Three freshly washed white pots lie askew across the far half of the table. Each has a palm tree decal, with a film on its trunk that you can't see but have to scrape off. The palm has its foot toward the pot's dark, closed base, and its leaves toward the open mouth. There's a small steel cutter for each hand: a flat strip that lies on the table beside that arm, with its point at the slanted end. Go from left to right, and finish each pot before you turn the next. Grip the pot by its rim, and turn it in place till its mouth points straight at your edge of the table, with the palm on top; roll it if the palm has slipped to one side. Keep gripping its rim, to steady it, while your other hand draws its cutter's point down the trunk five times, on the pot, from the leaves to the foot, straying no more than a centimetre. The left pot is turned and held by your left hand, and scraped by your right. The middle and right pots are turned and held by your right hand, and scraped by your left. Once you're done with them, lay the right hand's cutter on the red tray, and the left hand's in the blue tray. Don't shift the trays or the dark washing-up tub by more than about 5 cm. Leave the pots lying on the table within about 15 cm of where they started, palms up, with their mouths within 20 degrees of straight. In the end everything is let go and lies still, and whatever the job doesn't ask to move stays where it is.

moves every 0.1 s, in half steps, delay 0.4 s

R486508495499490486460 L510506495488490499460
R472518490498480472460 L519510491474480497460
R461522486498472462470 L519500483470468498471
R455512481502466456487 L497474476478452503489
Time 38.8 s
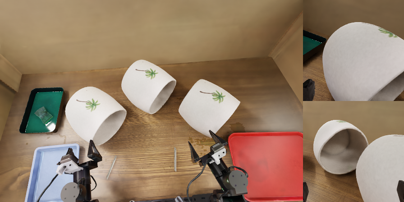C564 R546677292457500590590490542093 L427676284476511596593474526094

R453496479509462454494 L487472477486440505495
R453484479513460455500 L485478483490434507500
R455484479513458455500 L488482495496432508500
R457488480513458455500 L494480508506432506500
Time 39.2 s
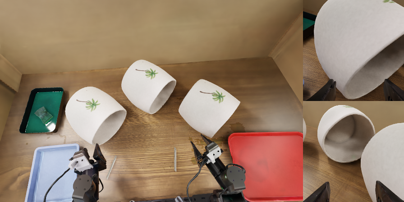C564 R542686292451514586584482551042 L437684284476534591593483531045

R459488482515458455500 L501482522516436503500
R461486484516456457500 L510488533524442501500
R465488486516456457500 L510492541528446500500
R467488488516456459500 L510498545528448500500
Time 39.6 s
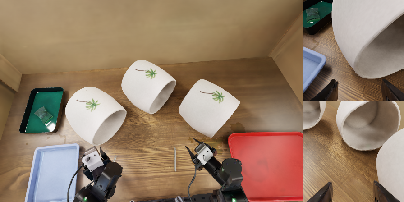C564 R537690289441530575568468566042 L437690281448548571583509555045

R468490490516454459500 L508490538530464494500
R472490492516454461500 L508484531533480490500
R474490495516454461500 L503478520527490491500
R474490495516454463500 L503478518518494497500
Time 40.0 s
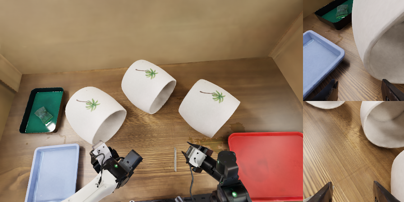C564 R532694286435546561544457579042 L438694285425543551563523574045

R476492499516456463500 L503478518514496499500
R482496503516458463500 L503480518510498501500
R486498507514458463500 L501486512508498500500
R487498509514458463500 L502492506
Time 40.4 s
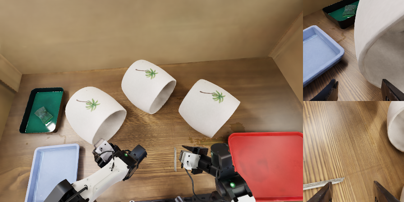C564 R528698283434560545517453587042 L438695286423542548557513581045

R487498509514456463500 L502496504
R487500511514456465500
R489500513514456465500
R491502514514456465500
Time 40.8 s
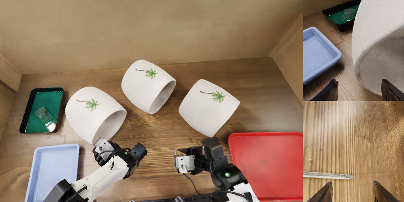C564 R526702281440574530489455588042 L438693288422539549556509582045

R493504514512456465500
R491504516512456465500
R491506518510456466500
R493506518510456466500
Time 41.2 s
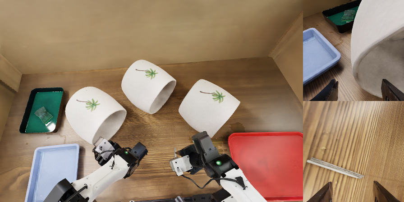C564 R525707279451586516461463584042 L439692289422539549556508582045

R495508518510456466500
R493508518508456466500
R493500520509468476500
R493500522509470480500
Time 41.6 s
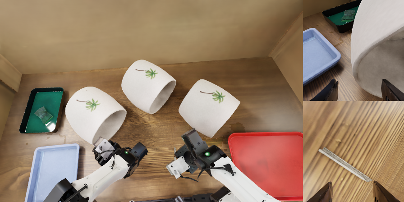C564 R524711277467594505438474574042 L439692289422539549556508582045

R493500520507472480500
R491502520505470480500
R489504519505470480500
R489504519505470480500
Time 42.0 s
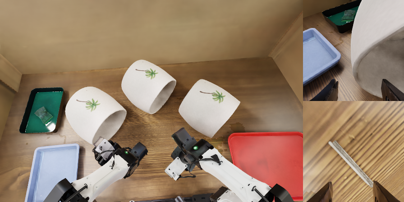C564 R524714277481598501423485562042 L439692289422539549556508582045

R489504517505470478500
R491500518505478484500
R489494519506484492500
R489490519506490498500
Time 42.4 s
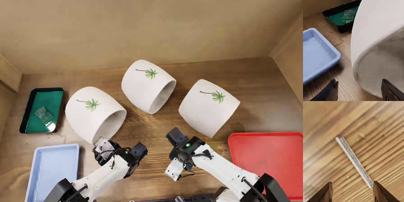C564 R524716277493600497414496551042 L439692289422539549556508582045

R487490517506492500500
R485490515506492500500
R485490515504494500500
R489492511
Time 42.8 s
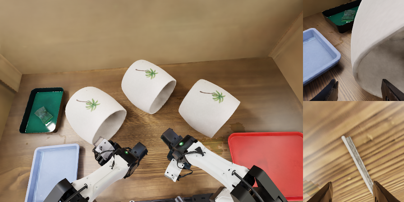C564 R524718277500600496411502545042 L439692289422539549556508582045

R494496508
hold
hold
hold
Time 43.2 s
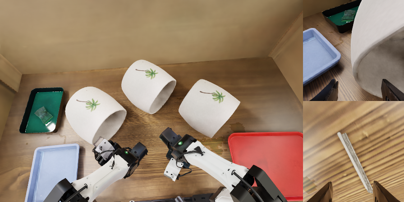C564 R522717279500600498410501543042 L439692289422539549556508582045

hold
R498516502500498500500 L483508511
R498528504 L473514523
R498536504500496500500 L461516518492504506500
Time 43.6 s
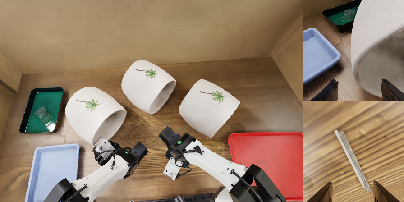C564 R522716279500600498409501542042 L439692289422539549556508582045

R504534496 L464512502483506513500
R511534489 L468510496481508515500
R515534485496498496500 L474512497485508513500
R517534483494500496500 L474512495487506511500
R517532483494500496500 L476510493485506509500
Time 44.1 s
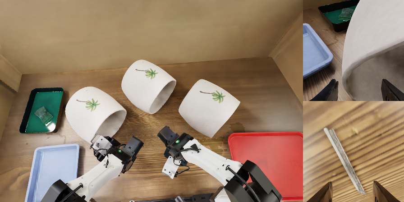C564 R520719281499600500409499541042 L435694294423540549554501584045

R517528483494500496500 L480510491488504507500
R517528483 L482510491490504505500
R515530483 L484510493492504506500
R517528483 L486510491494504504500
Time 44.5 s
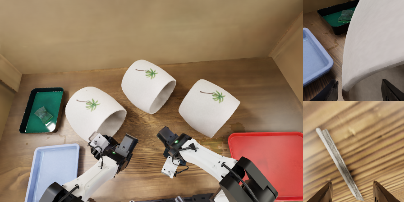C564 R520723282499600500408499540042 L432696296422539549555504583045

R517524481 L489506489494504504500
R517518483 L493506488494504504500
R515516483 L495504488494502504500
R515516483 L495504488
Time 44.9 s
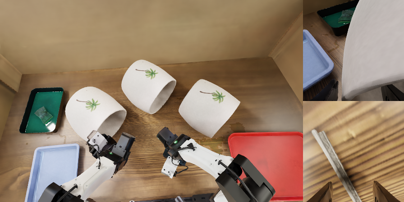C564 R520725282499600500408499540042 L430696297422539549555506583045

R515516483 L495504488
R513512487 L495504488
R506506494 L496502492
R506506494
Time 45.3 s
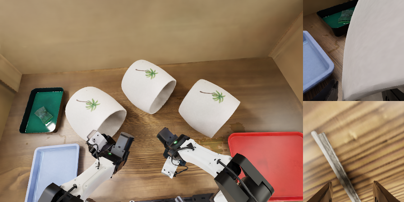C564 R520726281500600500408500540042 L430697297422539549556508583045

R506506494
R506506494
R506506494
R506506494
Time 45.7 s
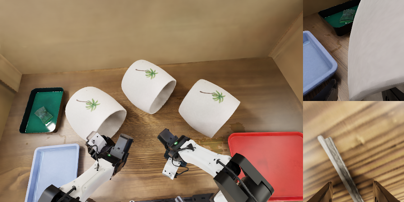C564 R521726280500600499408501540042 L429697295422539549556510582045

R506506494
R506506494
R506506494
R506506494
R506504494500502500492 L500500500502500500486
R506502494500502500492 L500500500502500500486
R508502492498502498462 L502498502502500500462
R511502491498502498466 L502498502502500500469
R508502492498502498489 L502498502502500500490
R508502492498502498490 L502498502500500500491
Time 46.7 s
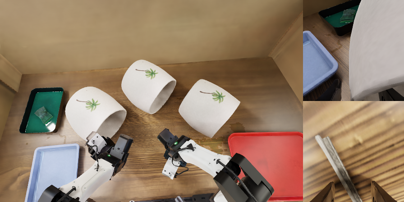C564 R520726281499600500408499540034 L429697295422539549556510582032

R508502492498502498490 L502498502500500500491
R508502492 L502498502500500500491
R506486494 L488494505500516500491
R506472496 L471490510500530500491
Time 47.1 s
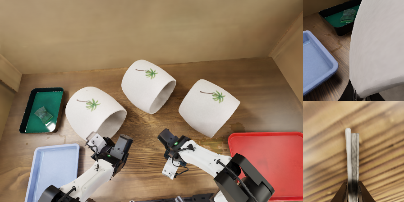C564 R520726281499600500408499540010 L429697295422539549556510582010

R500446502 L463488512494542502492
R487424517508500506490 L465484520490548507492
R462420532507510522490 L469484526489552509492
R442424541504520536490 L470488528492554508492
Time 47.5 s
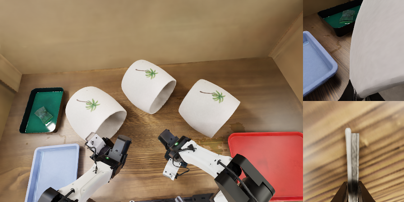C564 R523726277503600495408505539010 L426698295425539554560505580010

R434432534496528544490 L474490533494558506492
R428430528489532547490 L480494533496560506492
R418426526487532551490 L486498535498562506492
R412420525487532553490 L492500538500564504492
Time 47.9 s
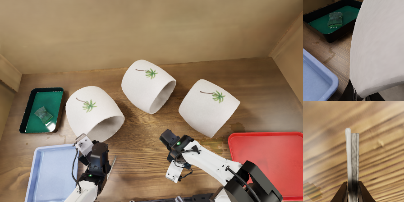C564 R524719276502600493409505541010 L418697296438541567575507565010

R408416525485534555490 L498504540500566502492
R408412527485534555490 L504506542498568500492
R406408527483534555490 L516504537498556502492
R404404529483534553490 L531502528498542502492
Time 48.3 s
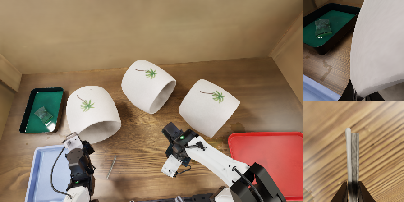C564 R517713278484598486417494555010 L410697299454541579588507547010

R402400531483534555490 L537502518500532502492
R402398533483534555490 L535504516500528500492
R406394531481534555490 L535506514498526496492
R408388531479532553490 L535508514498524494492
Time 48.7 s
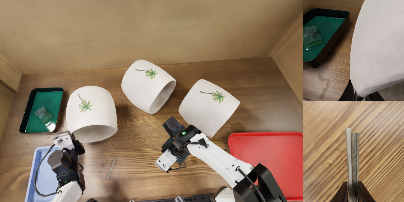C564 R508706278463591480429486569010 L405697301467541585594508533009

R410384531477530553490 L535508512498522494492
R410378531475530555490 L534510510500520492492
R414378529473528553490 L534510508500518492492
R418374528471526552490 L534512508499518490492
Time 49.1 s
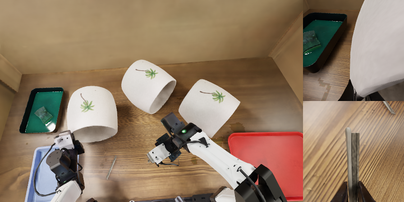C564 R497699282443580481445480581010 L405696302468540586595511530009

R422370528471524550490 L532510506499516490492
R427370524467522550490 L530508506499514490492
R447394511474512537490 L530508506500514492492
R452396507470510536490 L530506506500514492492
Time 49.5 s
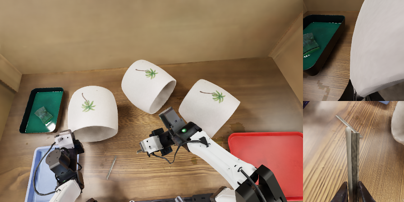C564 R487689288424563485465478591010 L406696303470540587595511528009

R445388515474512541490 L530510504498514492492
R456406508478508533490 L526508503500512492492
R462416504468508528490 L522504503502510494492
R457412514468508532490 L516504501500506496492
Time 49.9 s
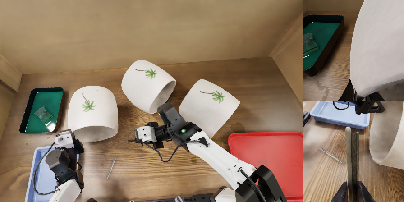C564 R479679292412547490480484597010 L406696303471540587596511527010

R455410520464510538490 L510504499
R455424520456510536490 L502502496
R461440520450508533490 L496500496
R465452520448508531490 L494500496
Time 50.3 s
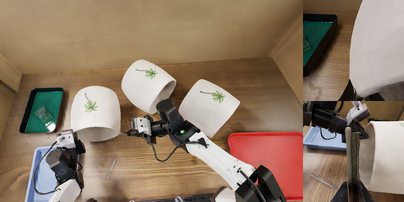C564 R472666297404528495491486599010 L409697303477541588597508522010

R469462526448510531490 L494500496
R470468530448512531490 L494500496
R472482541459510520490 L494500496
R475494547469508508490 L494498498
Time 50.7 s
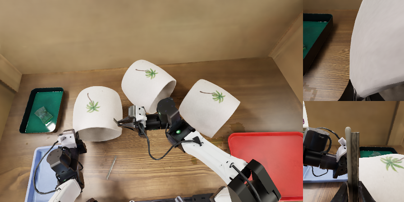C564 R465655301400505499499498600010 L410697304479541589598507520010

R477486547484506505490 L494498498
R480462543499506510490 L494498498
R484450539505504510490 L494498498
R486454537508504508490 L494498500
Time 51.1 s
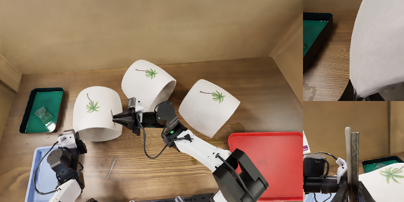C564 R461657305400495504503520598010 L410698303479541589598506521010

R486456533508504508490 L494498500
R486458531508504508490 L494498500
R488460533508504508490 L494498500
R488460533508504508490 L494498500
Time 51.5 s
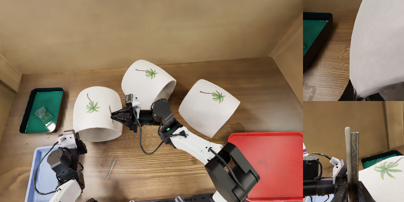C564 R458657309400495505504523597010 L410698303479541589598506521010

R492460530508504508490 L494498500
R497460524508504508490 L494498500
R497458522508504508490 L494498500
R499458522508504508490 L494498500
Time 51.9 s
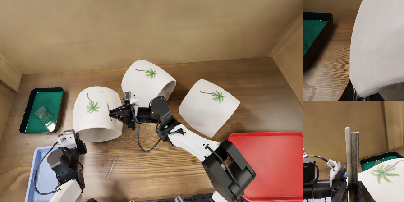C564 R457657311400495505504523597010 L410698303479541589598506521010

R499458522508504508490 L494498500
R497458520508504508490 L494498500
R499466518508502506490 L494498500
R501478512504502504490 L494498500
R502490506 L494498500
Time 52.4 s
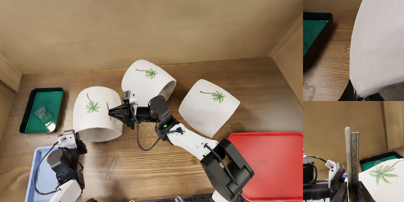C564 R456657312400494505504523597010 L410698303479541589598506521010

L494498500
L494498500
L494498500
L494498500
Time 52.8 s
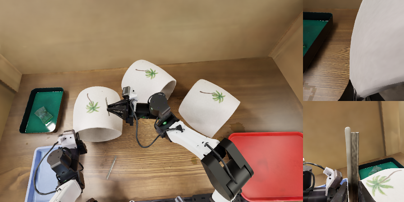C564 R456653314401492507505521598010 L410698303479541589598506521010

R470498504502496500490 L494498500
R441498509504492502490 L496498500
R446502505502492500490 L496498500
R440512503500490500490 L496498500
R432510504502490500490 L496498500
R421512508504488502490 L494498500
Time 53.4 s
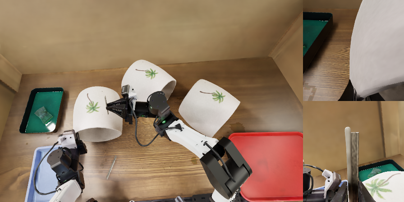C564 R453651318401489506504519598010 L410698303479541589598507521010

R420518504502488502490 L496498500
R445532511498494498490 L496500500
R471540520496498494490 L496500500
R487540521494500494490 L496500500
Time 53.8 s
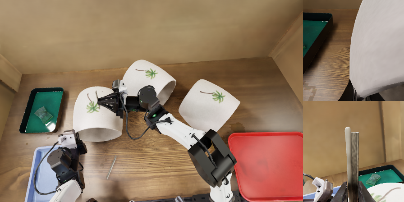C564 R443651322401488503501517599010 L410698303479541589598507520010

R489540517494500494490 L496500500
R491536516496500494490
R493532518496500496490
R488520529
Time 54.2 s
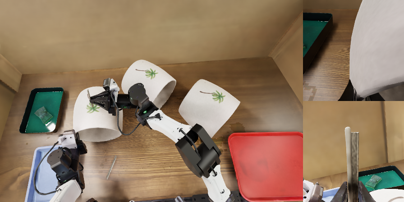C564 R437657325401489501499518598010 L410698303479541589598507520010

R484518539498502496490
R475520545
R469522546
R465526548
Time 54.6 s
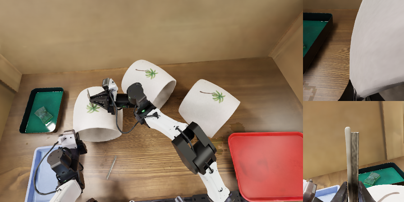C564 R435660328401489502500519598010 L410698303479541589598507520010

R465528548
R475530547498502496490
R485530545
R497488526508502504490
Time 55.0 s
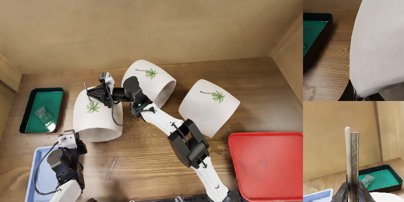C564 R430660337401490503501520598010 L410698303479541589598507520010

R506446506517502513490
R506434468510496507490
R503438438498494496490
R504440422491492489490
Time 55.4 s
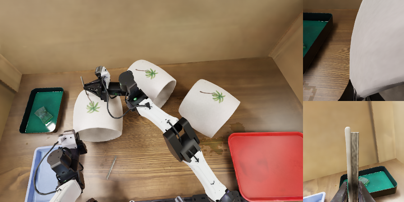C564 R426661344401490504502520598010 L410698303479541589598507520010

R525426411500492498490
R536426400508492504490
R537448408506494504490
R535476408506494502490
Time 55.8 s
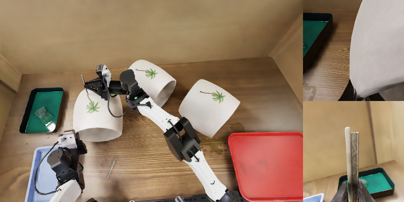C564 R428659342400492505503522597010 L410698303479541589598507520010

R533494402508492504490
R527500405508492504490
R509516448500494498490
R497532490496498494490
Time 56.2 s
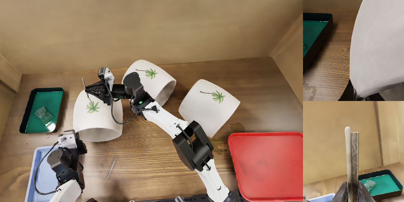C564 R435650331401488503501518598010 L410698303478541589598507520010

R493540510494500494490
R491550516492500492490
R487556515492500492490
R491544518494500494490
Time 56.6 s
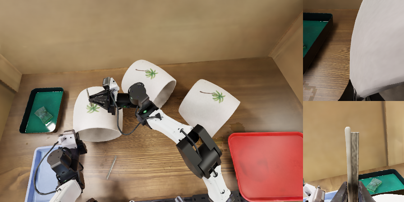C564 R437653324401487501499516599010 L410698303478541589598507520010

R493530520
R490518532498502496490
R484518541
R475520547
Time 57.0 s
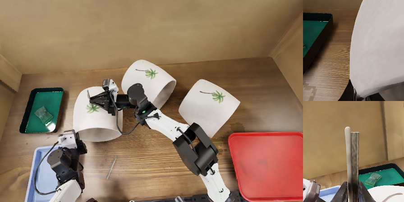C564 R436660326401490501499520598010 L410698303478541589598507520010

R469522546
R465526546
R465528546498500496490
R475530545
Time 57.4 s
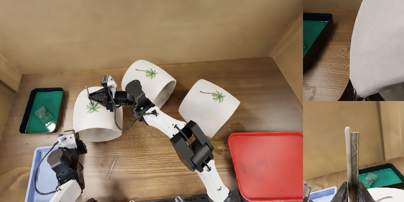C564 R433660333401490503501520598010 L410698303478541589598507520009

R485530545498502496490
R499486526508502504490
R506446506517502511490
R506434468510496507490
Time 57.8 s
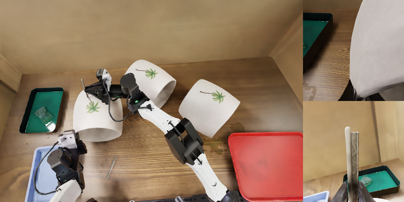C564 R427661341401490503501520598010 L410698303478541589598507520009

R503436438500492496490
R502440422492492492490
R523428409500492498490
R536428398508492504490
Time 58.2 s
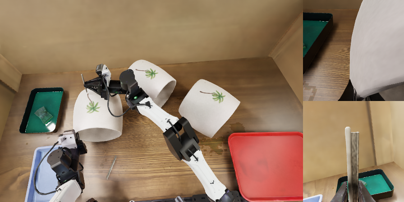C564 R427658345401487504502517599010 L410698303478541589598507521009

R537448408508494504490
R537474410506494502490
R531492408508492504490
R525498407508492504490
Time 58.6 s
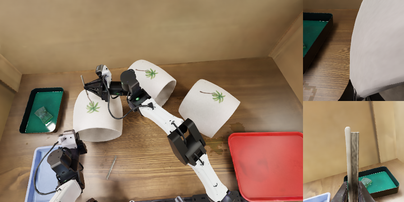C564 R431653336401490503501520598010 L410698303478541589598507521009

R514494425504492502490
R504500456500494498490
R501502480
R501506490500498498490
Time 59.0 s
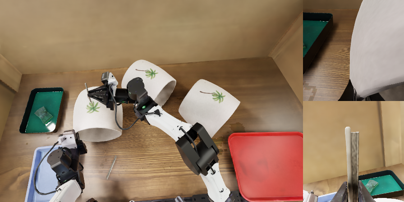C564 R437652326401486502499516599010 L410698303478541589598507521009

R498512494498498496490
R496518496
R494520498
R492524500496498496490
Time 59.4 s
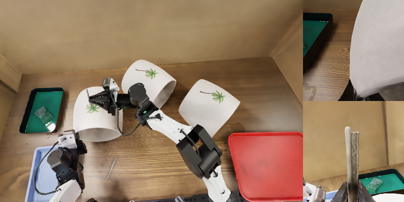C564 R437653324401487501498517599010 L410698303478541589598507521009

R492526502496498494490
R492524504496498496490
R494516502
R496514500
R496508498
R498504496
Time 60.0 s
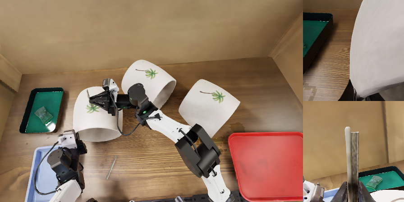C564 R437656324401488501499518598010 L410698303478541589598507521009

R498504496
R498506496
R498506496
R498504496
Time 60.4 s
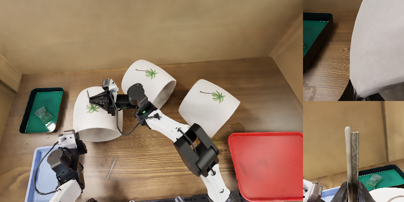C564 R436657325401489501499519598010 L410698303478541589598507521009

R498504496
R498504496
R498504498
R498504498
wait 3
R500510504500500498490
R499522512498502496490
R497528520
R497526524498504496490
R492518536
R487518549
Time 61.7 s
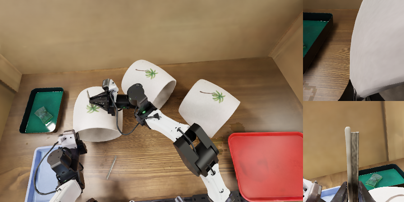C564 R436659325401490501499520598010 L410698303478541589598507521009

R481518559
R475520561
R473524561
R473528559500506498490
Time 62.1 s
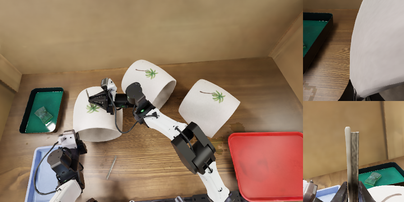C564 R433660329400490501499520598010 L410698303478541589598507521009

R483528557500506498490
R491528560498508498490
R504486540508506504490
R515446521515506513490
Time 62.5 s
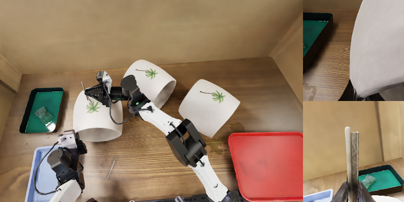C564 R427660337400490501499520598010 L410698303478541589598507521009

R515434483510502507490
R511432451500498498490
R512432435494496494490
R530418424
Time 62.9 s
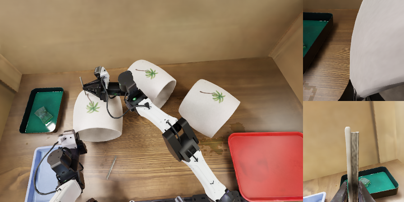C564 R426660343401489503501518598010 L410698303478541589598507521009

R543420412508496504490
R544438420508498506490
R543460418510498509490
R541478412512496509490
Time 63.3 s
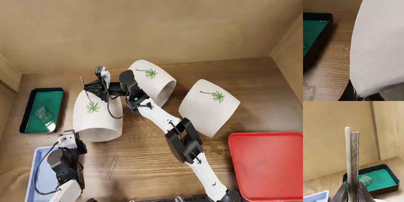C564 R429657338400492502501522597010 L410698303478541589598507521009

R533488414508496506490
R516506457502498500490
R504520500498502498490
R501528522496504496490
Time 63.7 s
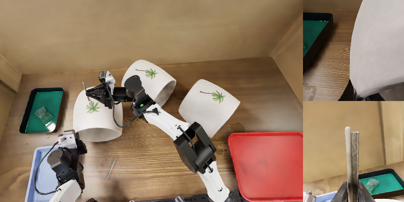C564 R436652327401488501498517598010 L410698303478541589598507521009

R499538526496504496490
R494542528494504494490
R498532528496504496490
R500518530
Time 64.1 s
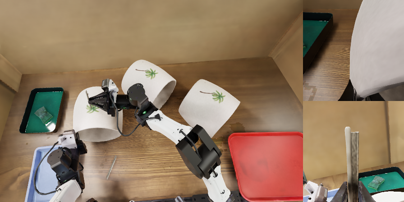C564 R436655323401488499497518598010 L410698303478541589598507521009

R496518542500506498490
R489516553498508498490
R481518559498506498490
R475520563498506498490
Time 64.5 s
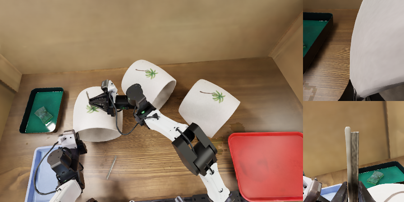C564 R435660325400490500498520598010 L410698303478541589598507521009

R473526563498506498490
R475528563498506496490
R482528563498508496490
R493530562498508498490
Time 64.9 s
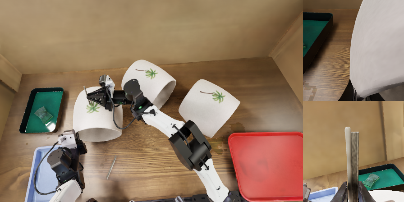C564 R431660333401490500498520598010 L410698303478541589598507521009

R506486542508508506490
R513446523515506513490
R513434485508502506490
R511434453498498498490
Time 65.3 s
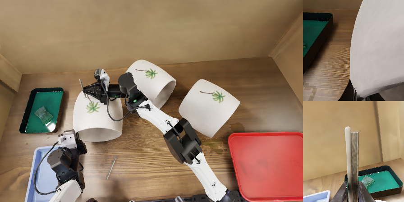C564 R426661340400490501499520598010 L410698303478541589598507521009

R510438436492496492490
R530422426502498500490
R545416412510498507490
R546432420510500507490
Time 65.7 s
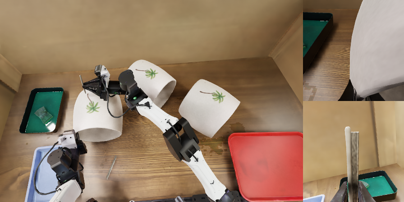C564 R427660342400490502500520598010 L410698303478541589598507521009

R542456420510498509490
R541476414512498509490
R533490416508496506490
R516510459502500502490
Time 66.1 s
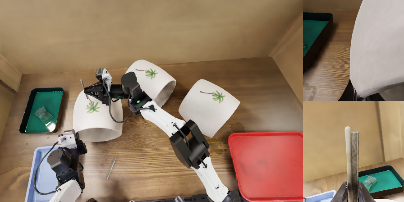C564 R432653332400491501499521598010 L410698303478541589598507521009

R504520502498504498490
R501530524496506496490
R498540528494506494490
R494544530494506494490
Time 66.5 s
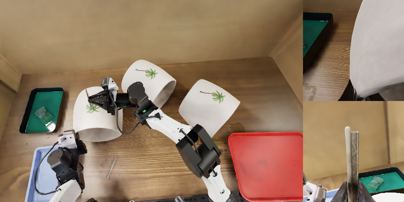C564 R437654322401488499496517599010 L410698303478541589598507521009

R496532532496506496490
R500518534500506500490
R495516546500508498490
R491518556498508498490
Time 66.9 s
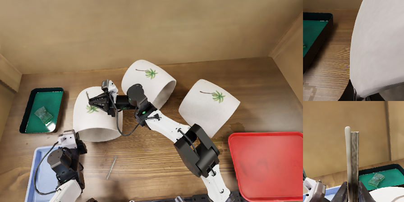C564 R435660324400491499497520598010 L410698303478541589598507521009

R481518561498508498490
R475520563498506498490
R473524563498506498490
R473528563498506498490
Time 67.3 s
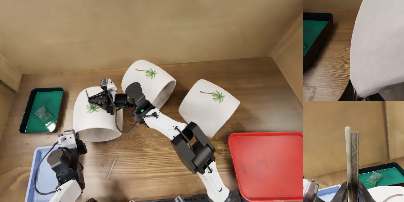C564 R433660328400490500498520598010 L410698303478541588598507521009

R482528563498508496490
R492530564498508496490
R503484546506508504490
R508438531515508513490
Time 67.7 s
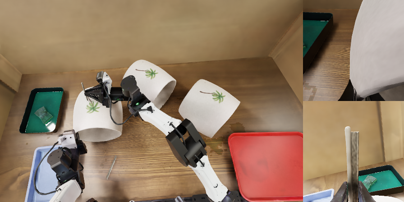C564 R427660337401490500498519598010 L410698303478541588598507521009

R509438517513506511490
R506452508510504509490
R506482508504504502490
R505492510
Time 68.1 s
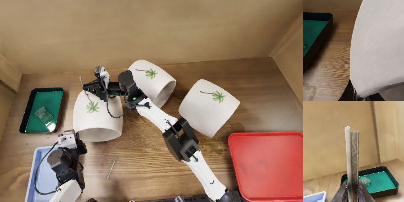C564 R426660343401489502500518598010 L410698303478541588598507521009

R505492510
R506492508
R506494508
R506496508
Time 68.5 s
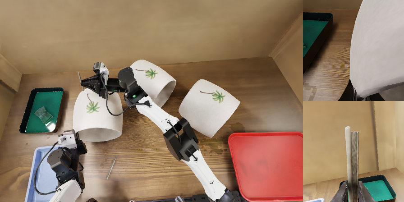C564 R426655343401486502500515599010 L410698303478541588598507521009

R504496508
R502496506
R502496502
hold
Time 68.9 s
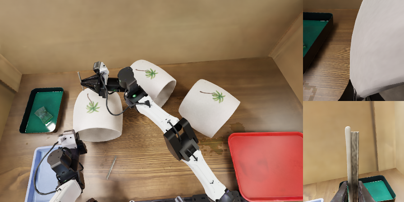C564 R426654344401486502500514599010 L410698303478541588598507521009

hold
hold
R525486511498506494490 L500500500500500500505
R549476527497510486490
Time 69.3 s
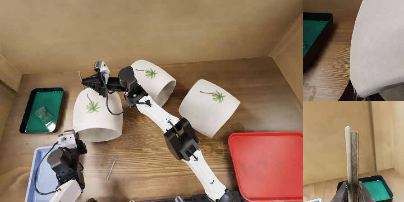C564 R426654345401486503501514599010 L410698303478541588598507521009

R572460536497514480490
R565438524507512490490
R567424514512510495490 L500500500500500500507
R568440508509508490490
R572460510503506486490
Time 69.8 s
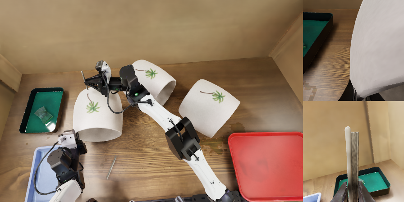C564 R431659350400497508507522597010 L410698303478541588598507521010

R562466509505504490490
R568466510506504492490 L500500500500500500509
R570468504505504490490
R578464502503504488490
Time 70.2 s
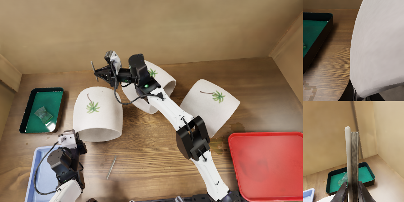C564 R442651355401503515515519597010 L410698303478541588598507521010

R564460496506500492490
R566458496508500494490 L500500500500500498514
R569464492504500492490
R579470492503500490490 L502500500500500498495
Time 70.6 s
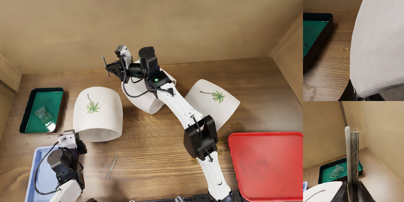C564 R454651361403511522524520595010 L410698303478541588598508520010

R563468489504498494490 L502500500500500498488
R565468490506498494490
R567472486504498492490 L502498500502500498504
R577472486504500492490
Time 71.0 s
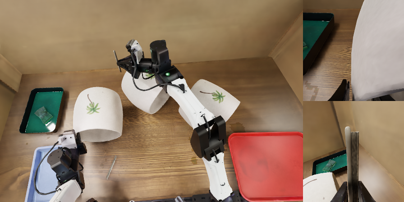C564 R467649364405517527530518594010 L410698303477541588597508521017

R563466485506498496490
R563466483506498494490 L500500500500500498524
R565474480502498492490 L500500500500500498524
R575470482504500492490 L502498500502500498511
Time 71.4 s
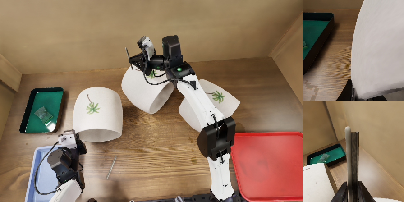C564 R479649368408523531536517592010 L410698303477541588597508521014

R561458483510498497490
R561450481512498497490 L505496490
R563454475510498497490 L505492480
R573454476510500495490 L510490472
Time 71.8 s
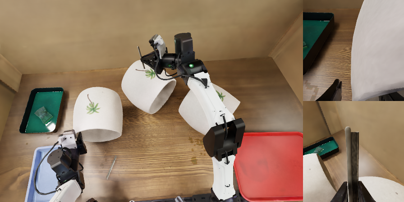C564 R492651369411530535541518589010 L410698303477541588597508521038

R559452477512498497490 L505490476
R557454475512498497490 L506490470
R560462473510498495490 L508490462
R572464472508500492490 L511484455
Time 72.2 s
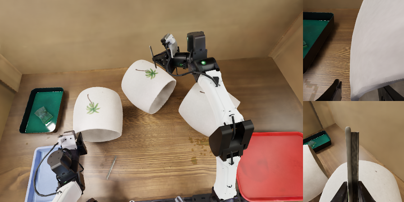C564 R504651370415535539547516587010 L411697301478541588597507521038

R557458475510498495490 L508484468
R557456475512500495490 L507496480498498498540
R560456473512500495490 L507512484491492489540
R572460472510502493490 L507516486489484483524
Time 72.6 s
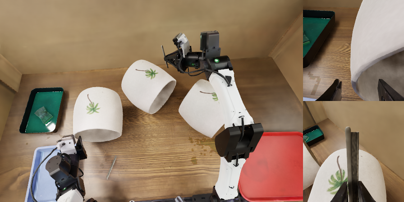C564 R517651369419540542551515585010 L412695295477542588597506522038

R557460475512500495490 L500504492495484488506
R555462475512500493490 L498498494495482488500
R556466469511502491490 L498500494493478486500
R570464468511504489490 L498494496495476484500
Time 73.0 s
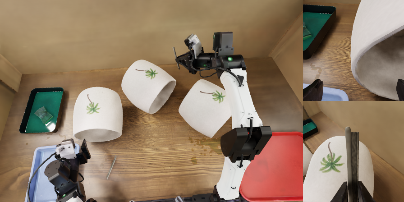C564 R529652368423545544555513582010 L414696291477547585597502525079

R556462471513502491490 L492482502499478490500
R556468469511502491490 L490478501501478490500
R556474465509502488490 L492478500499478488500
R568478462507504486490 L496482498497476486500
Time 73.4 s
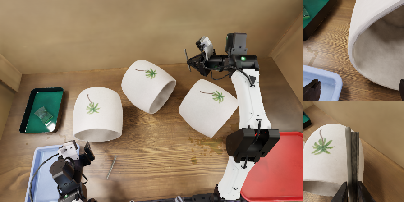C564 R541653366427550547559511580010 L416700289476555580595495532082

R554476469509502490490 L494476504501478490500
R552480467509502488490 L494474504501478490500
R552486461505502488490 L496478500499476488500
R563492453501504486490 L500480498497474486500
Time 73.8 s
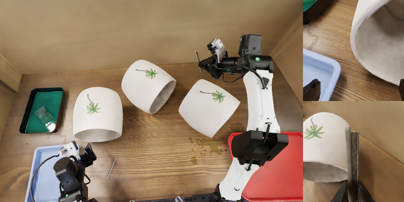C564 R553654362433555549563508577010 L417702287474562574590490541082

R550494461503502490490 L496476504501478490500
R548500459501502490490 L496476504501476490500
R547508453497502490490 L500480500499476488500
R557512445495502488490 L504484498497474486500
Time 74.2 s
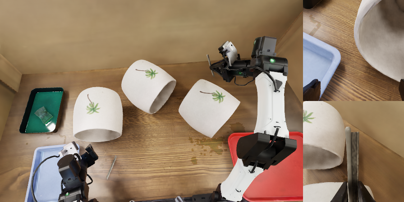C564 R564654358439560552567504574010 L418704285472569567585485550082

R542504456499502490490 L500480502501478490500
R541506454499500490490 L500482502499476490500
R539510446495500490490 L504484500497476488500
R551516439493502488490 L506486498495474486500
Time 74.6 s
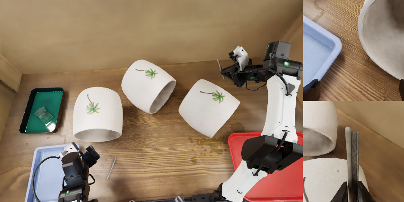C564 R575656353445566552570501571010 L420704284471574561579481559082

R539510452497502490490 L502482502499476490500
R535512450497500490490 L504484504501476490500
R533518442493500490490 L506486502499474488500
R542522432491502489490 L510488499495474486500
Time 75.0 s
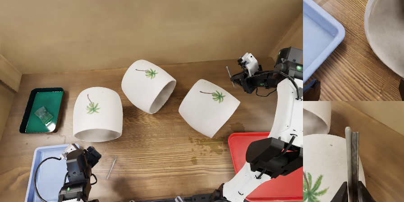C564 R585660346452571551572499569010 L422705282472579554571479567082

R531516446492502492490 L506484502499478490500
R527518443493500490490 L508484504501476490500
R525524437491500489490 L512486501497476490500
R532530428487502489490 L514488499495472488500
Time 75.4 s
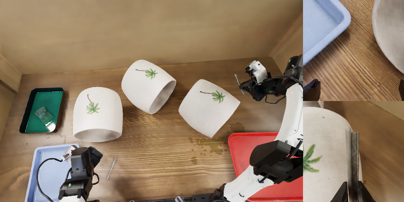C564 R594664338458577549574498567010 L424707280473584547562478576082

R523520441490500491490 L508486504499476490500
R519524441490500491490 L510486507501476490500
R518530435488500491490 L514488503497476490500
R522536425485502489490 L518490501495474488500
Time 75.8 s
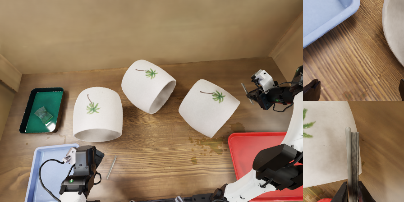C564 R602668330465582545576497565010 L427708278475589539552479582082

R517526443490500491490 L512488505499478490500
R513528443489500489490 L514488505499476490500
R512534437489500489490 L520490501497476488500
R514542427485502489490 L526492501495476486500
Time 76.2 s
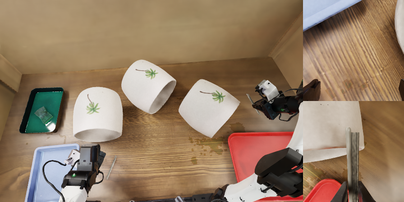C564 R607674320471588538577498564010 L429709276477592531542481589082

R511530441488502491490 L520492505497480488500
R507534440486500491490 L522492505497478488500
R506540436485500489490 L526494501495478486500
R506548424483502489490 L530496500493476484500
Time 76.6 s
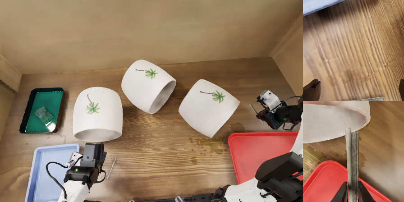C564 R612680311477592532578498563010 L431710274480595524530483594082

R503536438486502491490 L524494503497480486500
R499536438484502491490 L524494503497478486500
R500542434483502489490 L526496501495478486500
R498550424477502489490 L530498500491476485500
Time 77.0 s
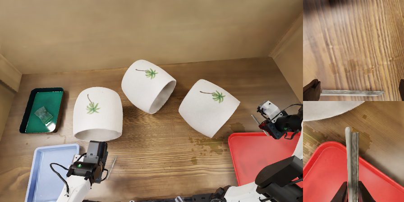C564 R615686302483596524579499562010 L434711272484597517519487597082

R497540438480502491490 L524496503493480488500
R499542438479502489490 L526498503493478486500
R502548432477504485490 L528500502493476486500
R500552424473504484490 L530502500491474483500
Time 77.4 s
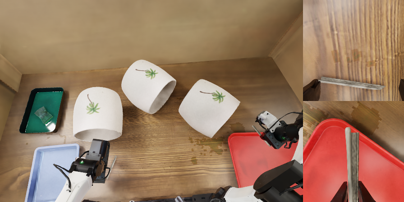C564 R617693292489598515580499560010 L437712271489599511507490599082

R497566442480504491490 L530504500489472481500
R494570466488502495490 L528504502487472481500
R487570477494500500490 L524504501489474483500
R481554483496500506490 L518500505493480488500
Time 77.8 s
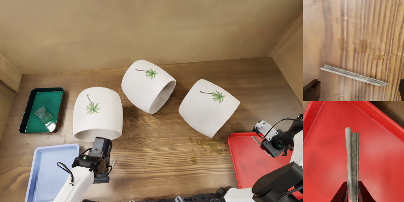C564 R618700283497600503581500559010 L440714269495600505495495600082

R477552483494500508490 L512496507496488492500
R479552487496500508490 L507492510498492496500
R479552485495500510490 L503492510
R477546485493500510490 L501492510
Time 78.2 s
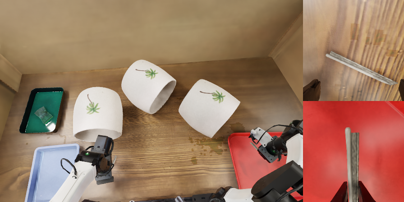C564 R620708280503600501581497559010 L443716268502600498483502598082

R477540487495500510490 L501492510
R479534487496500508490 L500494508
R477534487496500508490 L500496504
R477534487496500508490
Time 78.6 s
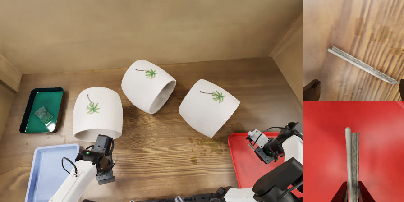C564 R620714280503600501581497559010 L444716268504600497480503598082

R477536487495500510490
R477536487495500510490
R477530487495500510490
R475524485495500510490
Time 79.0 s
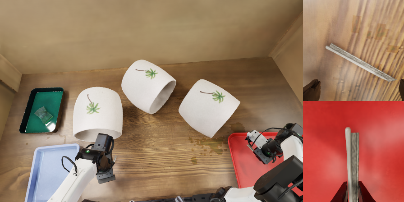C564 R620716280504600501581497559010 L444716269504600497480503598082

R477520487498500508490
R477520487498500508490
R477518487498500508490
R479518487496500508490
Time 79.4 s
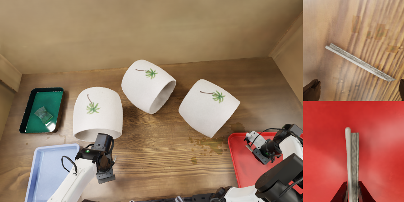C564 R620718280503600500581497559010 L444715269504600497479503598082

R482512491498500506490
R488508495
R492506498
R496502502
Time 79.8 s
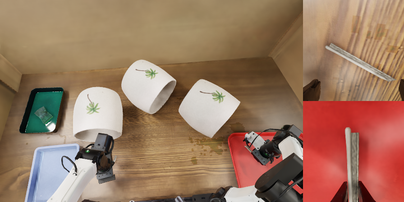C564 R619720279502600499581499559010 L444715269504600497479503598082

hold
hold
hold
hold
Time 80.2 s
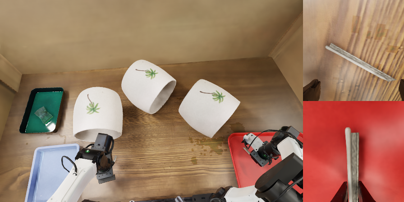C564 R618721278501600498581501559010 L444715269504600497479503598082

hold
hold
hold
R500500500500500500524
R500500500500500500524
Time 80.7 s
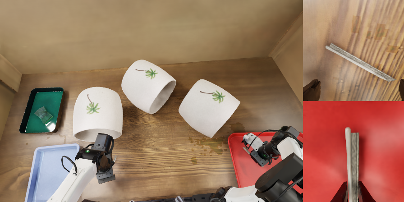C564 R618721278500600498581501559010 L444715269504600497479503598082

R500500500500500500517
hold
hold
hold
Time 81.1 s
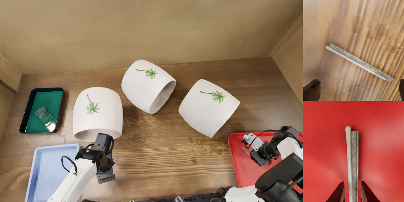C564 R618721278500600499581501559033 L444715269504600497479503598082

R500476500
R500450500
R506422504
R523394519509500490500
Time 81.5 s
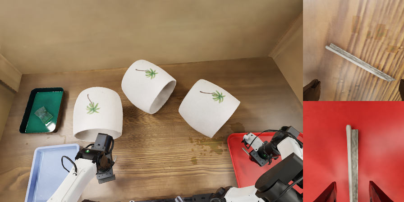C564 R618721278500600499581501559033 L444715269504600497479503598082

R529402526513500487500
R497422524520500493511
R459440516526498501511
R437442515530496508505
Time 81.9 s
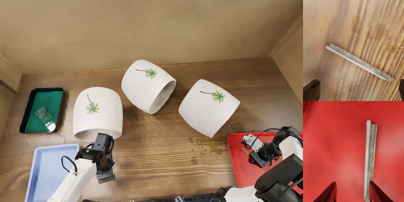C564 R615714276494600494581508559033 L444715269504600497479503598082

R419454510527496512500
R409466511525496515500
R401470513523496515500
R429474510519498511500
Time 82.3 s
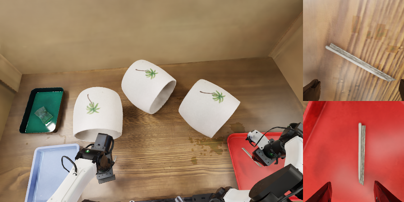C564 R612705277495600504581502559043 L444715269504600497479503598082

R429476510517498511500
R421480510517498513500
R403480509519498515500
R429480508515500513500
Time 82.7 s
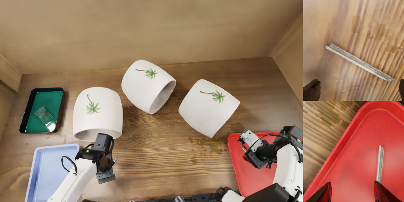C564 R599701278489598515579500562044 L444715269504600497479503598082

R429482510515502515500
R421486510515500515500
R405484513519500517500
R431482512517502513500
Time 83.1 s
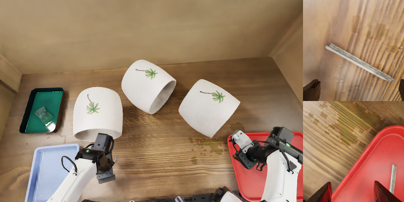C564 R587699279483596522577499564044 L444715269504600497479503598082

R431486514515504517500
R423488516517502519500
R409488517519498521500
R431486510513502517500
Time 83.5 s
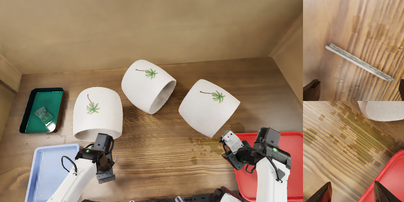C564 R576698281476593529575499566044 L444715269504600497479503598082

R431488512511502521500
R425490520513500523500
R411488521515498527500
R435488510509502523500
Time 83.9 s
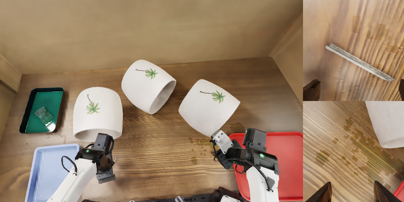C564 R564697284469588536573498568044 L444715269504600497479503598082

R437490515507502524500
R430492526511500525500
R416494529511496527500
R439500513501500522500
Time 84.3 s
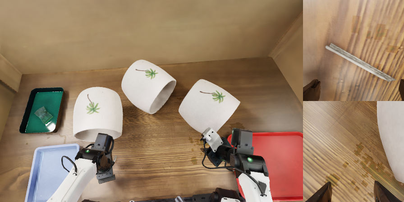C564 R553697288460581543571498570044 L444715269504600497479503598082

R443502517501500520500
R436498531507500522500
R426500536509496525500
R449506517499500518500
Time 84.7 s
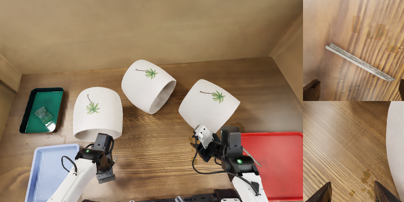C564 R542697294451572548569499572044 L444715269504600497479503598082

R449506519499498518500
R440500533509498521500
R430502540511496521500
R451510517499498516500
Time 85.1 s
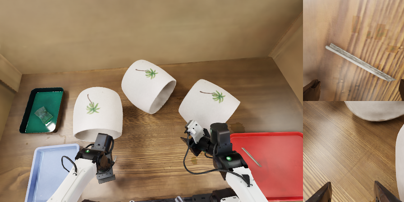C564 R533697301443563552567500574044 L444715269504600497479503598082

R453508521501498516500 L498514500
R444500535509498519500 L496530500
R432504542511494521500 L494542494
R453510523503498514500 L495538482
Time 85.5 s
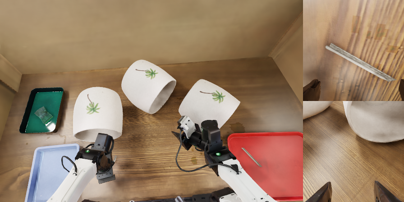C564 R523697308436553555565500576044 L444715269504600497479503598082

R457508526505498514500 L495536474492502502500
R456494534511496517500 L497534480
R456504534509496517500 L497536478
R458498532507496516500 L495532476494502502500
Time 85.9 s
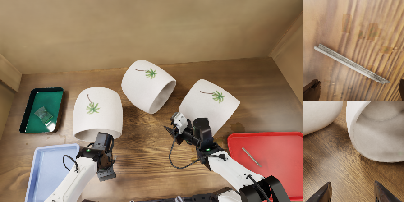C564 R514699315430542557563500578044 L444719271504600499478502598082

R465486524507496512500 L495526476
R470478526509496513500 L497522478
R472472531513496515500 L497522480
R472478531513494515500 L497520480
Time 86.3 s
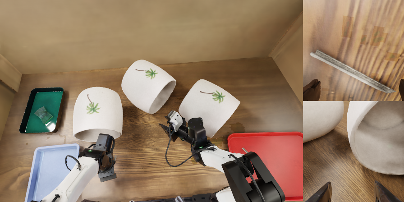C564 R509702319426533559562500578044 L444722271504600499478502598082

R474482527509494515500 L497520478
R477482525509496513500 L495520478
R480480527509496513500 L495520478
R480480529511496513500 L497520478
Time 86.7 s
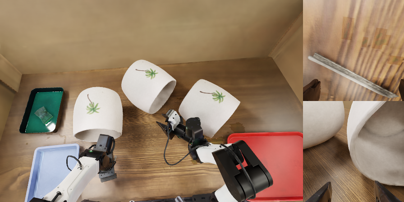C564 R506702323423526559561499579044 L444723271504600499478502598082

R483480523507498510500 L497518478
R487482517504498508500 L495516478
R491478516504500506500 L495516478
R491476516506500504500 L497514480
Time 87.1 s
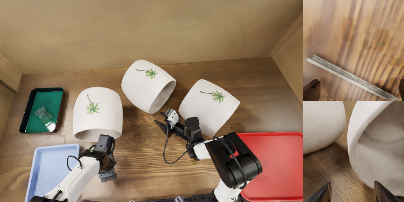C564 R504702325421519558559498581044 L444724271504600499478502598082

R491478516506500504500 L497514480
R491476518506500504500 L497510484
R493482514 L499506490
R496490508 L499506490
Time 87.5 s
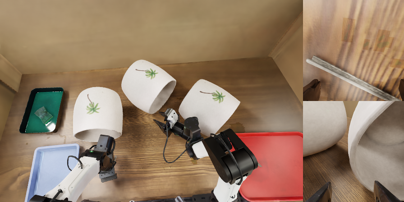C564 R503702325420518557558500581044 L444725270504600499478502598082

R498496502 L499506490
L499506490
L499506490
L499506490
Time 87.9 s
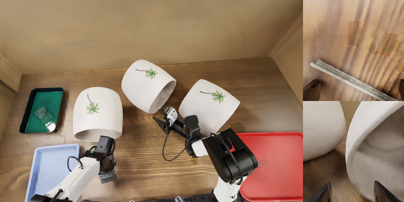C564 R502700327420516558558499581044 L444725269504600498478503598082

L499506490
L499506490
L499506490
L499506490
R481500517 L499504490498502500463
R462498532 L499502490498502500463
R454506536 L499502488496502500460
R458514530 L501502490498500500460
R473516523 L500502492498500500466
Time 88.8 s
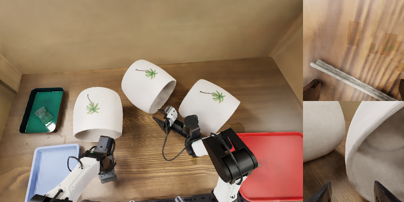C564 R502699328420515558558498581044 L444725270504600498478502598064

R483514517496504498500 L500502492498500500487
R493512512498504498460 L500502492498500500491
R498510508498504498460 L500502492498500500491
R500512504496504498481 L500502492498500500491
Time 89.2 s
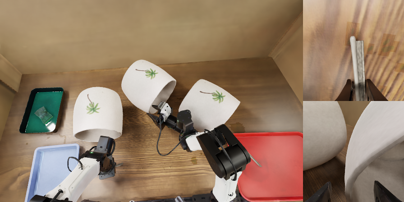C564 R494699333418514556556498583044 L444725269504600499479502598010

R502512504498506498490 L500502494
R502510504498506498490 L500502494
R502512504498506498490 L500502494
R490506507498520498490 L500486494
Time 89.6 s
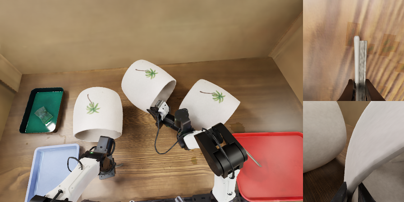C564 R493699334418514556556499583010 L444725269504600499479502598010

R479502509498534496490 L500472494
R473500515498544498490 L502448506
R477498521498550498490 L505426526510500499491
R482492531500556500491 L511418553528512500491
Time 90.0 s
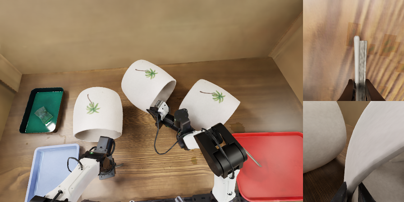C564 R492699334419514557557499582011 L443725268504600497479504598010

R488490539502558502491 L516422569542526500491
R494492544502560500491 L518424565546536505491
R499492548502562500491 L517424563544542508491
R505494552504564500491 L518416565545542511491
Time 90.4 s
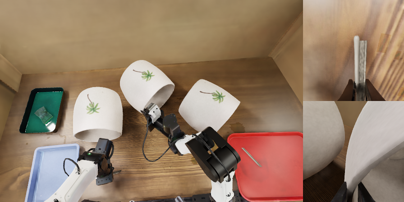C564 R484700333431517571571498570010 L443719263503600492479509597010

R509498553504564500491 L518410567545542513491
R515500559504566498491 L520402567547544511491
R523502561502566496491 L520398565547544511491
R537502550504554496491 L521392563547544511491
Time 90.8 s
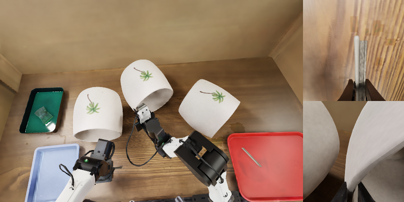C564 R476700334449517584585499552010 L446711268501600509497491600010

R552502537504540496491 L523388561545544511491
R558504529502530494491 L525382559546544509491
R558504529502528494491 L525380557546546509491
R558504529502528494491 L525376555548546509491
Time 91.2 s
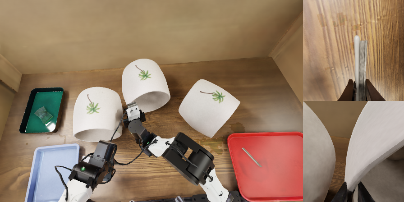C564 R469700339468516593594499533010 L449700274501596527519473595010

R558504529502528492491 L525374553548548509491
R559504527502526492491 L527370554548548509491
R555504525502524492491 L529368552548548507491
R549502523502522492491 L529368550548548507491
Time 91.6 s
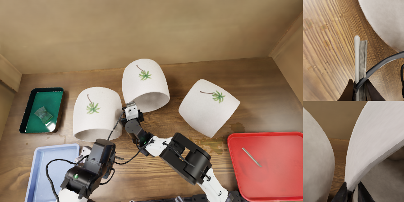C564 R469700339469516594595500531010 L452688280505590542538459583010

R541502516502518494491 L527370548550548507491
R528500510502512494491 L528370546550546509491
R512500501500506494491 L530370544550546509491
R496498494 L532370546550546509491
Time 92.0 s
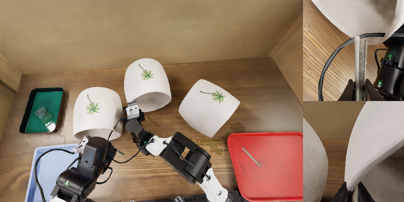C564 R473700341475516595597499526010 L456674285513582556557448563010

R487498489500494498491 L534374546550546509491
R483496489500492498491 L538380546550548509491
R483496489500492498491 L542386546550548509491
R483496489500492500491 L545392547550548509491
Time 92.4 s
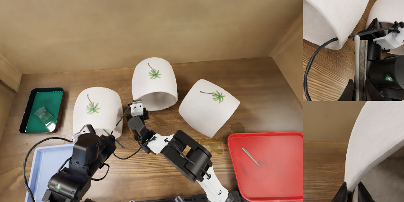C564 R479701343484516597599497516010 L459661291523571567570440539010

R485496489500492500491 L547394547550548509491
R484496491500492500491 L549398547550548509491
R484496491500492500491 L549400549552546509491
R486494491500494502491 L551412549552546509491
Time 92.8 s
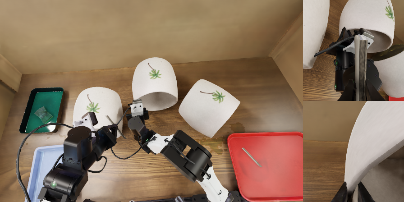C564 R479701343484516597599496517010 L465651299536559572578438512010

R488494493500494504491 L551418549552546509491
R490492495500496504491 L553428549551544511491
R492492496500496504491 L553436549553544511491
R494492498502496506491 L553444547555542511491
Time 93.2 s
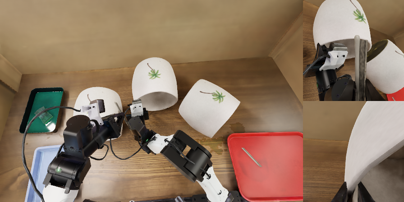C564 R479701343484517597598494518010 L472645307550546573579441483010

R494492498502498506491 L554456545553542511491
R494492498 L552472541551540513491
R494492500 L550486539549540513491
R494492500 L544492534551540513491
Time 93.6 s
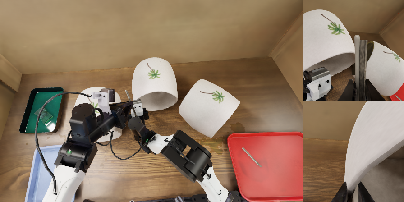C564 R479701343483517597598494518010 L480642316563533570575451455010

R494492500 L540500530549540515491
R494492500 L531504526549538515491
R494494500 L523502527551536513491
R494494500 L510486535542526508491
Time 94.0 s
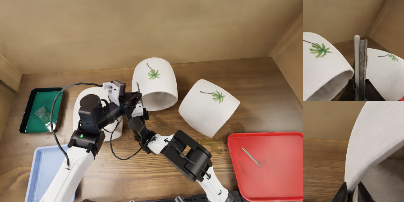C564 R479701343483516597598494518010 L488643324574521564567468433010

R494494500 L502474536528516506491
R494494500 L498450540524508501491
R494496500 L496434538524504499491
R494496500 L496438536520502499491
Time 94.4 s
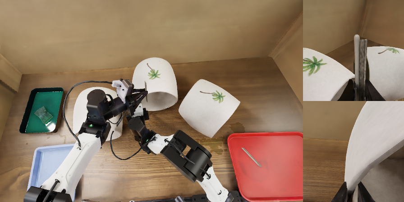C564 R479701343483516597598495518010 L492651329583516554556484419010

R494496500 L496448532518502499491
R494496500 L494452530516502499491
R494496500 L494452530516502499491
R494496500 L494450530516502499491
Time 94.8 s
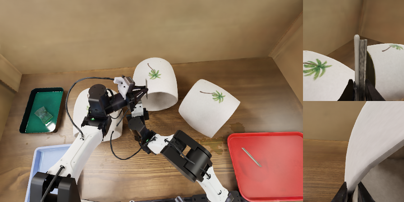C564 R479701343484516597598496517010 L492651333584515553554487417010

R494496500 L494450528516500499491
R494496500 L495452522516500499491
R496496500 L497454518516502499491
R496496500 L497454516516502499491
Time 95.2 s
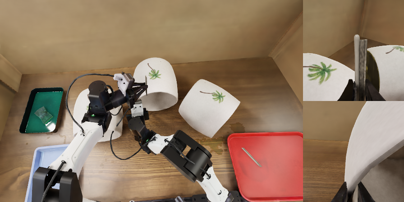C564 R479701343484516597598496517010 L491650336584515553554487417010

R496496500 L495454516516502499491
R496496500 L495452514516502499491
R496496500 L495452514516502499491
R496496500 L497460510514500499491
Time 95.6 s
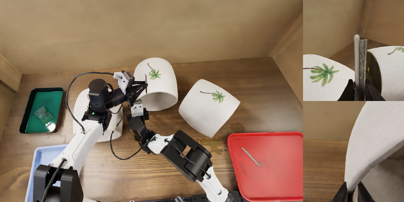C564 R479701343484516597598496517010 L491650337584515553555487417010

R496496500 L500476506508500500491
R496496500 L500488502
R496496500 L500494502
R496496500
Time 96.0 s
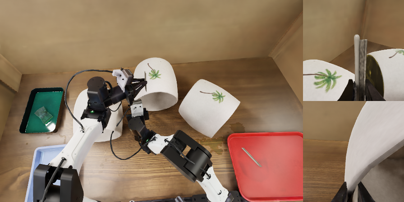C564 R479701343484516597598496517010 L491646339584512553554491416010

R496498500
R496498500
R496496500
R496498500
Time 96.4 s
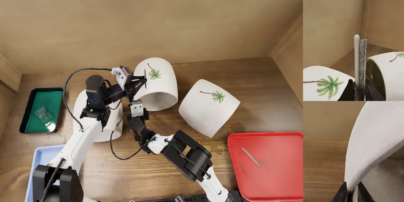C564 R479701343484516597598496517010 L491644339584511553554493416010

R496498500 L521496521508504498491
R496498500 L542490542518508497491
R498498500 L540496534514508497491
R498498500 L546506535512508497491
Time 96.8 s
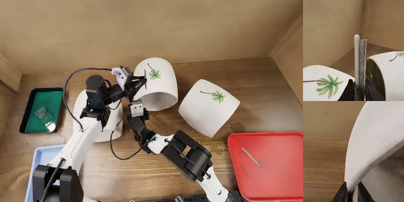C564 R479701343484516597598496517010 L491645339584511553554493416010

L552502539516510497491
R496498500 L559504549520510495491
L561518549518510497491
L536534542504506498491
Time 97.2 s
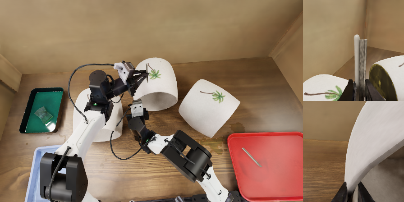C564 R479701343484516597598496517010 L493645347585506553553499415010

L512544535494502500491
L499538524492500502491
L501532520492500502491
L499528520
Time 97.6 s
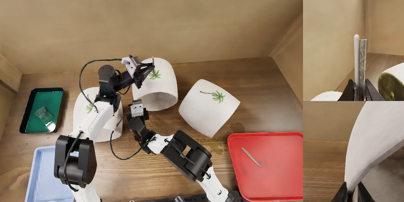C564 R479701343484516597598496517010 L500647357586499550550507414010

L497526522496498500491
L488520531
L484514541498494500491
L473516549496492500491
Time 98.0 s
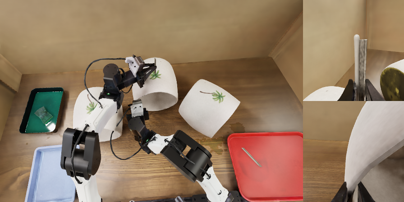C564 R479701343484516597598496517010 L500653361587502550550504413010

L465518550496490500491
L463522554496490500491
L463526556496490500491
L475526555496492500491
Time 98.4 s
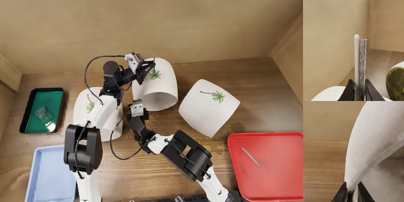C564 R479701343484516597598496517010 L498653366586501551551504414010

L485526551496494500491
L494484528506496498491
L500444508518498497491
L513432475510502499491
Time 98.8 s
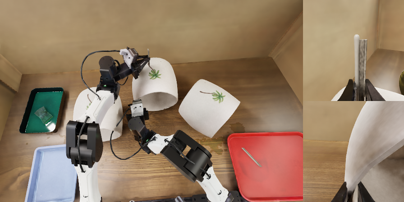C564 R479701343484516597598496517010 L492655375583501555555504417010

L525436449498504500491
L534442432488506501491
L543430416498508500491
L559430407508512498491
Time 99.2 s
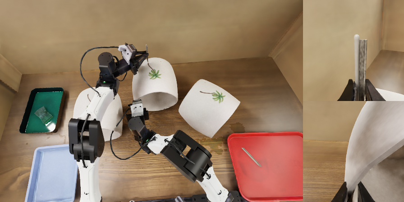C564 R479701343484516597598496517010 L492652378583499556556508417010

L559450415508512498491
L547476412508510498491
L535492406510508497491
L527496407510506497491
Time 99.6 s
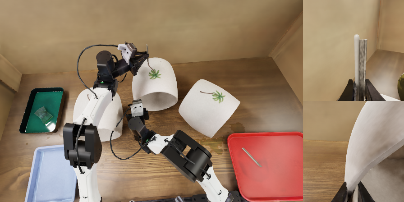C564 R479701343484516597598496517010 L495646370584502554553504416010

L517510453502502498491
L504528496494500500491
L499536516490498501491
L501548522488498501491
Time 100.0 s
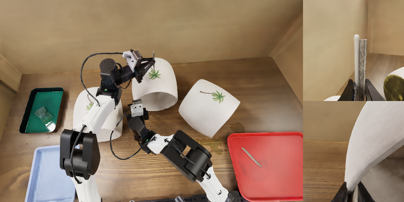C564 R478701343483516597598497517010 L500646358587498550550508414010

L499550526488496501491
L495538524492496502491
L493526526496496500491
L486512535498494500491
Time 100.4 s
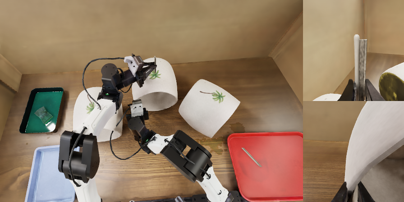C564 R478701343483516597598497517010 L501649358587500549549506413010

L481514545498492500491
L471516550496490500491
L465518554496490500491
L463522556496490500491
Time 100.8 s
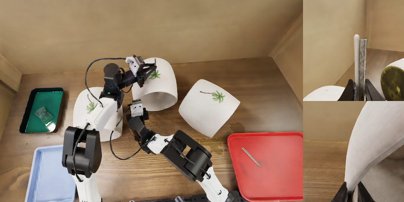C564 R478701343483516597598496518010 L500653362587502550550504413010

L463526556496490500491
L475526553496492500491
L485526551496494500491
L494486530506496498491
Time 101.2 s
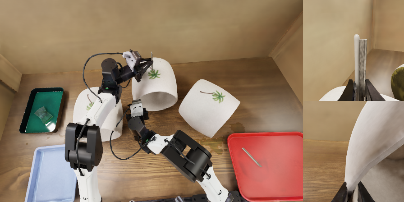C564 R478701343483516597598496518010 L495654370585501553553504415010

L497446510518498497491
L511434475510500499491
L525438449498504500491
L534444434488506501491
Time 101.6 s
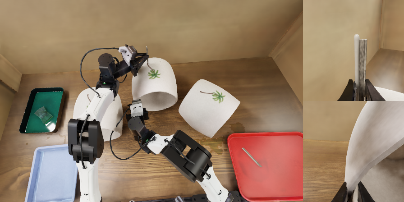C564 R478701343483516597598496518010 L492655378583501555555505417010

L543432418498508500491
L557432407506510498491
L559450415508510498491
L547474412508510498491
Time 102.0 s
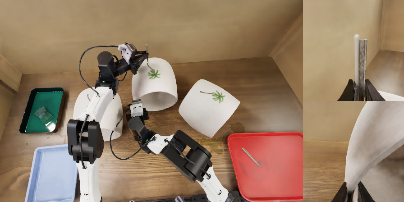C564 R478701343483516597598496518010 L492651376583503555555502417010

L533490412510508497491
L525494413510506497491
L522490433506504498491
L516494463
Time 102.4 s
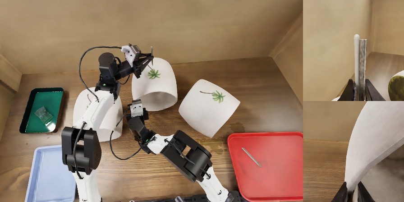C564 R478701343483516597598496518010 L499644364586500550550505414010

L509500484500500500491
L504508494498498500491
L504514500496498500491
L504518502
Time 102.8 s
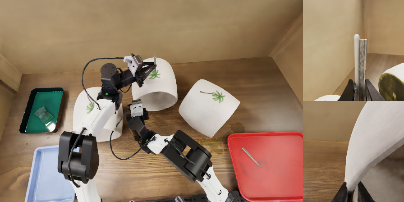C564 R478701343483516597598496518010 L500646356587498549549508413010

L506522504494498500491
L506526508492498502491
L505528510492498502491
L503526514494498500491
L503516510
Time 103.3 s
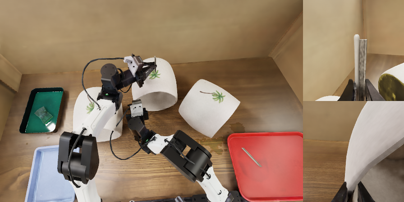C564 R478701343483516597598496518010 L500646356587498549549508413010

L502510508
L502502504
hold
hold
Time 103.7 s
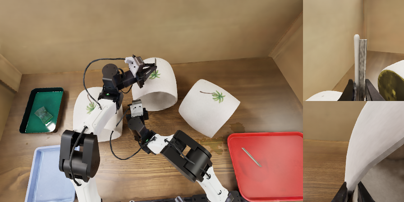C564 R478701343483516597598496518010 L501650358587501549549505413010

hold
hold
hold
hold
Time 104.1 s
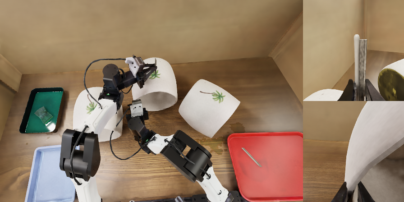C564 R478701343483516597598496518010 L501651358587501549549505413010

hold
hold
hold
hold
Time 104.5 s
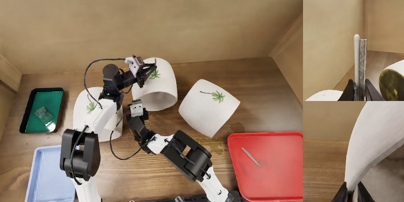C564 R478701343483516597598496518010 L501651358587500549549506413010

L496512508498500502491
L489524517494498502491
L489530521494498502491
L487532523494498502491
L480520535496496502491
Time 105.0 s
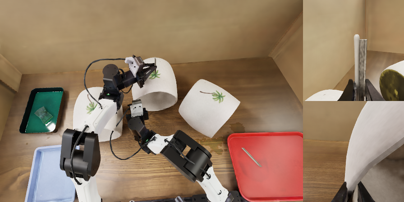C564 R478701343483516597598496518010 L501651359587500550550505413010

L473514545496494502491
L461516552496492502491
L453520553496490502491
L451524553496490502491
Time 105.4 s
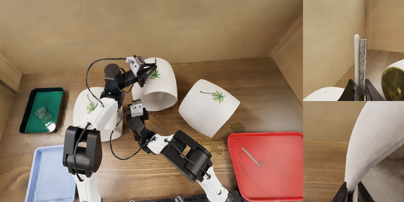C564 R478701343483516597598496518010 L501654362587501550550504413010

L453528555496490502491
L465528554496492502491
L475530553496494502491
L482488529506496500491
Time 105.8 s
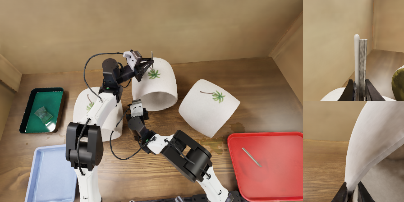C564 R478701343483516597598496518010 L496654371585501553553504416010

L487448509518498499491
L501436474510502501491
L515438451498504502491
L524442431488506503491
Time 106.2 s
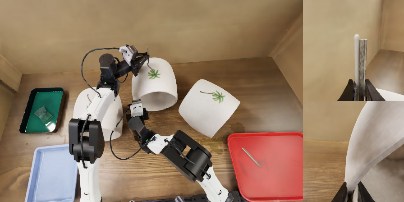C564 R478701343483516597598496518010 L492655379583500556556505417010

L533428416498508502491
L547424404508512500491
L547442414510512501491
L537470412510510499491
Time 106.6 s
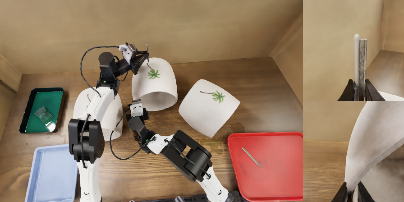C564 R478701343483516597598496518010 L492653376583503556556501417010

L523488405512508499491
L517496407510508499491
L507508452502504500491
L496524496496500502491
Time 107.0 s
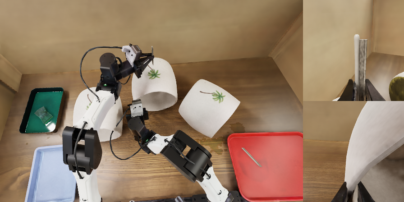C564 R478701343483516597598496518010 L499644365586500552551505414010

L489534515492498504491
L491544520490498503491
L491550524490498503491
L487538523492498504491
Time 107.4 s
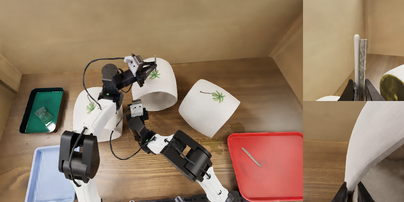C564 R478701343483516597598496518010 L501647357587498550550507414010

L485526525496498502491
L478514535498496502491
L472514544498494502491
L461516550496492502491
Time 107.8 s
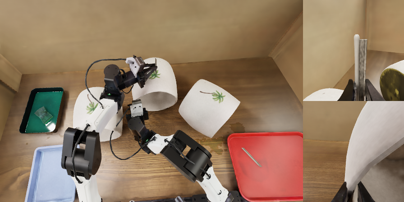C564 R478701343483516597598496518010 L501654360587501550550503413010

L453520551496490502491
L453524553496490502491
L455528556496492502491
L465528554496494502491
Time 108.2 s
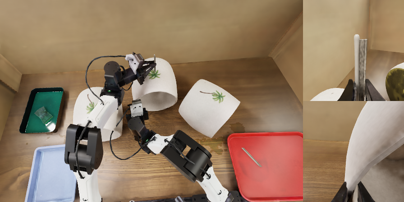C564 R478701343483516597598496518010 L499653366586501552552504414010

L473530551496494502491
L482488529506496500491
L487448509518498499491
L503436474510502501491
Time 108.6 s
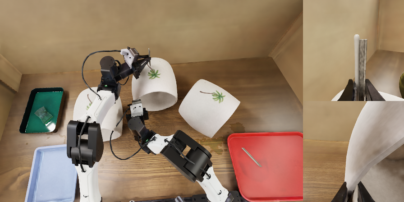C564 R478701343483516597598496518009 L493654375583500555555504417010

L517438449498506502491
L526442431488508503491
L533428414498510502491
L549424403508512500491
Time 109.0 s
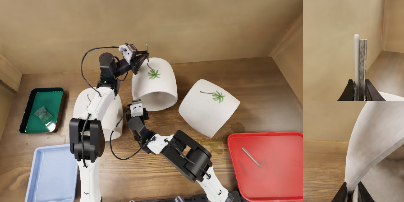C564 R478701343483516597598496518009 L492652379583498556556507418010

L549444413510512501491
L537468412510510501491
L523488407512508499491
L515494409512508499491
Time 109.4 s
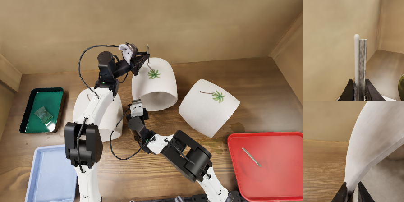C564 R478701343483516597598496518009 L495647370584502554554502416010

L507508452504504502491
L496526494494500504491
L489534513492498504491
L491542520492498504491
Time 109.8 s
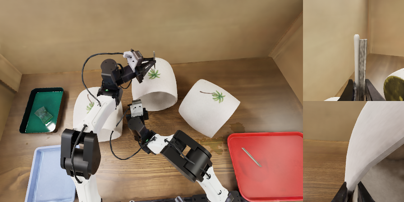C564 R478701343483516597598496518009 L500646359586498550550507414010

L491548522492498504491
L489540523494498504491
L487526523496498502491
L478514535498496502491
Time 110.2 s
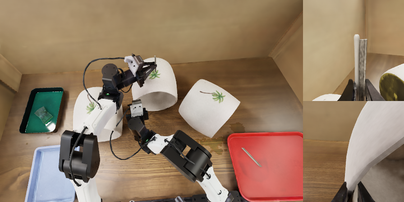C564 R478701343483516597598496518009 L501649359587499550550505413010

L472514544498494502491
L461516550498492502491
L453518551496490502491
L453524555496490502491
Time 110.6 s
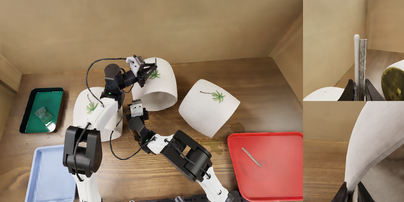C564 R478701343483516597598496518009 L501654362586501550550503414010

L453528557496490502491
L465530554496492502491
L473530551496494504491
L484484535506498502491
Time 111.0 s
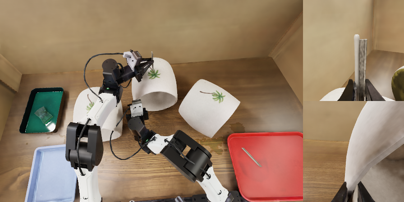C564 R478701343483516597598496518009 L496654371584500554554504416010

L489440521518498501491
L489440509518498501491
L488458501512498501491
L490490501
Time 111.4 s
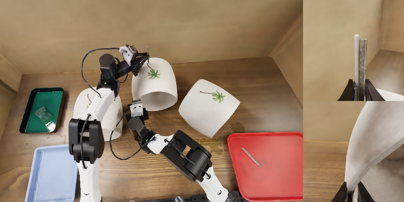C564 R478701343483516597598496518009 L493655379583501556556503417010

L490498501
L488498501
L488496501
L490498499
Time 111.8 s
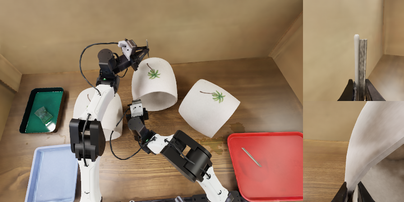C564 R478701343483516597598496518009 L493648380583496556556509418010

L492496500
L496498498
hold
L500498496
hold
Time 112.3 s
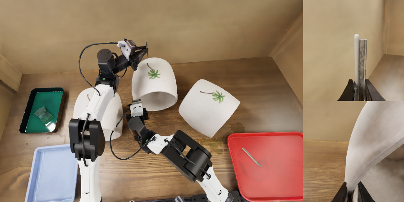C564 R478701343483516597598496518009 L491648380582496557557509418010

hold
hold
hold
hold
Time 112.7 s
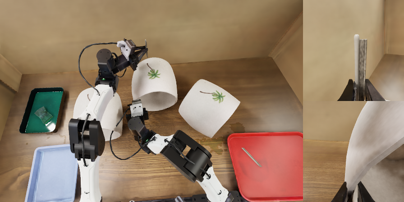C564 R478701343483516597598496518009 L491648380582496557557510418010

L500494498
L500492498
L500490498
L500490498
R500500500500500500505 L523472489500498498491
L545454482498496496491
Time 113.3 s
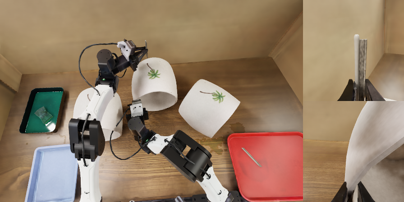C564 R478701343483516597598496518009 L491649380582497557557509418010

L557444477498494496491
R500500500500500500507 L580448470498494496491
L594464467496494496491
L592482471494494496491
R500500500500500500509 L590494475492492496491
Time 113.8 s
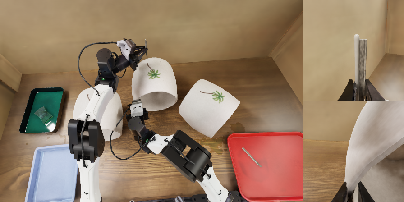C564 R478701343483516597598496518010 L493645380580497559559508420010

L586496475492490496491
L582492474492490496491
R500504500498500500514 L557490481494492496491
L531490490496494496491
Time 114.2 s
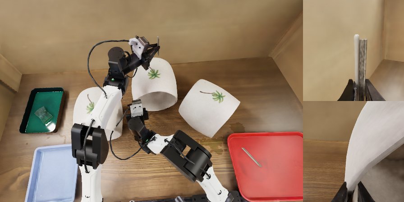C564 R478701343483516597598496518010 L507639374580497560561507421010

R506508500496502500494 L510496499498496496491
R512512503496502502487 L506500500
R512510503496502502493 L506502498
R510510503 L508500496
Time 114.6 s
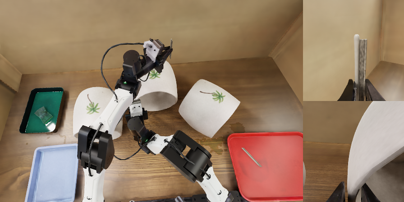C564 R476699343482514597598496519023 L518638370578497563563505422010

R510510503 L508500496
R508508502 L504496498
R506506500498500500505 L502498498
R504506498498500500505
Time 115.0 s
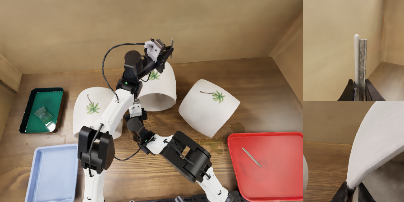C564 R477700343482514597598496519011 L518639371577498564564504423010

R506506498
R506504500
R506504498
R506504500
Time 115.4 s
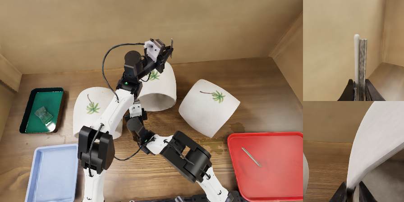C564 R476700342481515597598497519015 L517639371577497564564504424010

R506504500500502498523
R504502500500502498523
R504500500500502498510
hold
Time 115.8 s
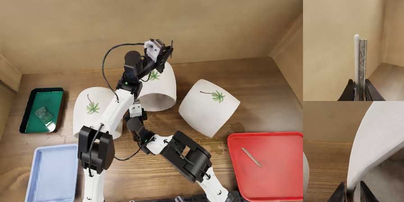C564 R476700342481515597598497519015 L517639371577497564564503424010

hold
hold
R505498484
R508494466
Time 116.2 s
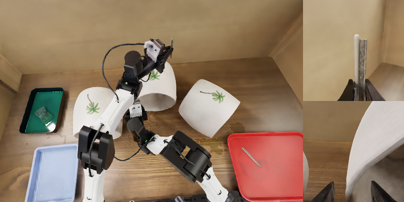C564 R477701342482516597598497519037 L517639371577497564564503424010

R511490445
R510482430
R524468437506500498506
R545458454508502494506
R564452471511504491500
R547462483511504489500
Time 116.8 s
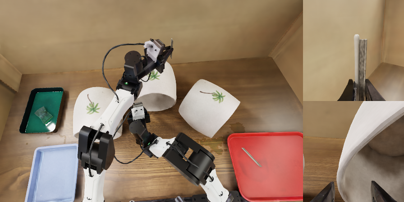C564 R480700336482517597598495519037 L518639371577497564564503423010

R553466491509504484500
R564468498509504482500
R574458498509504480500
R552464499509500484500
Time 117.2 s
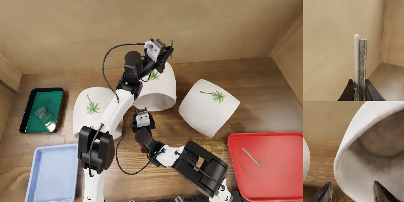C564 R487692328481513597598493520043 L518639371577497564564503423010

R546466501509498484500
R550472503507496480500
R562464505509496480500
R544468504507496484500
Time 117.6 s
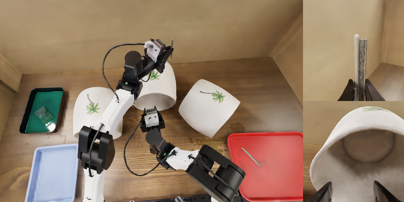C564 R500685328486509599598486515043 L518639371577497564564503423010

R540472506507494482500
R544476508505494480500
R559472511505496478500
R540476508505494484500
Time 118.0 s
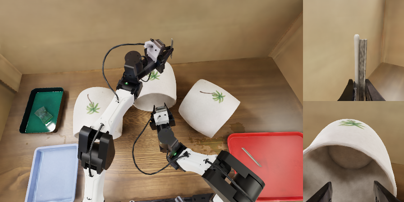C564 R510678329488505599597480512043 L518639371577497564564503423010

R538476510505494484500
R541480514505494484500
R557472517505496482500
R537478512503494486500
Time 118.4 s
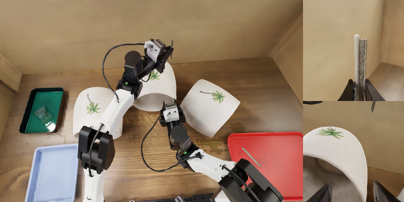C564 R521671330490502599596473510043 L518639371577497564564503423010

R535480514503492486500
R541482520501492488500
R557478525501496488500
R535476520503494490500
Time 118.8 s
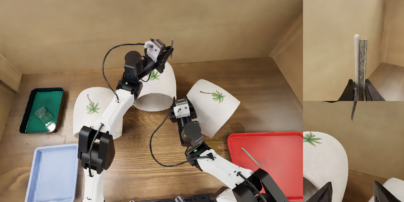C564 R531665332492499600594468507043 L518639371577497564564503423010

R533470522504492492500
R541466528502492492500
R556456535502492492500
R534450532506490494500
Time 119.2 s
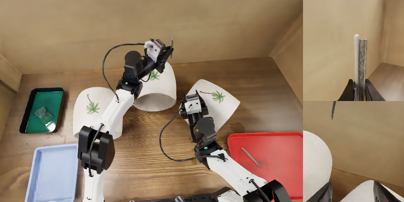C564 R542663335494500600593463506043 L518639371577497564564503423010

R532450530506488496500
R540460530502488496500
R558460533500488496500
R539458528504488496500
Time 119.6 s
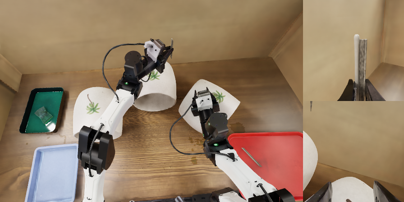C564 R553661338495503600592461505043 L518639371577497564564503423010

R537462526502484496500
R545474525496482496500
R563478525494484496500
R541478524498484496500
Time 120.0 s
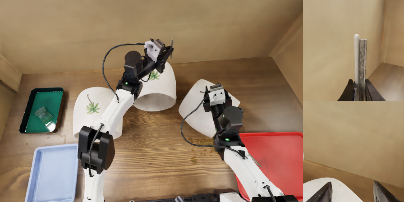C564 R565658341495505600592460506043 L518639371577497564564503423010

R539492522496480498500
R549506519490478497500
R565510516488480499500
R543502514494480498500
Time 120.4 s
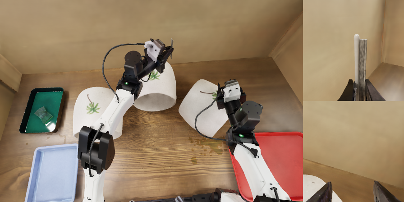C564 R576655342493509599591460510043 L518639371577497564564503423010

R538504510494476498500
R546514505490476499500
R562522499488476501500
R544512504494478500500
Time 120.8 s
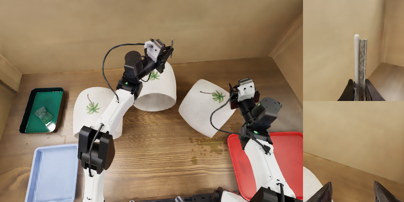C564 R587658342489516598591463516043 L518639371577497564564503423010

R536518500496474502500
R538526494494472504500
R553540487490474505500
R538528494496476502500
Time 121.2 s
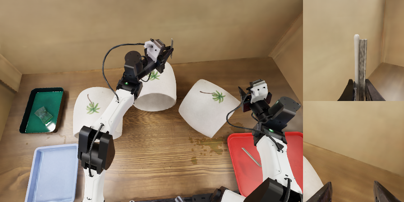C564 R598662340483524596591467524043 L518639371577497564564503423010

R528530494498472500500
R525542489498470504500
R533556486496470506500
R524544493500474502500
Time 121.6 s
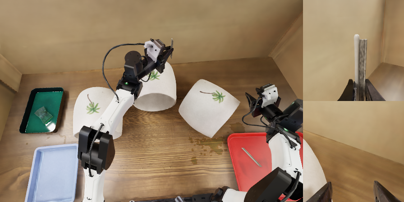C564 R606669336475530592591475533043 L518639371577497564564503423010

R508544496504470502500
R498546498506468504500
R498556498504468506500
R500546502508474502500
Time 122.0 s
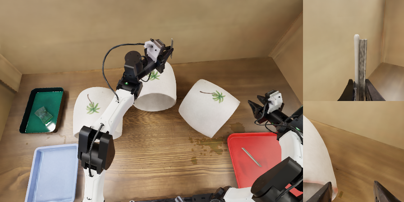C564 R610679332464536586589485543043 L518639371577497564564503423010

R495530510512476501500
R489520513512478503500
R489520515510480505500
R487520515508482504500
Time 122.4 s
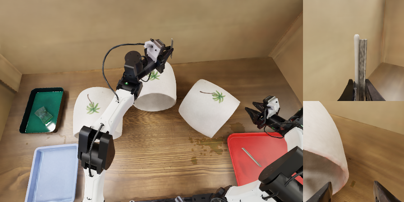C564 R609689329451538579583494555043 L518639371577497564564503423010

R489516517508484504500
R491514518508486504500
R491514518508486506500
R487516517506486506500
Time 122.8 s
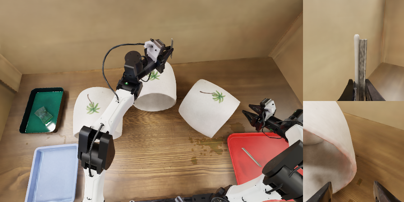C564 R607693329445538574579496561043 L518639371577497564564503423010

R487516519506486506500
R489512519508488504500
R491508522510492505500
R493504520508494504500
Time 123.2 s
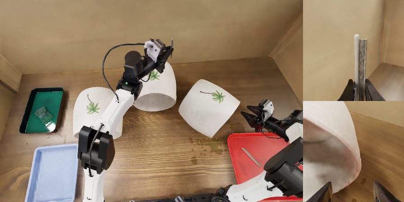C564 R606695328441537572577497564043 L518639371577497564564503423010

R491504518506494506500
R491506516504494508500
R491506516504494506500
R493504514504494504500
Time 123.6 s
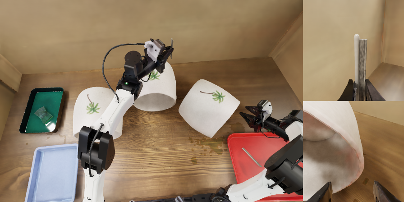C564 R605696329440537571575496566043 L518639371577497564564503423010

R497500510
R500498506
hold
hold
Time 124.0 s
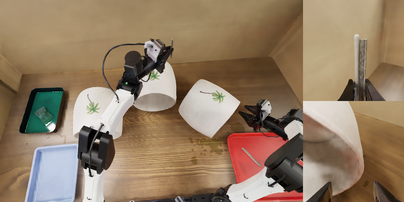C564 R604697330438535570574498567043 L518639371577497564564503423010

hold
hold
hold
hold
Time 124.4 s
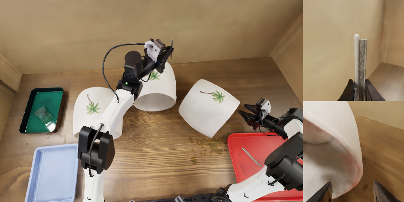C564 R604696331437534570573496568043 L518639371577497564564503423010

R489506517
R480512531
R470518532496500506500
R469526520489502511500
R478530503485504513500
R480530497485506513500
R482528497487506511500
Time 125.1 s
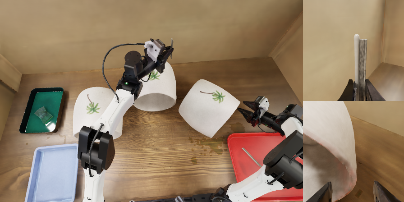C564 R603695337437533571571488569043 L518639371577497564564504423010

R480528499487504511500
R478526499487504509500
R482526497488504507500
R482528497486504507500
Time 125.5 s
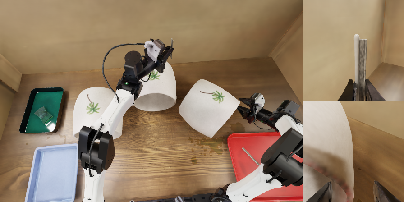C564 R600697340437532571572490569043 L518639371577497564564504423010

R484528499488504505500
R488528495488504505500
R491530489488506505500
R495530488488506505500
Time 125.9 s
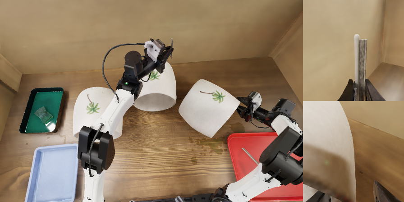C564 R598697342436531570572492569043 L518639371577497564564504423010

R495528486488506505500
R497524488488504503500
R497524488488504503500
R498518492492504502500
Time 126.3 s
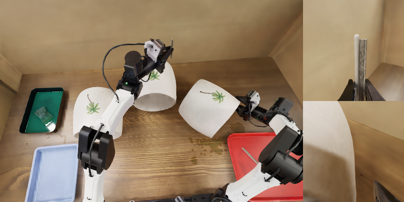C564 R597698343436530570572492569043 L518639371577497564564504423010

R498514494494502502500
R500506496
hold
hold
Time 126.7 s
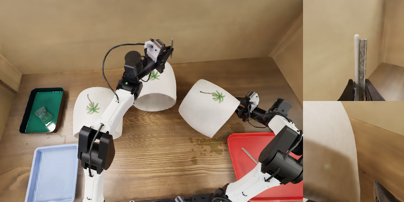C564 R596700341436532570573496568043 L518639371577497564564504423010

hold
hold
R502498500502500498487
R502498500502500498487
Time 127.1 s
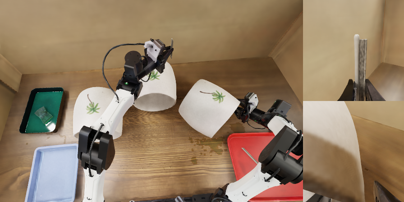C564 R596701341436533570573497568043 L518639371577497564564504423010

R502498500502500498494
hold
hold
hold
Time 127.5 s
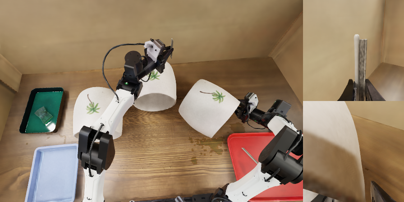C564 R596701341436533570573498568030 L518639371577497564564504423010

R502498500500500500469
R502498500500500500469
R500498500500500500489
R496496500500500504490
R496496500500500506490
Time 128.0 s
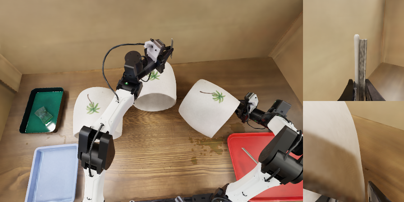C564 R596701341437533570573497568011 L518639371577497564564504423010

R503492490498510504490 L515502475496500500491
R507490480498520504490 L531504450494500500491
R512486471498526502490 L544500430494500500491
R512484469496530502490 L548494425496498500491
R512484469496532502490 L540494426494496500491
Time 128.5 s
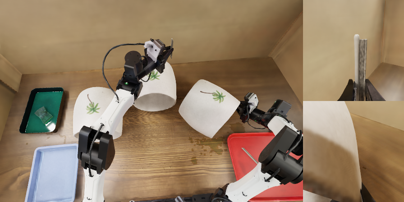C564 R597701341438534571574496567011 L518639370577498564564503423010

R514486469494534504490 L534502434494494500491
R514486471494534506490 L532508436494492500491
R514488469496536506490 L532512436492492500491
R514486469496536506490 L532514436492492500491
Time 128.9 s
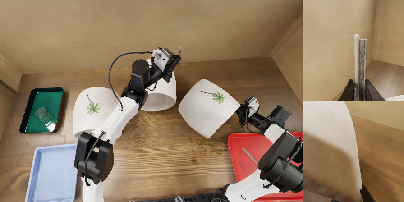C564 R597701336448533578582493557011 L527639357578501562562501422010

R510486470496538506490 L532510436492492500491
R508486472498538504490 L530510436492492500491
R507484474500538504490 L530512436492492500491
R505484478500538502490 L528514435492492500491
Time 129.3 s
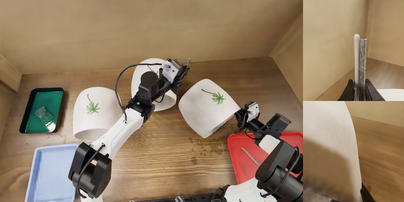C564 R597701331460534585590494544011 L534640343578503563563499422010

R503484480500540500490 L528516435492492500491
R501482482500540498490 L527516437492492500491
R499484484500540498490 L529516438492492500491
R497486486502540496490 L530516436492492500491
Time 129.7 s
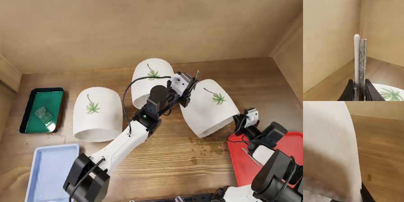C564 R597702324474535590596498528011 L540641330578505563563496422010

R495488486502540496490 L529518438492492500491
R502490492502532496490 L533520442492490500491
R512490499502522496490 L537522448490490499491
R516490503502516496490 L536524456490488499491
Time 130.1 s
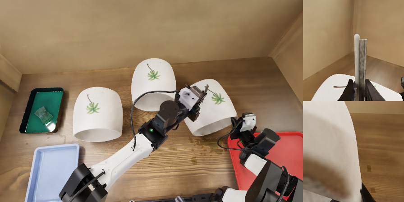C564 R594702320489536593599498513011 L547642317578508563563494423010

R516488503504512494490 L524522473490488499491
R516488503504512494490 L516522507492488500491
R516488503502512494490 L512522533494488502491
R516488505502510494490 L518524543496490504491
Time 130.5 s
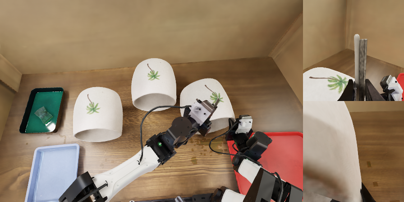C564 R592702318496536593600499505011 L554643305577509563563491423010

R516486503502510494490 L524524545498494504491
R516488503502508494490 L524526541498494504491
R516488503502506494490 L522526539498494504491
R516490503504506494490 L518522539498494504491
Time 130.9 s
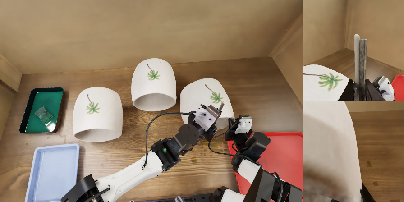C564 R591702318497536593600499503011 L556643304575509565566488426010

R514490503504504494490 L518522541496494504491
R512492503502504496490 L516524543496494504491
R510492503 L514524541498494504491
R508492502 L508526536498494504491
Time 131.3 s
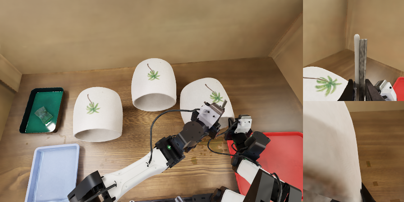C564 R591702318498536593600498502011 L559644306575508566566488426010

R508492502 L506526532498494504491
R508492502 L504524532498494504491
R506492502 L504524532498494504491
R506492502 L504524532498494504491
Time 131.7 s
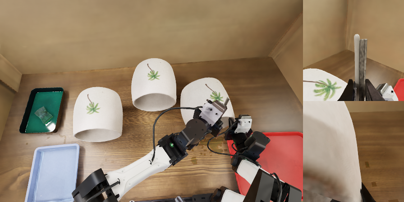C564 R592701318500536593600497501011 L561644308575509566566488426010

R504494502 L501524524496496504491
R504494502 L501514514
R502494502 L502500506
R502494502 L502494502
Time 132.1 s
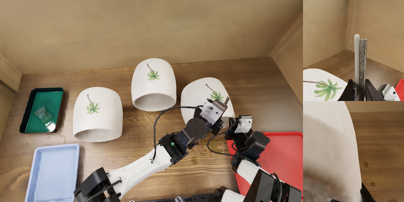C564 R592701318501536593600497501011 L561645310574509567568488427010

R502494504
R502494504
R500496504 L500504500
R500496504
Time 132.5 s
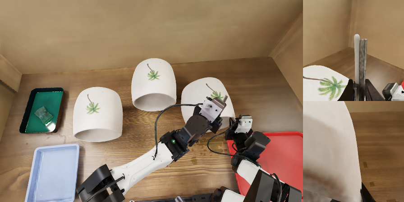C564 R592701318501536593600496500011 L562646312573511568568488428010

R500496504
R500496504
R500496504
R498496502
R498498502
R496498502
R496498502 L501500516506498492491
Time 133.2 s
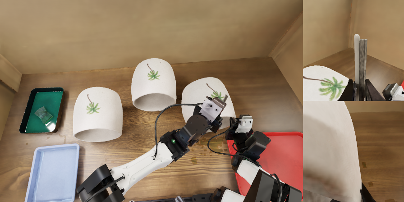C564 R593701318502536593600496500011 L561646312573511568568488428010

R496498502 L504498532513496485491
R496498502 L506502544515494481491
R496498502 L505508548513492481491
R496498502 L502504544515494481491
R498498502 L496498540515494479491
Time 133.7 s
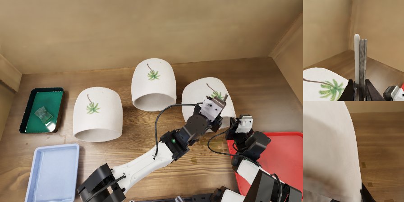C564 R593701318502536593600496500011 L562645314572504569569487428010

L492498538517494479491
L492500538515494481491
L500522534506496492491
L508536529500496502491
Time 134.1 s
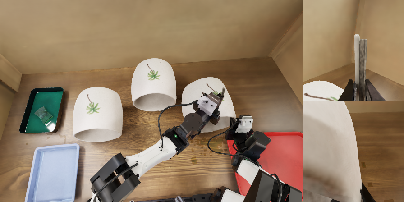C564 R593701318502536593600496500011 L562648322569490571570485430010

L509534523498498504491
L507528518
L501520520498498502491
L499518522
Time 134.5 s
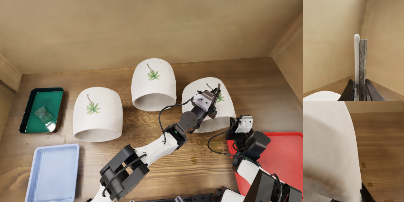C564 R593701318502536593600496500011 L561652329566483573572484432010

L490518530498494502491
L486518539498492504491
L473518547498490504491
L465520550498490504491
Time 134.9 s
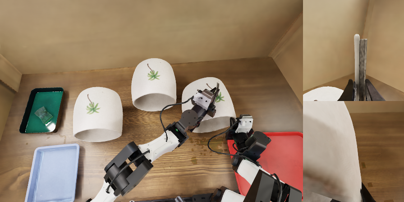C564 R593701318502536593600495500011 L562654332565483574572484433010

L463524552498490504491
L465526552498490504491
L477528549498490504491
L485526545498492504491
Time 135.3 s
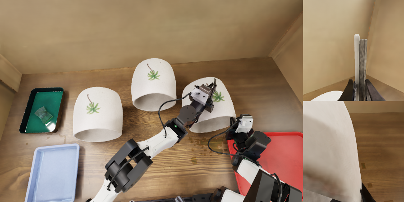C564 R593701318502536593600495500011 L558654339562483577575484436010

L493480524506496496491
L494436504515498489491
L508426466508504494491
L519432439500508502491
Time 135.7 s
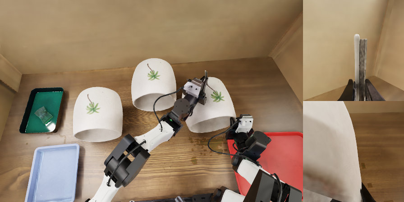C564 R593701318502536593600495500011 L553656348557483580579484440010

L524438425496510508491
L535424406502516500491
L548426398506518496491
L541452414504516498491
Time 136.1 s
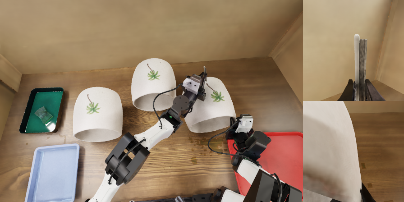C564 R593701318502536593600496500011 L553655349557485581579484441010

L525476411506514494491
L507484402511512491491
L501478410511512491491
L505494452504506498491
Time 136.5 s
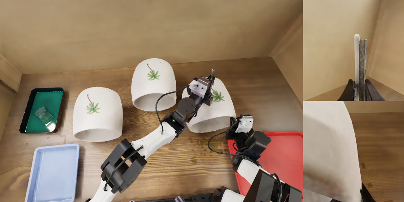C564 R593701318502536593600496500011 L559647338563484576575484436010

L504508494500500502491
L503518512
L507528514498498504491
L507538520498498506491
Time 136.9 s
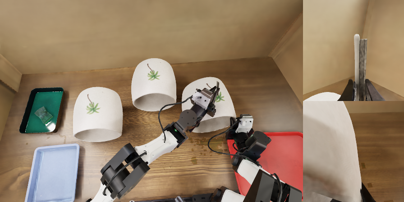C564 R593701318502536593600496500011 L561650329566481573571483432010

L501530522498496506491
L499520522
L490518532500494504491
L484518541498492504491
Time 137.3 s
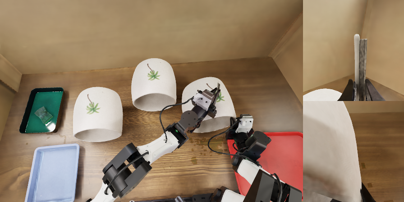C564 R593701318502536593600496500011 L562654330566484573572484432010

L473518549498490504491
L465520550498488504491
L463524552498488504491
L465526552498488506491
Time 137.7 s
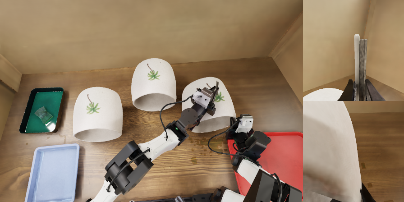C564 R593701318502536593600496500011 L561654334564483575573483434010

L473526551498490506491
L483528547498492506491
L491482526508494496491
L494436504517498487491
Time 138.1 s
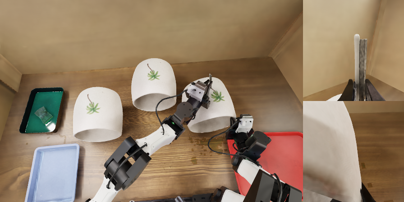C564 R593701318502536593600496500011 L555655343560483578577483438010

L508426466510504495491
L521432439500508504491
L524440425496510508491
L535424406504514500491
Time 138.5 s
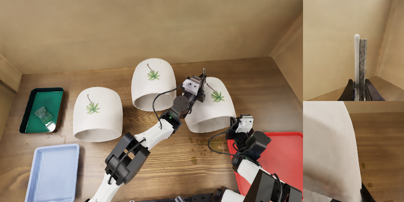C564 R593701318502536593600496500011 L552654349556481580579483441010

L548426396506518496491
L543454414504514500491
L525476411506514496491
L505482410510512493491
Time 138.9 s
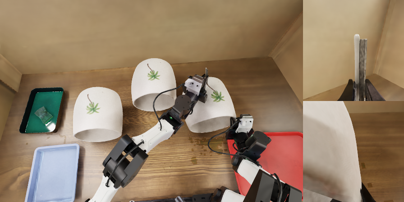C564 R593701318502536593600496500011 L555650344560486579577483439010

L497478412513510491491
L501482442508506494491
L504484470504504498491
L501490488502500502491
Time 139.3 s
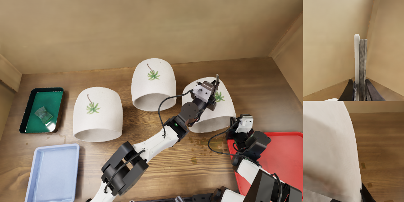C564 R593701318502536593600496500011 L560649333565483574572483433010

L500496492
L502500494
L506502496
L506506498502500504491
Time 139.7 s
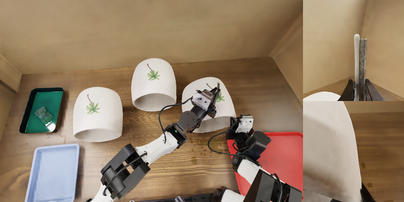C564 R593701318502536593600496500011 L561650329566481573571483431010

L508512502
L508512504500498504491
L506510504
L504504502
hold
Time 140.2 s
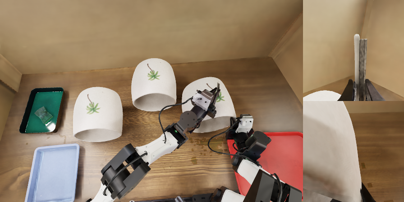C564 R593701318502536593600496500011 L561651329566482573571483431010

hold
hold
hold
hold
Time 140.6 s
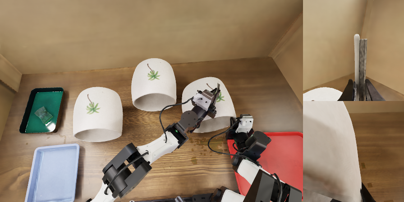C564 R593701318502536593600496500011 L562652329566483573571483432010

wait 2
L504512506
L503522514498500504491
L501528520
L497524524498498504491
L486518535498494502491
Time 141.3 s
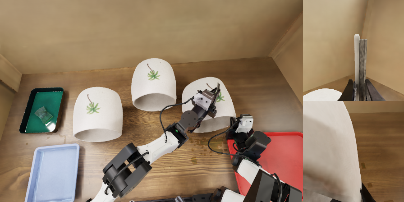C564 R593701318502536593600496500011 L562652330566482573572484432010

L480518543498492504491
L467518550498490504491
L459520554498488504491
L457524556496488504491
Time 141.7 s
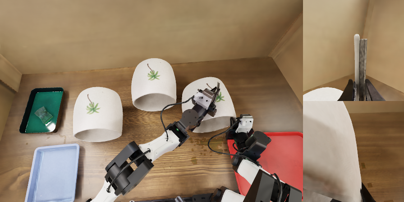C564 R593701318502536593600496500011 L562654333565483574572484433010

L461526556496490504491
L471528552496490502491
L479528551496492502491
L484482527504496494491
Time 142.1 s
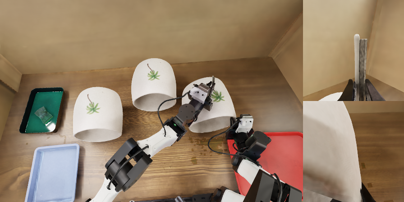C564 R593701318502536593600496500011 L557654340561483577576485437010

L486436507513498487491
L502428472506504492491
L515432443500510500491
L520438429494512506491
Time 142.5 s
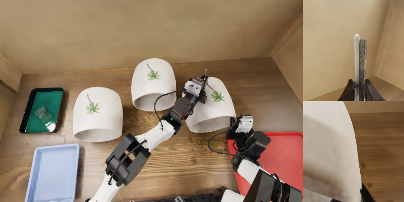C564 R593701318502536593600496500011 L553656348557483581579485441010

L531424410500516500491
L544426400504518494491
L537450416502516496491
L519478415504514494491
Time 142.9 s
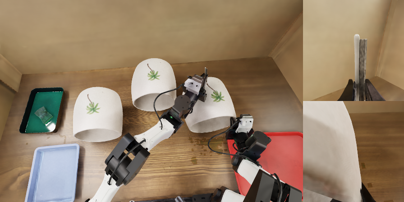C564 R593701318502536593600496500011 L554654347558487580579485441010

L501484408509514490491
L493478415509512488491
L500494456502506496491
L502510496500502500491
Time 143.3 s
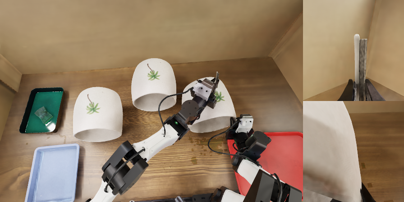C564 R593701318502536593600496500011 L561648335564484575574485434010

L499520516498498502491
L505530518496498504491
L505538522496498506491
L499532524496498504491
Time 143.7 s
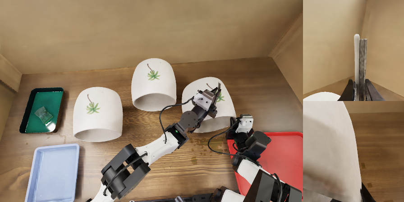C564 R593701318502536593600496500011 L561650328566481573571484432010

L493522526498496502491
L484518535498494502491
L477518545498492502491
L465518552496490504491
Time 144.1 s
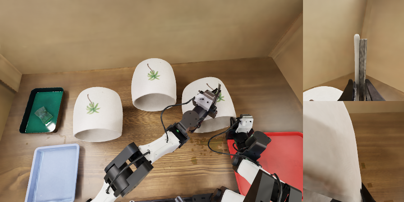C564 R593701318502536593600496500011 L563654331566484573572485432010

L457518556496488504491
L457524558496488504491
L459526556498488502491
L469528554498490502491
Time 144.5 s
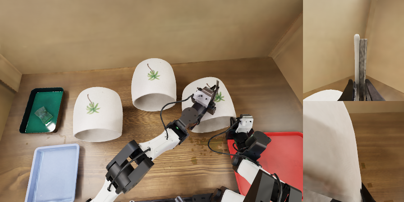C564 R593701318502536593600496500011 L561654336564483575574484434010

L479528551496492504491
L484482529504496496491
L486436507513498487491
L502428470508504492491
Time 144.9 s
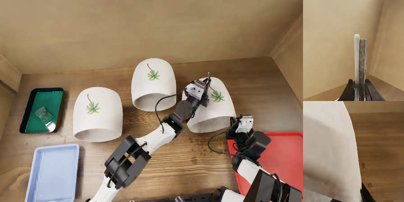C564 R593701318502536593600496500011 L555655345558483579578484439010

L517432443500510500491
L520440429494512506491
L531426410500516500491
L542426400504518494491
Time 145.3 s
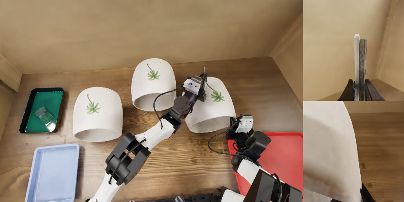C564 R593701318502536593600496500011 L553653349556480580579484441010

L537450416502516496491
L521476413504514494491
L501484406509514490491
L493478415509512488491
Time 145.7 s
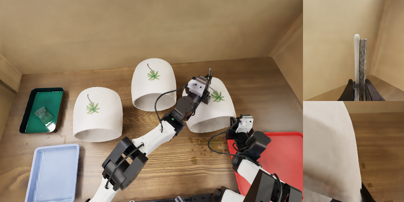C564 R593701318502536593600496500011 L558647340561484578576485437010

L498494456502506496491
L502510498498500500491
L499522516498498502491
L505530518496498504491
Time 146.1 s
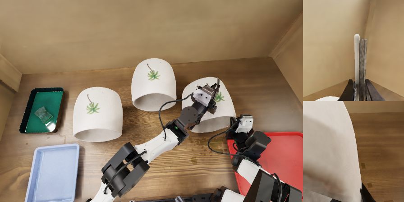C564 R593701318502536593600496500011 L561650329565481573572484432010

L505540520496498506491
L499532524496498504491
L493520526498496502491
L484518537498494502491
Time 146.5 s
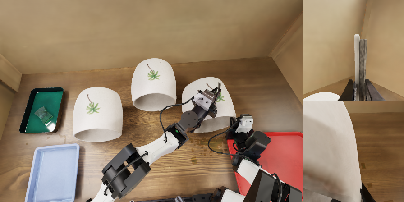C564 R593701318502536593600496500011 L562652329566482573571484432010

L477518545498492504491
L467518552496490504491
L459518556496488504491
L457524556496488502491
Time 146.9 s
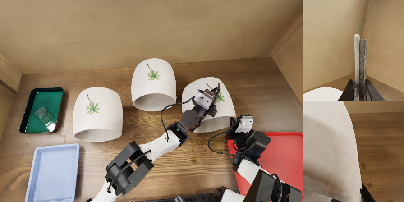C564 R593701318502536593600496500011 L563654332565483574572484433010

L459526556496488502491
L469528554496490502491
L479528551496492502491
L490480536504496496491
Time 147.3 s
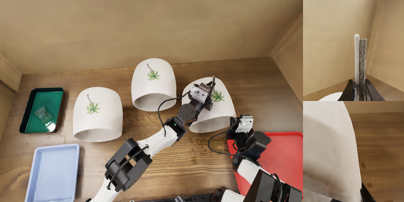C564 R593701318502536593600496500011 L557654340561483578576485437010

L497430520513498489491
L500430508513500489491
L498450502509500490491
L498484500
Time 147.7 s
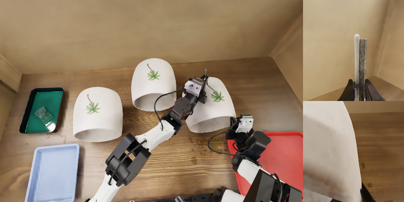C564 R593701318502536593600496500011 L554656349557483581579484441010

L496494500
L498494500
L498494500
L498494500
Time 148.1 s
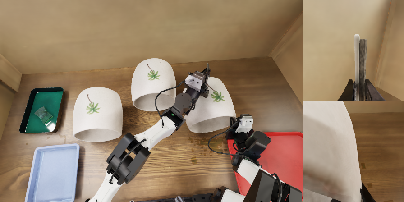C564 R593701318502536593600496500011 L554648350556476580579484440010

L498496500
L498494500
L498496500
L498496500
L498496500
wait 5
R500500500500500500505 L473492515494498500491
L446486527488496497491
L426480538484496497491
L435466524488498495491
R500500500500500500507 L437456515490500493491
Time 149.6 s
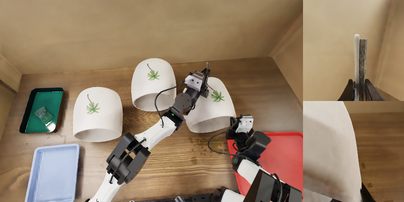C564 R593701318502536593600496500011 L554648350555476580579483441010

L439460509490502493491
L431472514488502495491
L443480511490502497491
R502504498498500500509 L441482511490502497491
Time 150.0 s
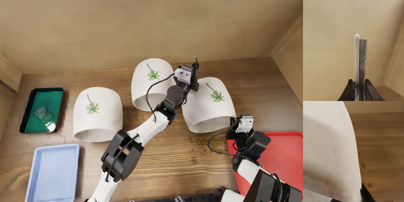C564 R593701318502535594600496500011 L542647359550482585582477447010

L441484509488504499491
L431482510488504497491
R502504500 L442476505492504498491
R502504500498502498514 L440478505492504498491
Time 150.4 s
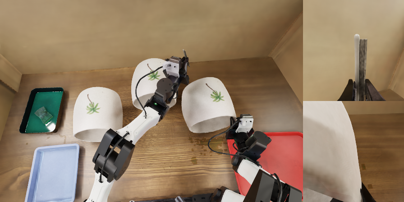C564 R593700319501535594600496500011 L531645365547486587583472451010

R502504500 L440484503490504499491
R506508498496504496494 L432488506490504499491
R508510498496504496487 L444486501492504500491
R508510498496504496500 L444486499492504500491
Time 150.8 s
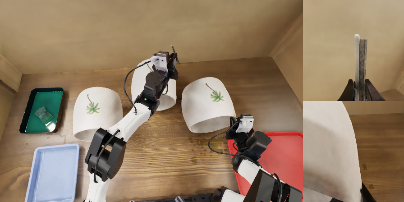C564 R593700319499534594600498501018 L520645370545490589583469454010

R506510498496504498504 L442490497490504499491
R504510500 L432490500490504499491
R506508498 L442488497492502500491
R506508498496504498520 L442490495492502500491
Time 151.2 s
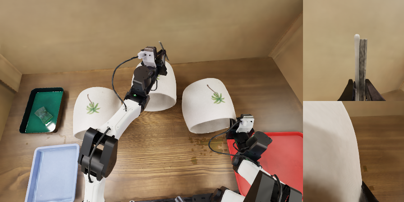C564 R593699319500533594600497501014 L508645375543495590584466458010

R504508498498502500520 L442492493492504500491
R502506500498502500509 L432494494490504499491
R500504500 L444494493492504500491
R501498490 L442494491492502500491
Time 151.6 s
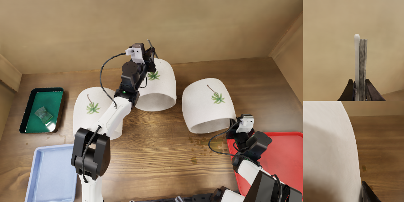C564 R593699318501534594600497500028 L496645379541499591585463462010

R499492480 L445496487490504501491
R498486470 L433498488490504501491
R497484474 L445492487494502502491
R492490464 L445494485494502502491
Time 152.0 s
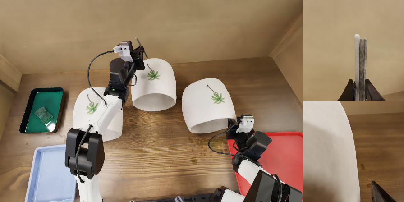C564 R594700318502535593600497499037 L484647382539503592585461465010

R487496453500494500500 L447498483492504502491
R487490445502494500500 L435502482490504503491
R484490457502492500500 L447498483492502504491
R486472463506492496500 L445496481494502504491
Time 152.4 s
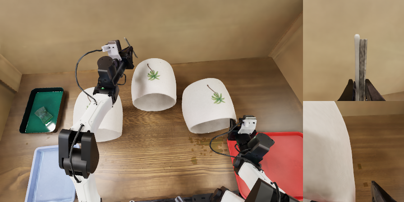C564 R595698315504535593600496497037 L472648384536508593586460470010

R488452463510492495500 L447494477494504504491
R490432459515492491500 L435496476492504506491
R490444471515492491500 L449492477496504506491
R487432485517490489500 L449490475496502506491
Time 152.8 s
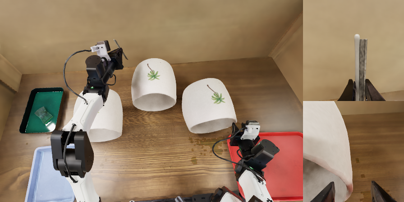C564 R595695309505535593600496496037 L460652385534514593587458474010

R486426493515490489500 L452492471496504508491
R488404495517492487500 L440496471494504508491
R494414500517494487500 L451490473498504508491
R490416507517494487500 L452492469496502508491
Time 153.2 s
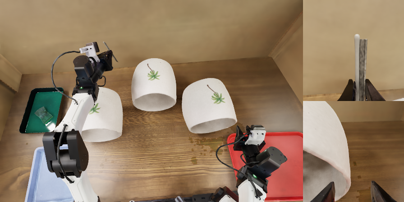C564 R595687303506530595600493496037 L448655385532520593588457479010

R485420515513494489500 L454494465494504508491
R481408521515496489500 L444498463493504510491
R485422519513498491500 L454490467498504508491
R493452510508500494500 L454492461496502508491
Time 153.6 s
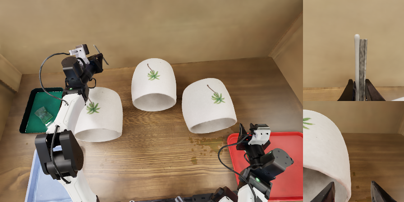C564 R595675303506524597599488496037 L436658383529526592589457484010

R498478502 L458498458493504510491
R496486502 L449502451491504510491
R496484502 L460500458493504510491
R494484502 L460504454493504510491
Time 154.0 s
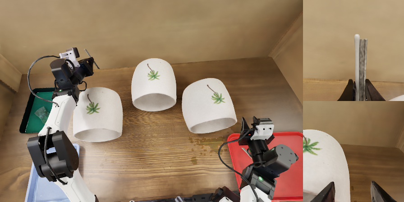C564 R593665306505518598598483498037 L425662380526532591590457489010

R494484502 L465510448491504510491
R496486502 L455514439487504509491
R498488500 L467506450492504508491
R498494500 L469506446491504510491
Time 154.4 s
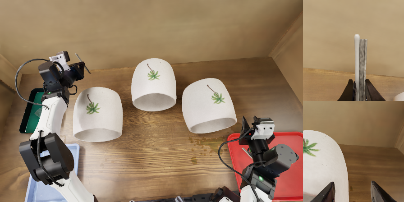C564 R593665306506518598598483497037 L414665376523538590591459494010

L473512438489504509491
L466518430487504509491
L473508444491504510491
L475510441489504509491
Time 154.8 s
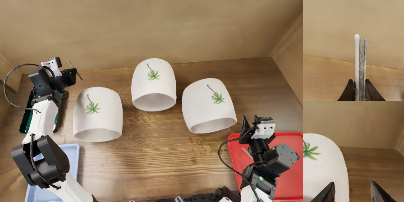C564 R592663306506517598598483497037 L405669370519545587592461500010

L480514433487506509491
L474518424485504509491
L479508439491506510491
L486510435489506509491
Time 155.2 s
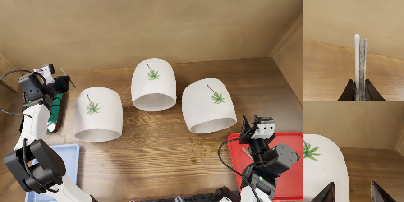C564 R592663306505517598598483498037 L397673362516553583593463506010

L490516427488506507491
L485520417484504507491
L488512433490504507491
L492512433487506509491
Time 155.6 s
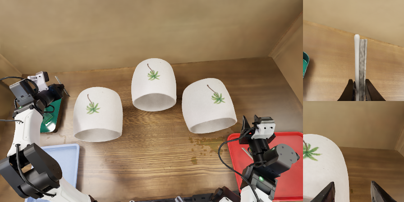C564 R592663306505517598598483498037 L390678353513560579594466510010

L496518424483506509491
L491524413481504509491
L492514429487504509491
L496514428485504509491
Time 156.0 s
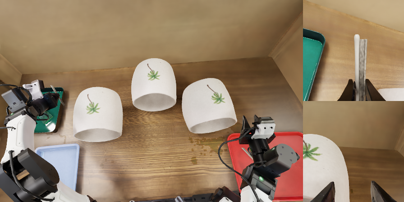C564 R592663306505517598598483498037 L385682344511567573594469514010

L502518420481504509491
L501524408479504509491
L500516428483504509491
L502518426483504509491
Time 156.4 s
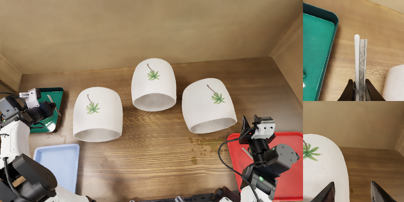C564 R592663306505517598598483498037 L381686333509574566594472519010

L509520418480504507491
L507524404476502507491
L506516426482504507491
L508518424482504507491
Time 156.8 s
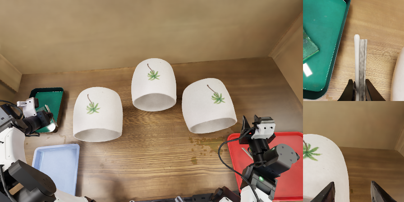C564 R592663306505517598598483498037 L379689322506581559595476522010

L515522417478504507491
L517526403474504505491
L514518423480504505491
L514520423478504505491
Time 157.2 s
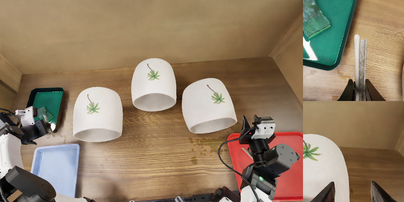C564 R592663306505517598598483498037 L378692311504587549595481526010

L521524415474504505491
L523528403470504502491
L520520423476504503491
L520522421474504505491
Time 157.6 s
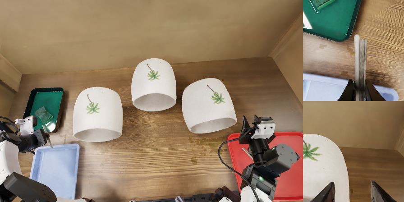C564 R592663306505517598598483498037 L378696299502592539594486530010

L523524413470504502491
L525526403466504502491
L521530401460504502491
L524532399454504503491
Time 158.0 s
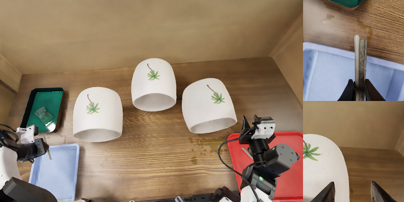C564 R592663306505517598598483498037 L378700288500597526594491533010

L521526419462504502491
L517546445476504503491
L516562467488504501491
L521572475490506495491
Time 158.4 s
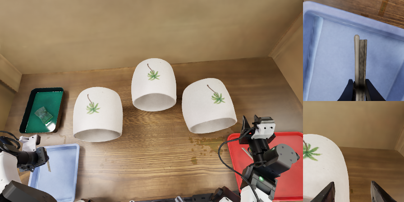C564 R592663306505517598598483498037 L380704275500600507594498535010

L525558477490506491491
L527556479490504491491
L525552479492504492491
L525550479492504492491
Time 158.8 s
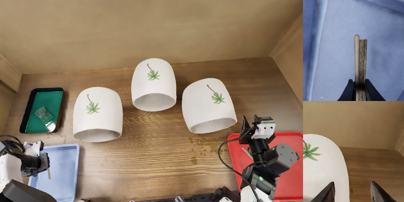C564 R592663306505517598598483498037 L379711271495600501594504535010

L527548479493504490491
L527542479492504492491
L527534481492504492491
L529532480492504492491
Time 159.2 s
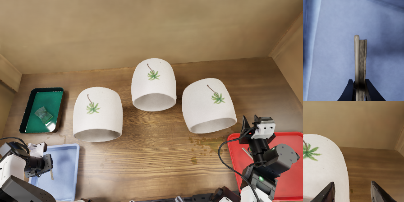C564 R592663306505517598598483498037 L379717271495600500594505534010

L527534481492504492491
L529536482493504490491
L529536482493504490491
L529530482494504492491
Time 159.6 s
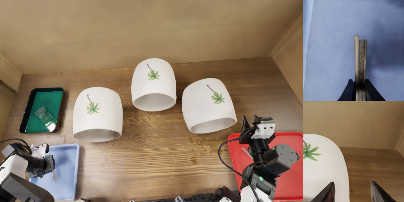C564 R592663306505517598598483498037 L379720271495600500594505535010

L529524482494504492491
L529520482494504492491
L527518481494504492491
L527518481494504492491
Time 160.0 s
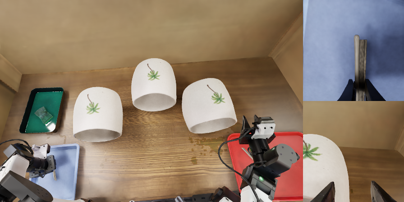C564 R592663306505517598598483498037 L379722271495600499594505535010

L527518481494504492491
L521514487494504494491
L512508493496504496491
L506504496
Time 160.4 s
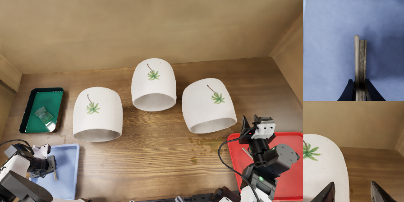C564 R592663306505517598598483498037 L380723270496600499594504534010

L506504496
L506502496
L504500498
hold
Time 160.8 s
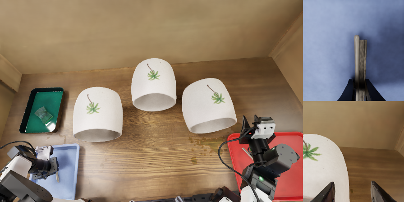C564 R592663306505517598598483498037 L382724269498600497594503533010

hold
L500500500500500500525
L500500500500500500525
L500500500500500500518
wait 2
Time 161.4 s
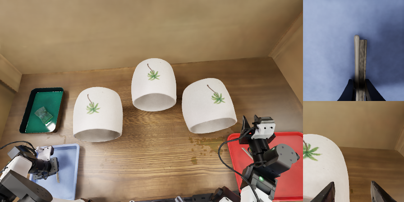C564 R592663306505517598598483498037 L382725268498600497595502532016

hold
L500474500
L500450500
L489416509504500504500
L471386522509500513500
L462364530513500519500
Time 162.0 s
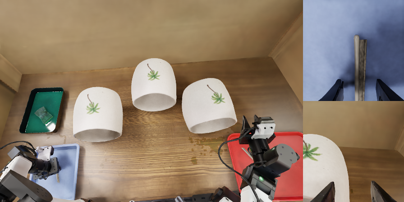C564 R592663306505517598598483498037 L383725267501600496595501532034

L465358526513498519500
L471398522513498517500
L471438522513498517500
L481466515509498511500
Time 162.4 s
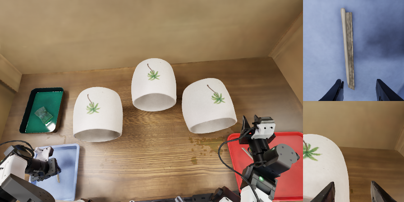C564 R592663306505517598598483498037 L385713266506599492595497532034

L485472513508500508500
L485472515508500508500
L483472515507500510500
L487476513508500508500
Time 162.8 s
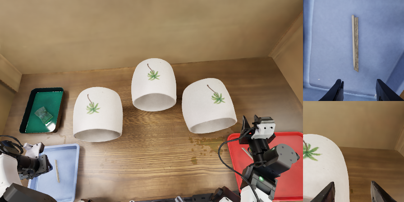C564 R592663306505517598598483498037 L384703267502600494595500532034

L492482508506498506500
L496490506
L500496502
hold
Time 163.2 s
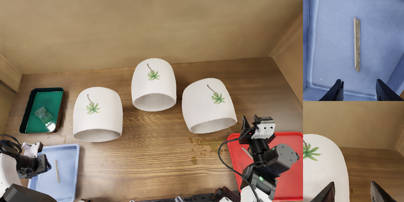C564 R592663306505517598598483498037 L382701268500600496595501532034

hold
hold
hold
hold
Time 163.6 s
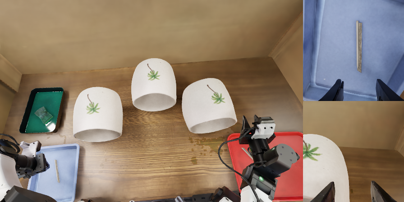C564 R592663306505517598598483498037 L382700268498600497594502533034

hold
hold
hold
hold
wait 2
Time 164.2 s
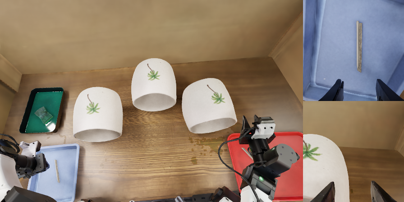C564 R592663306505517598598483498037 L382700268498600497594502533034

hold
hold
hold
hold
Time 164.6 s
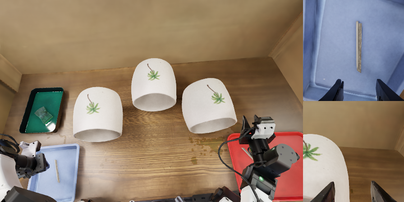C564 R592663306505517598598483498037 L382700268499600497594502533034

done
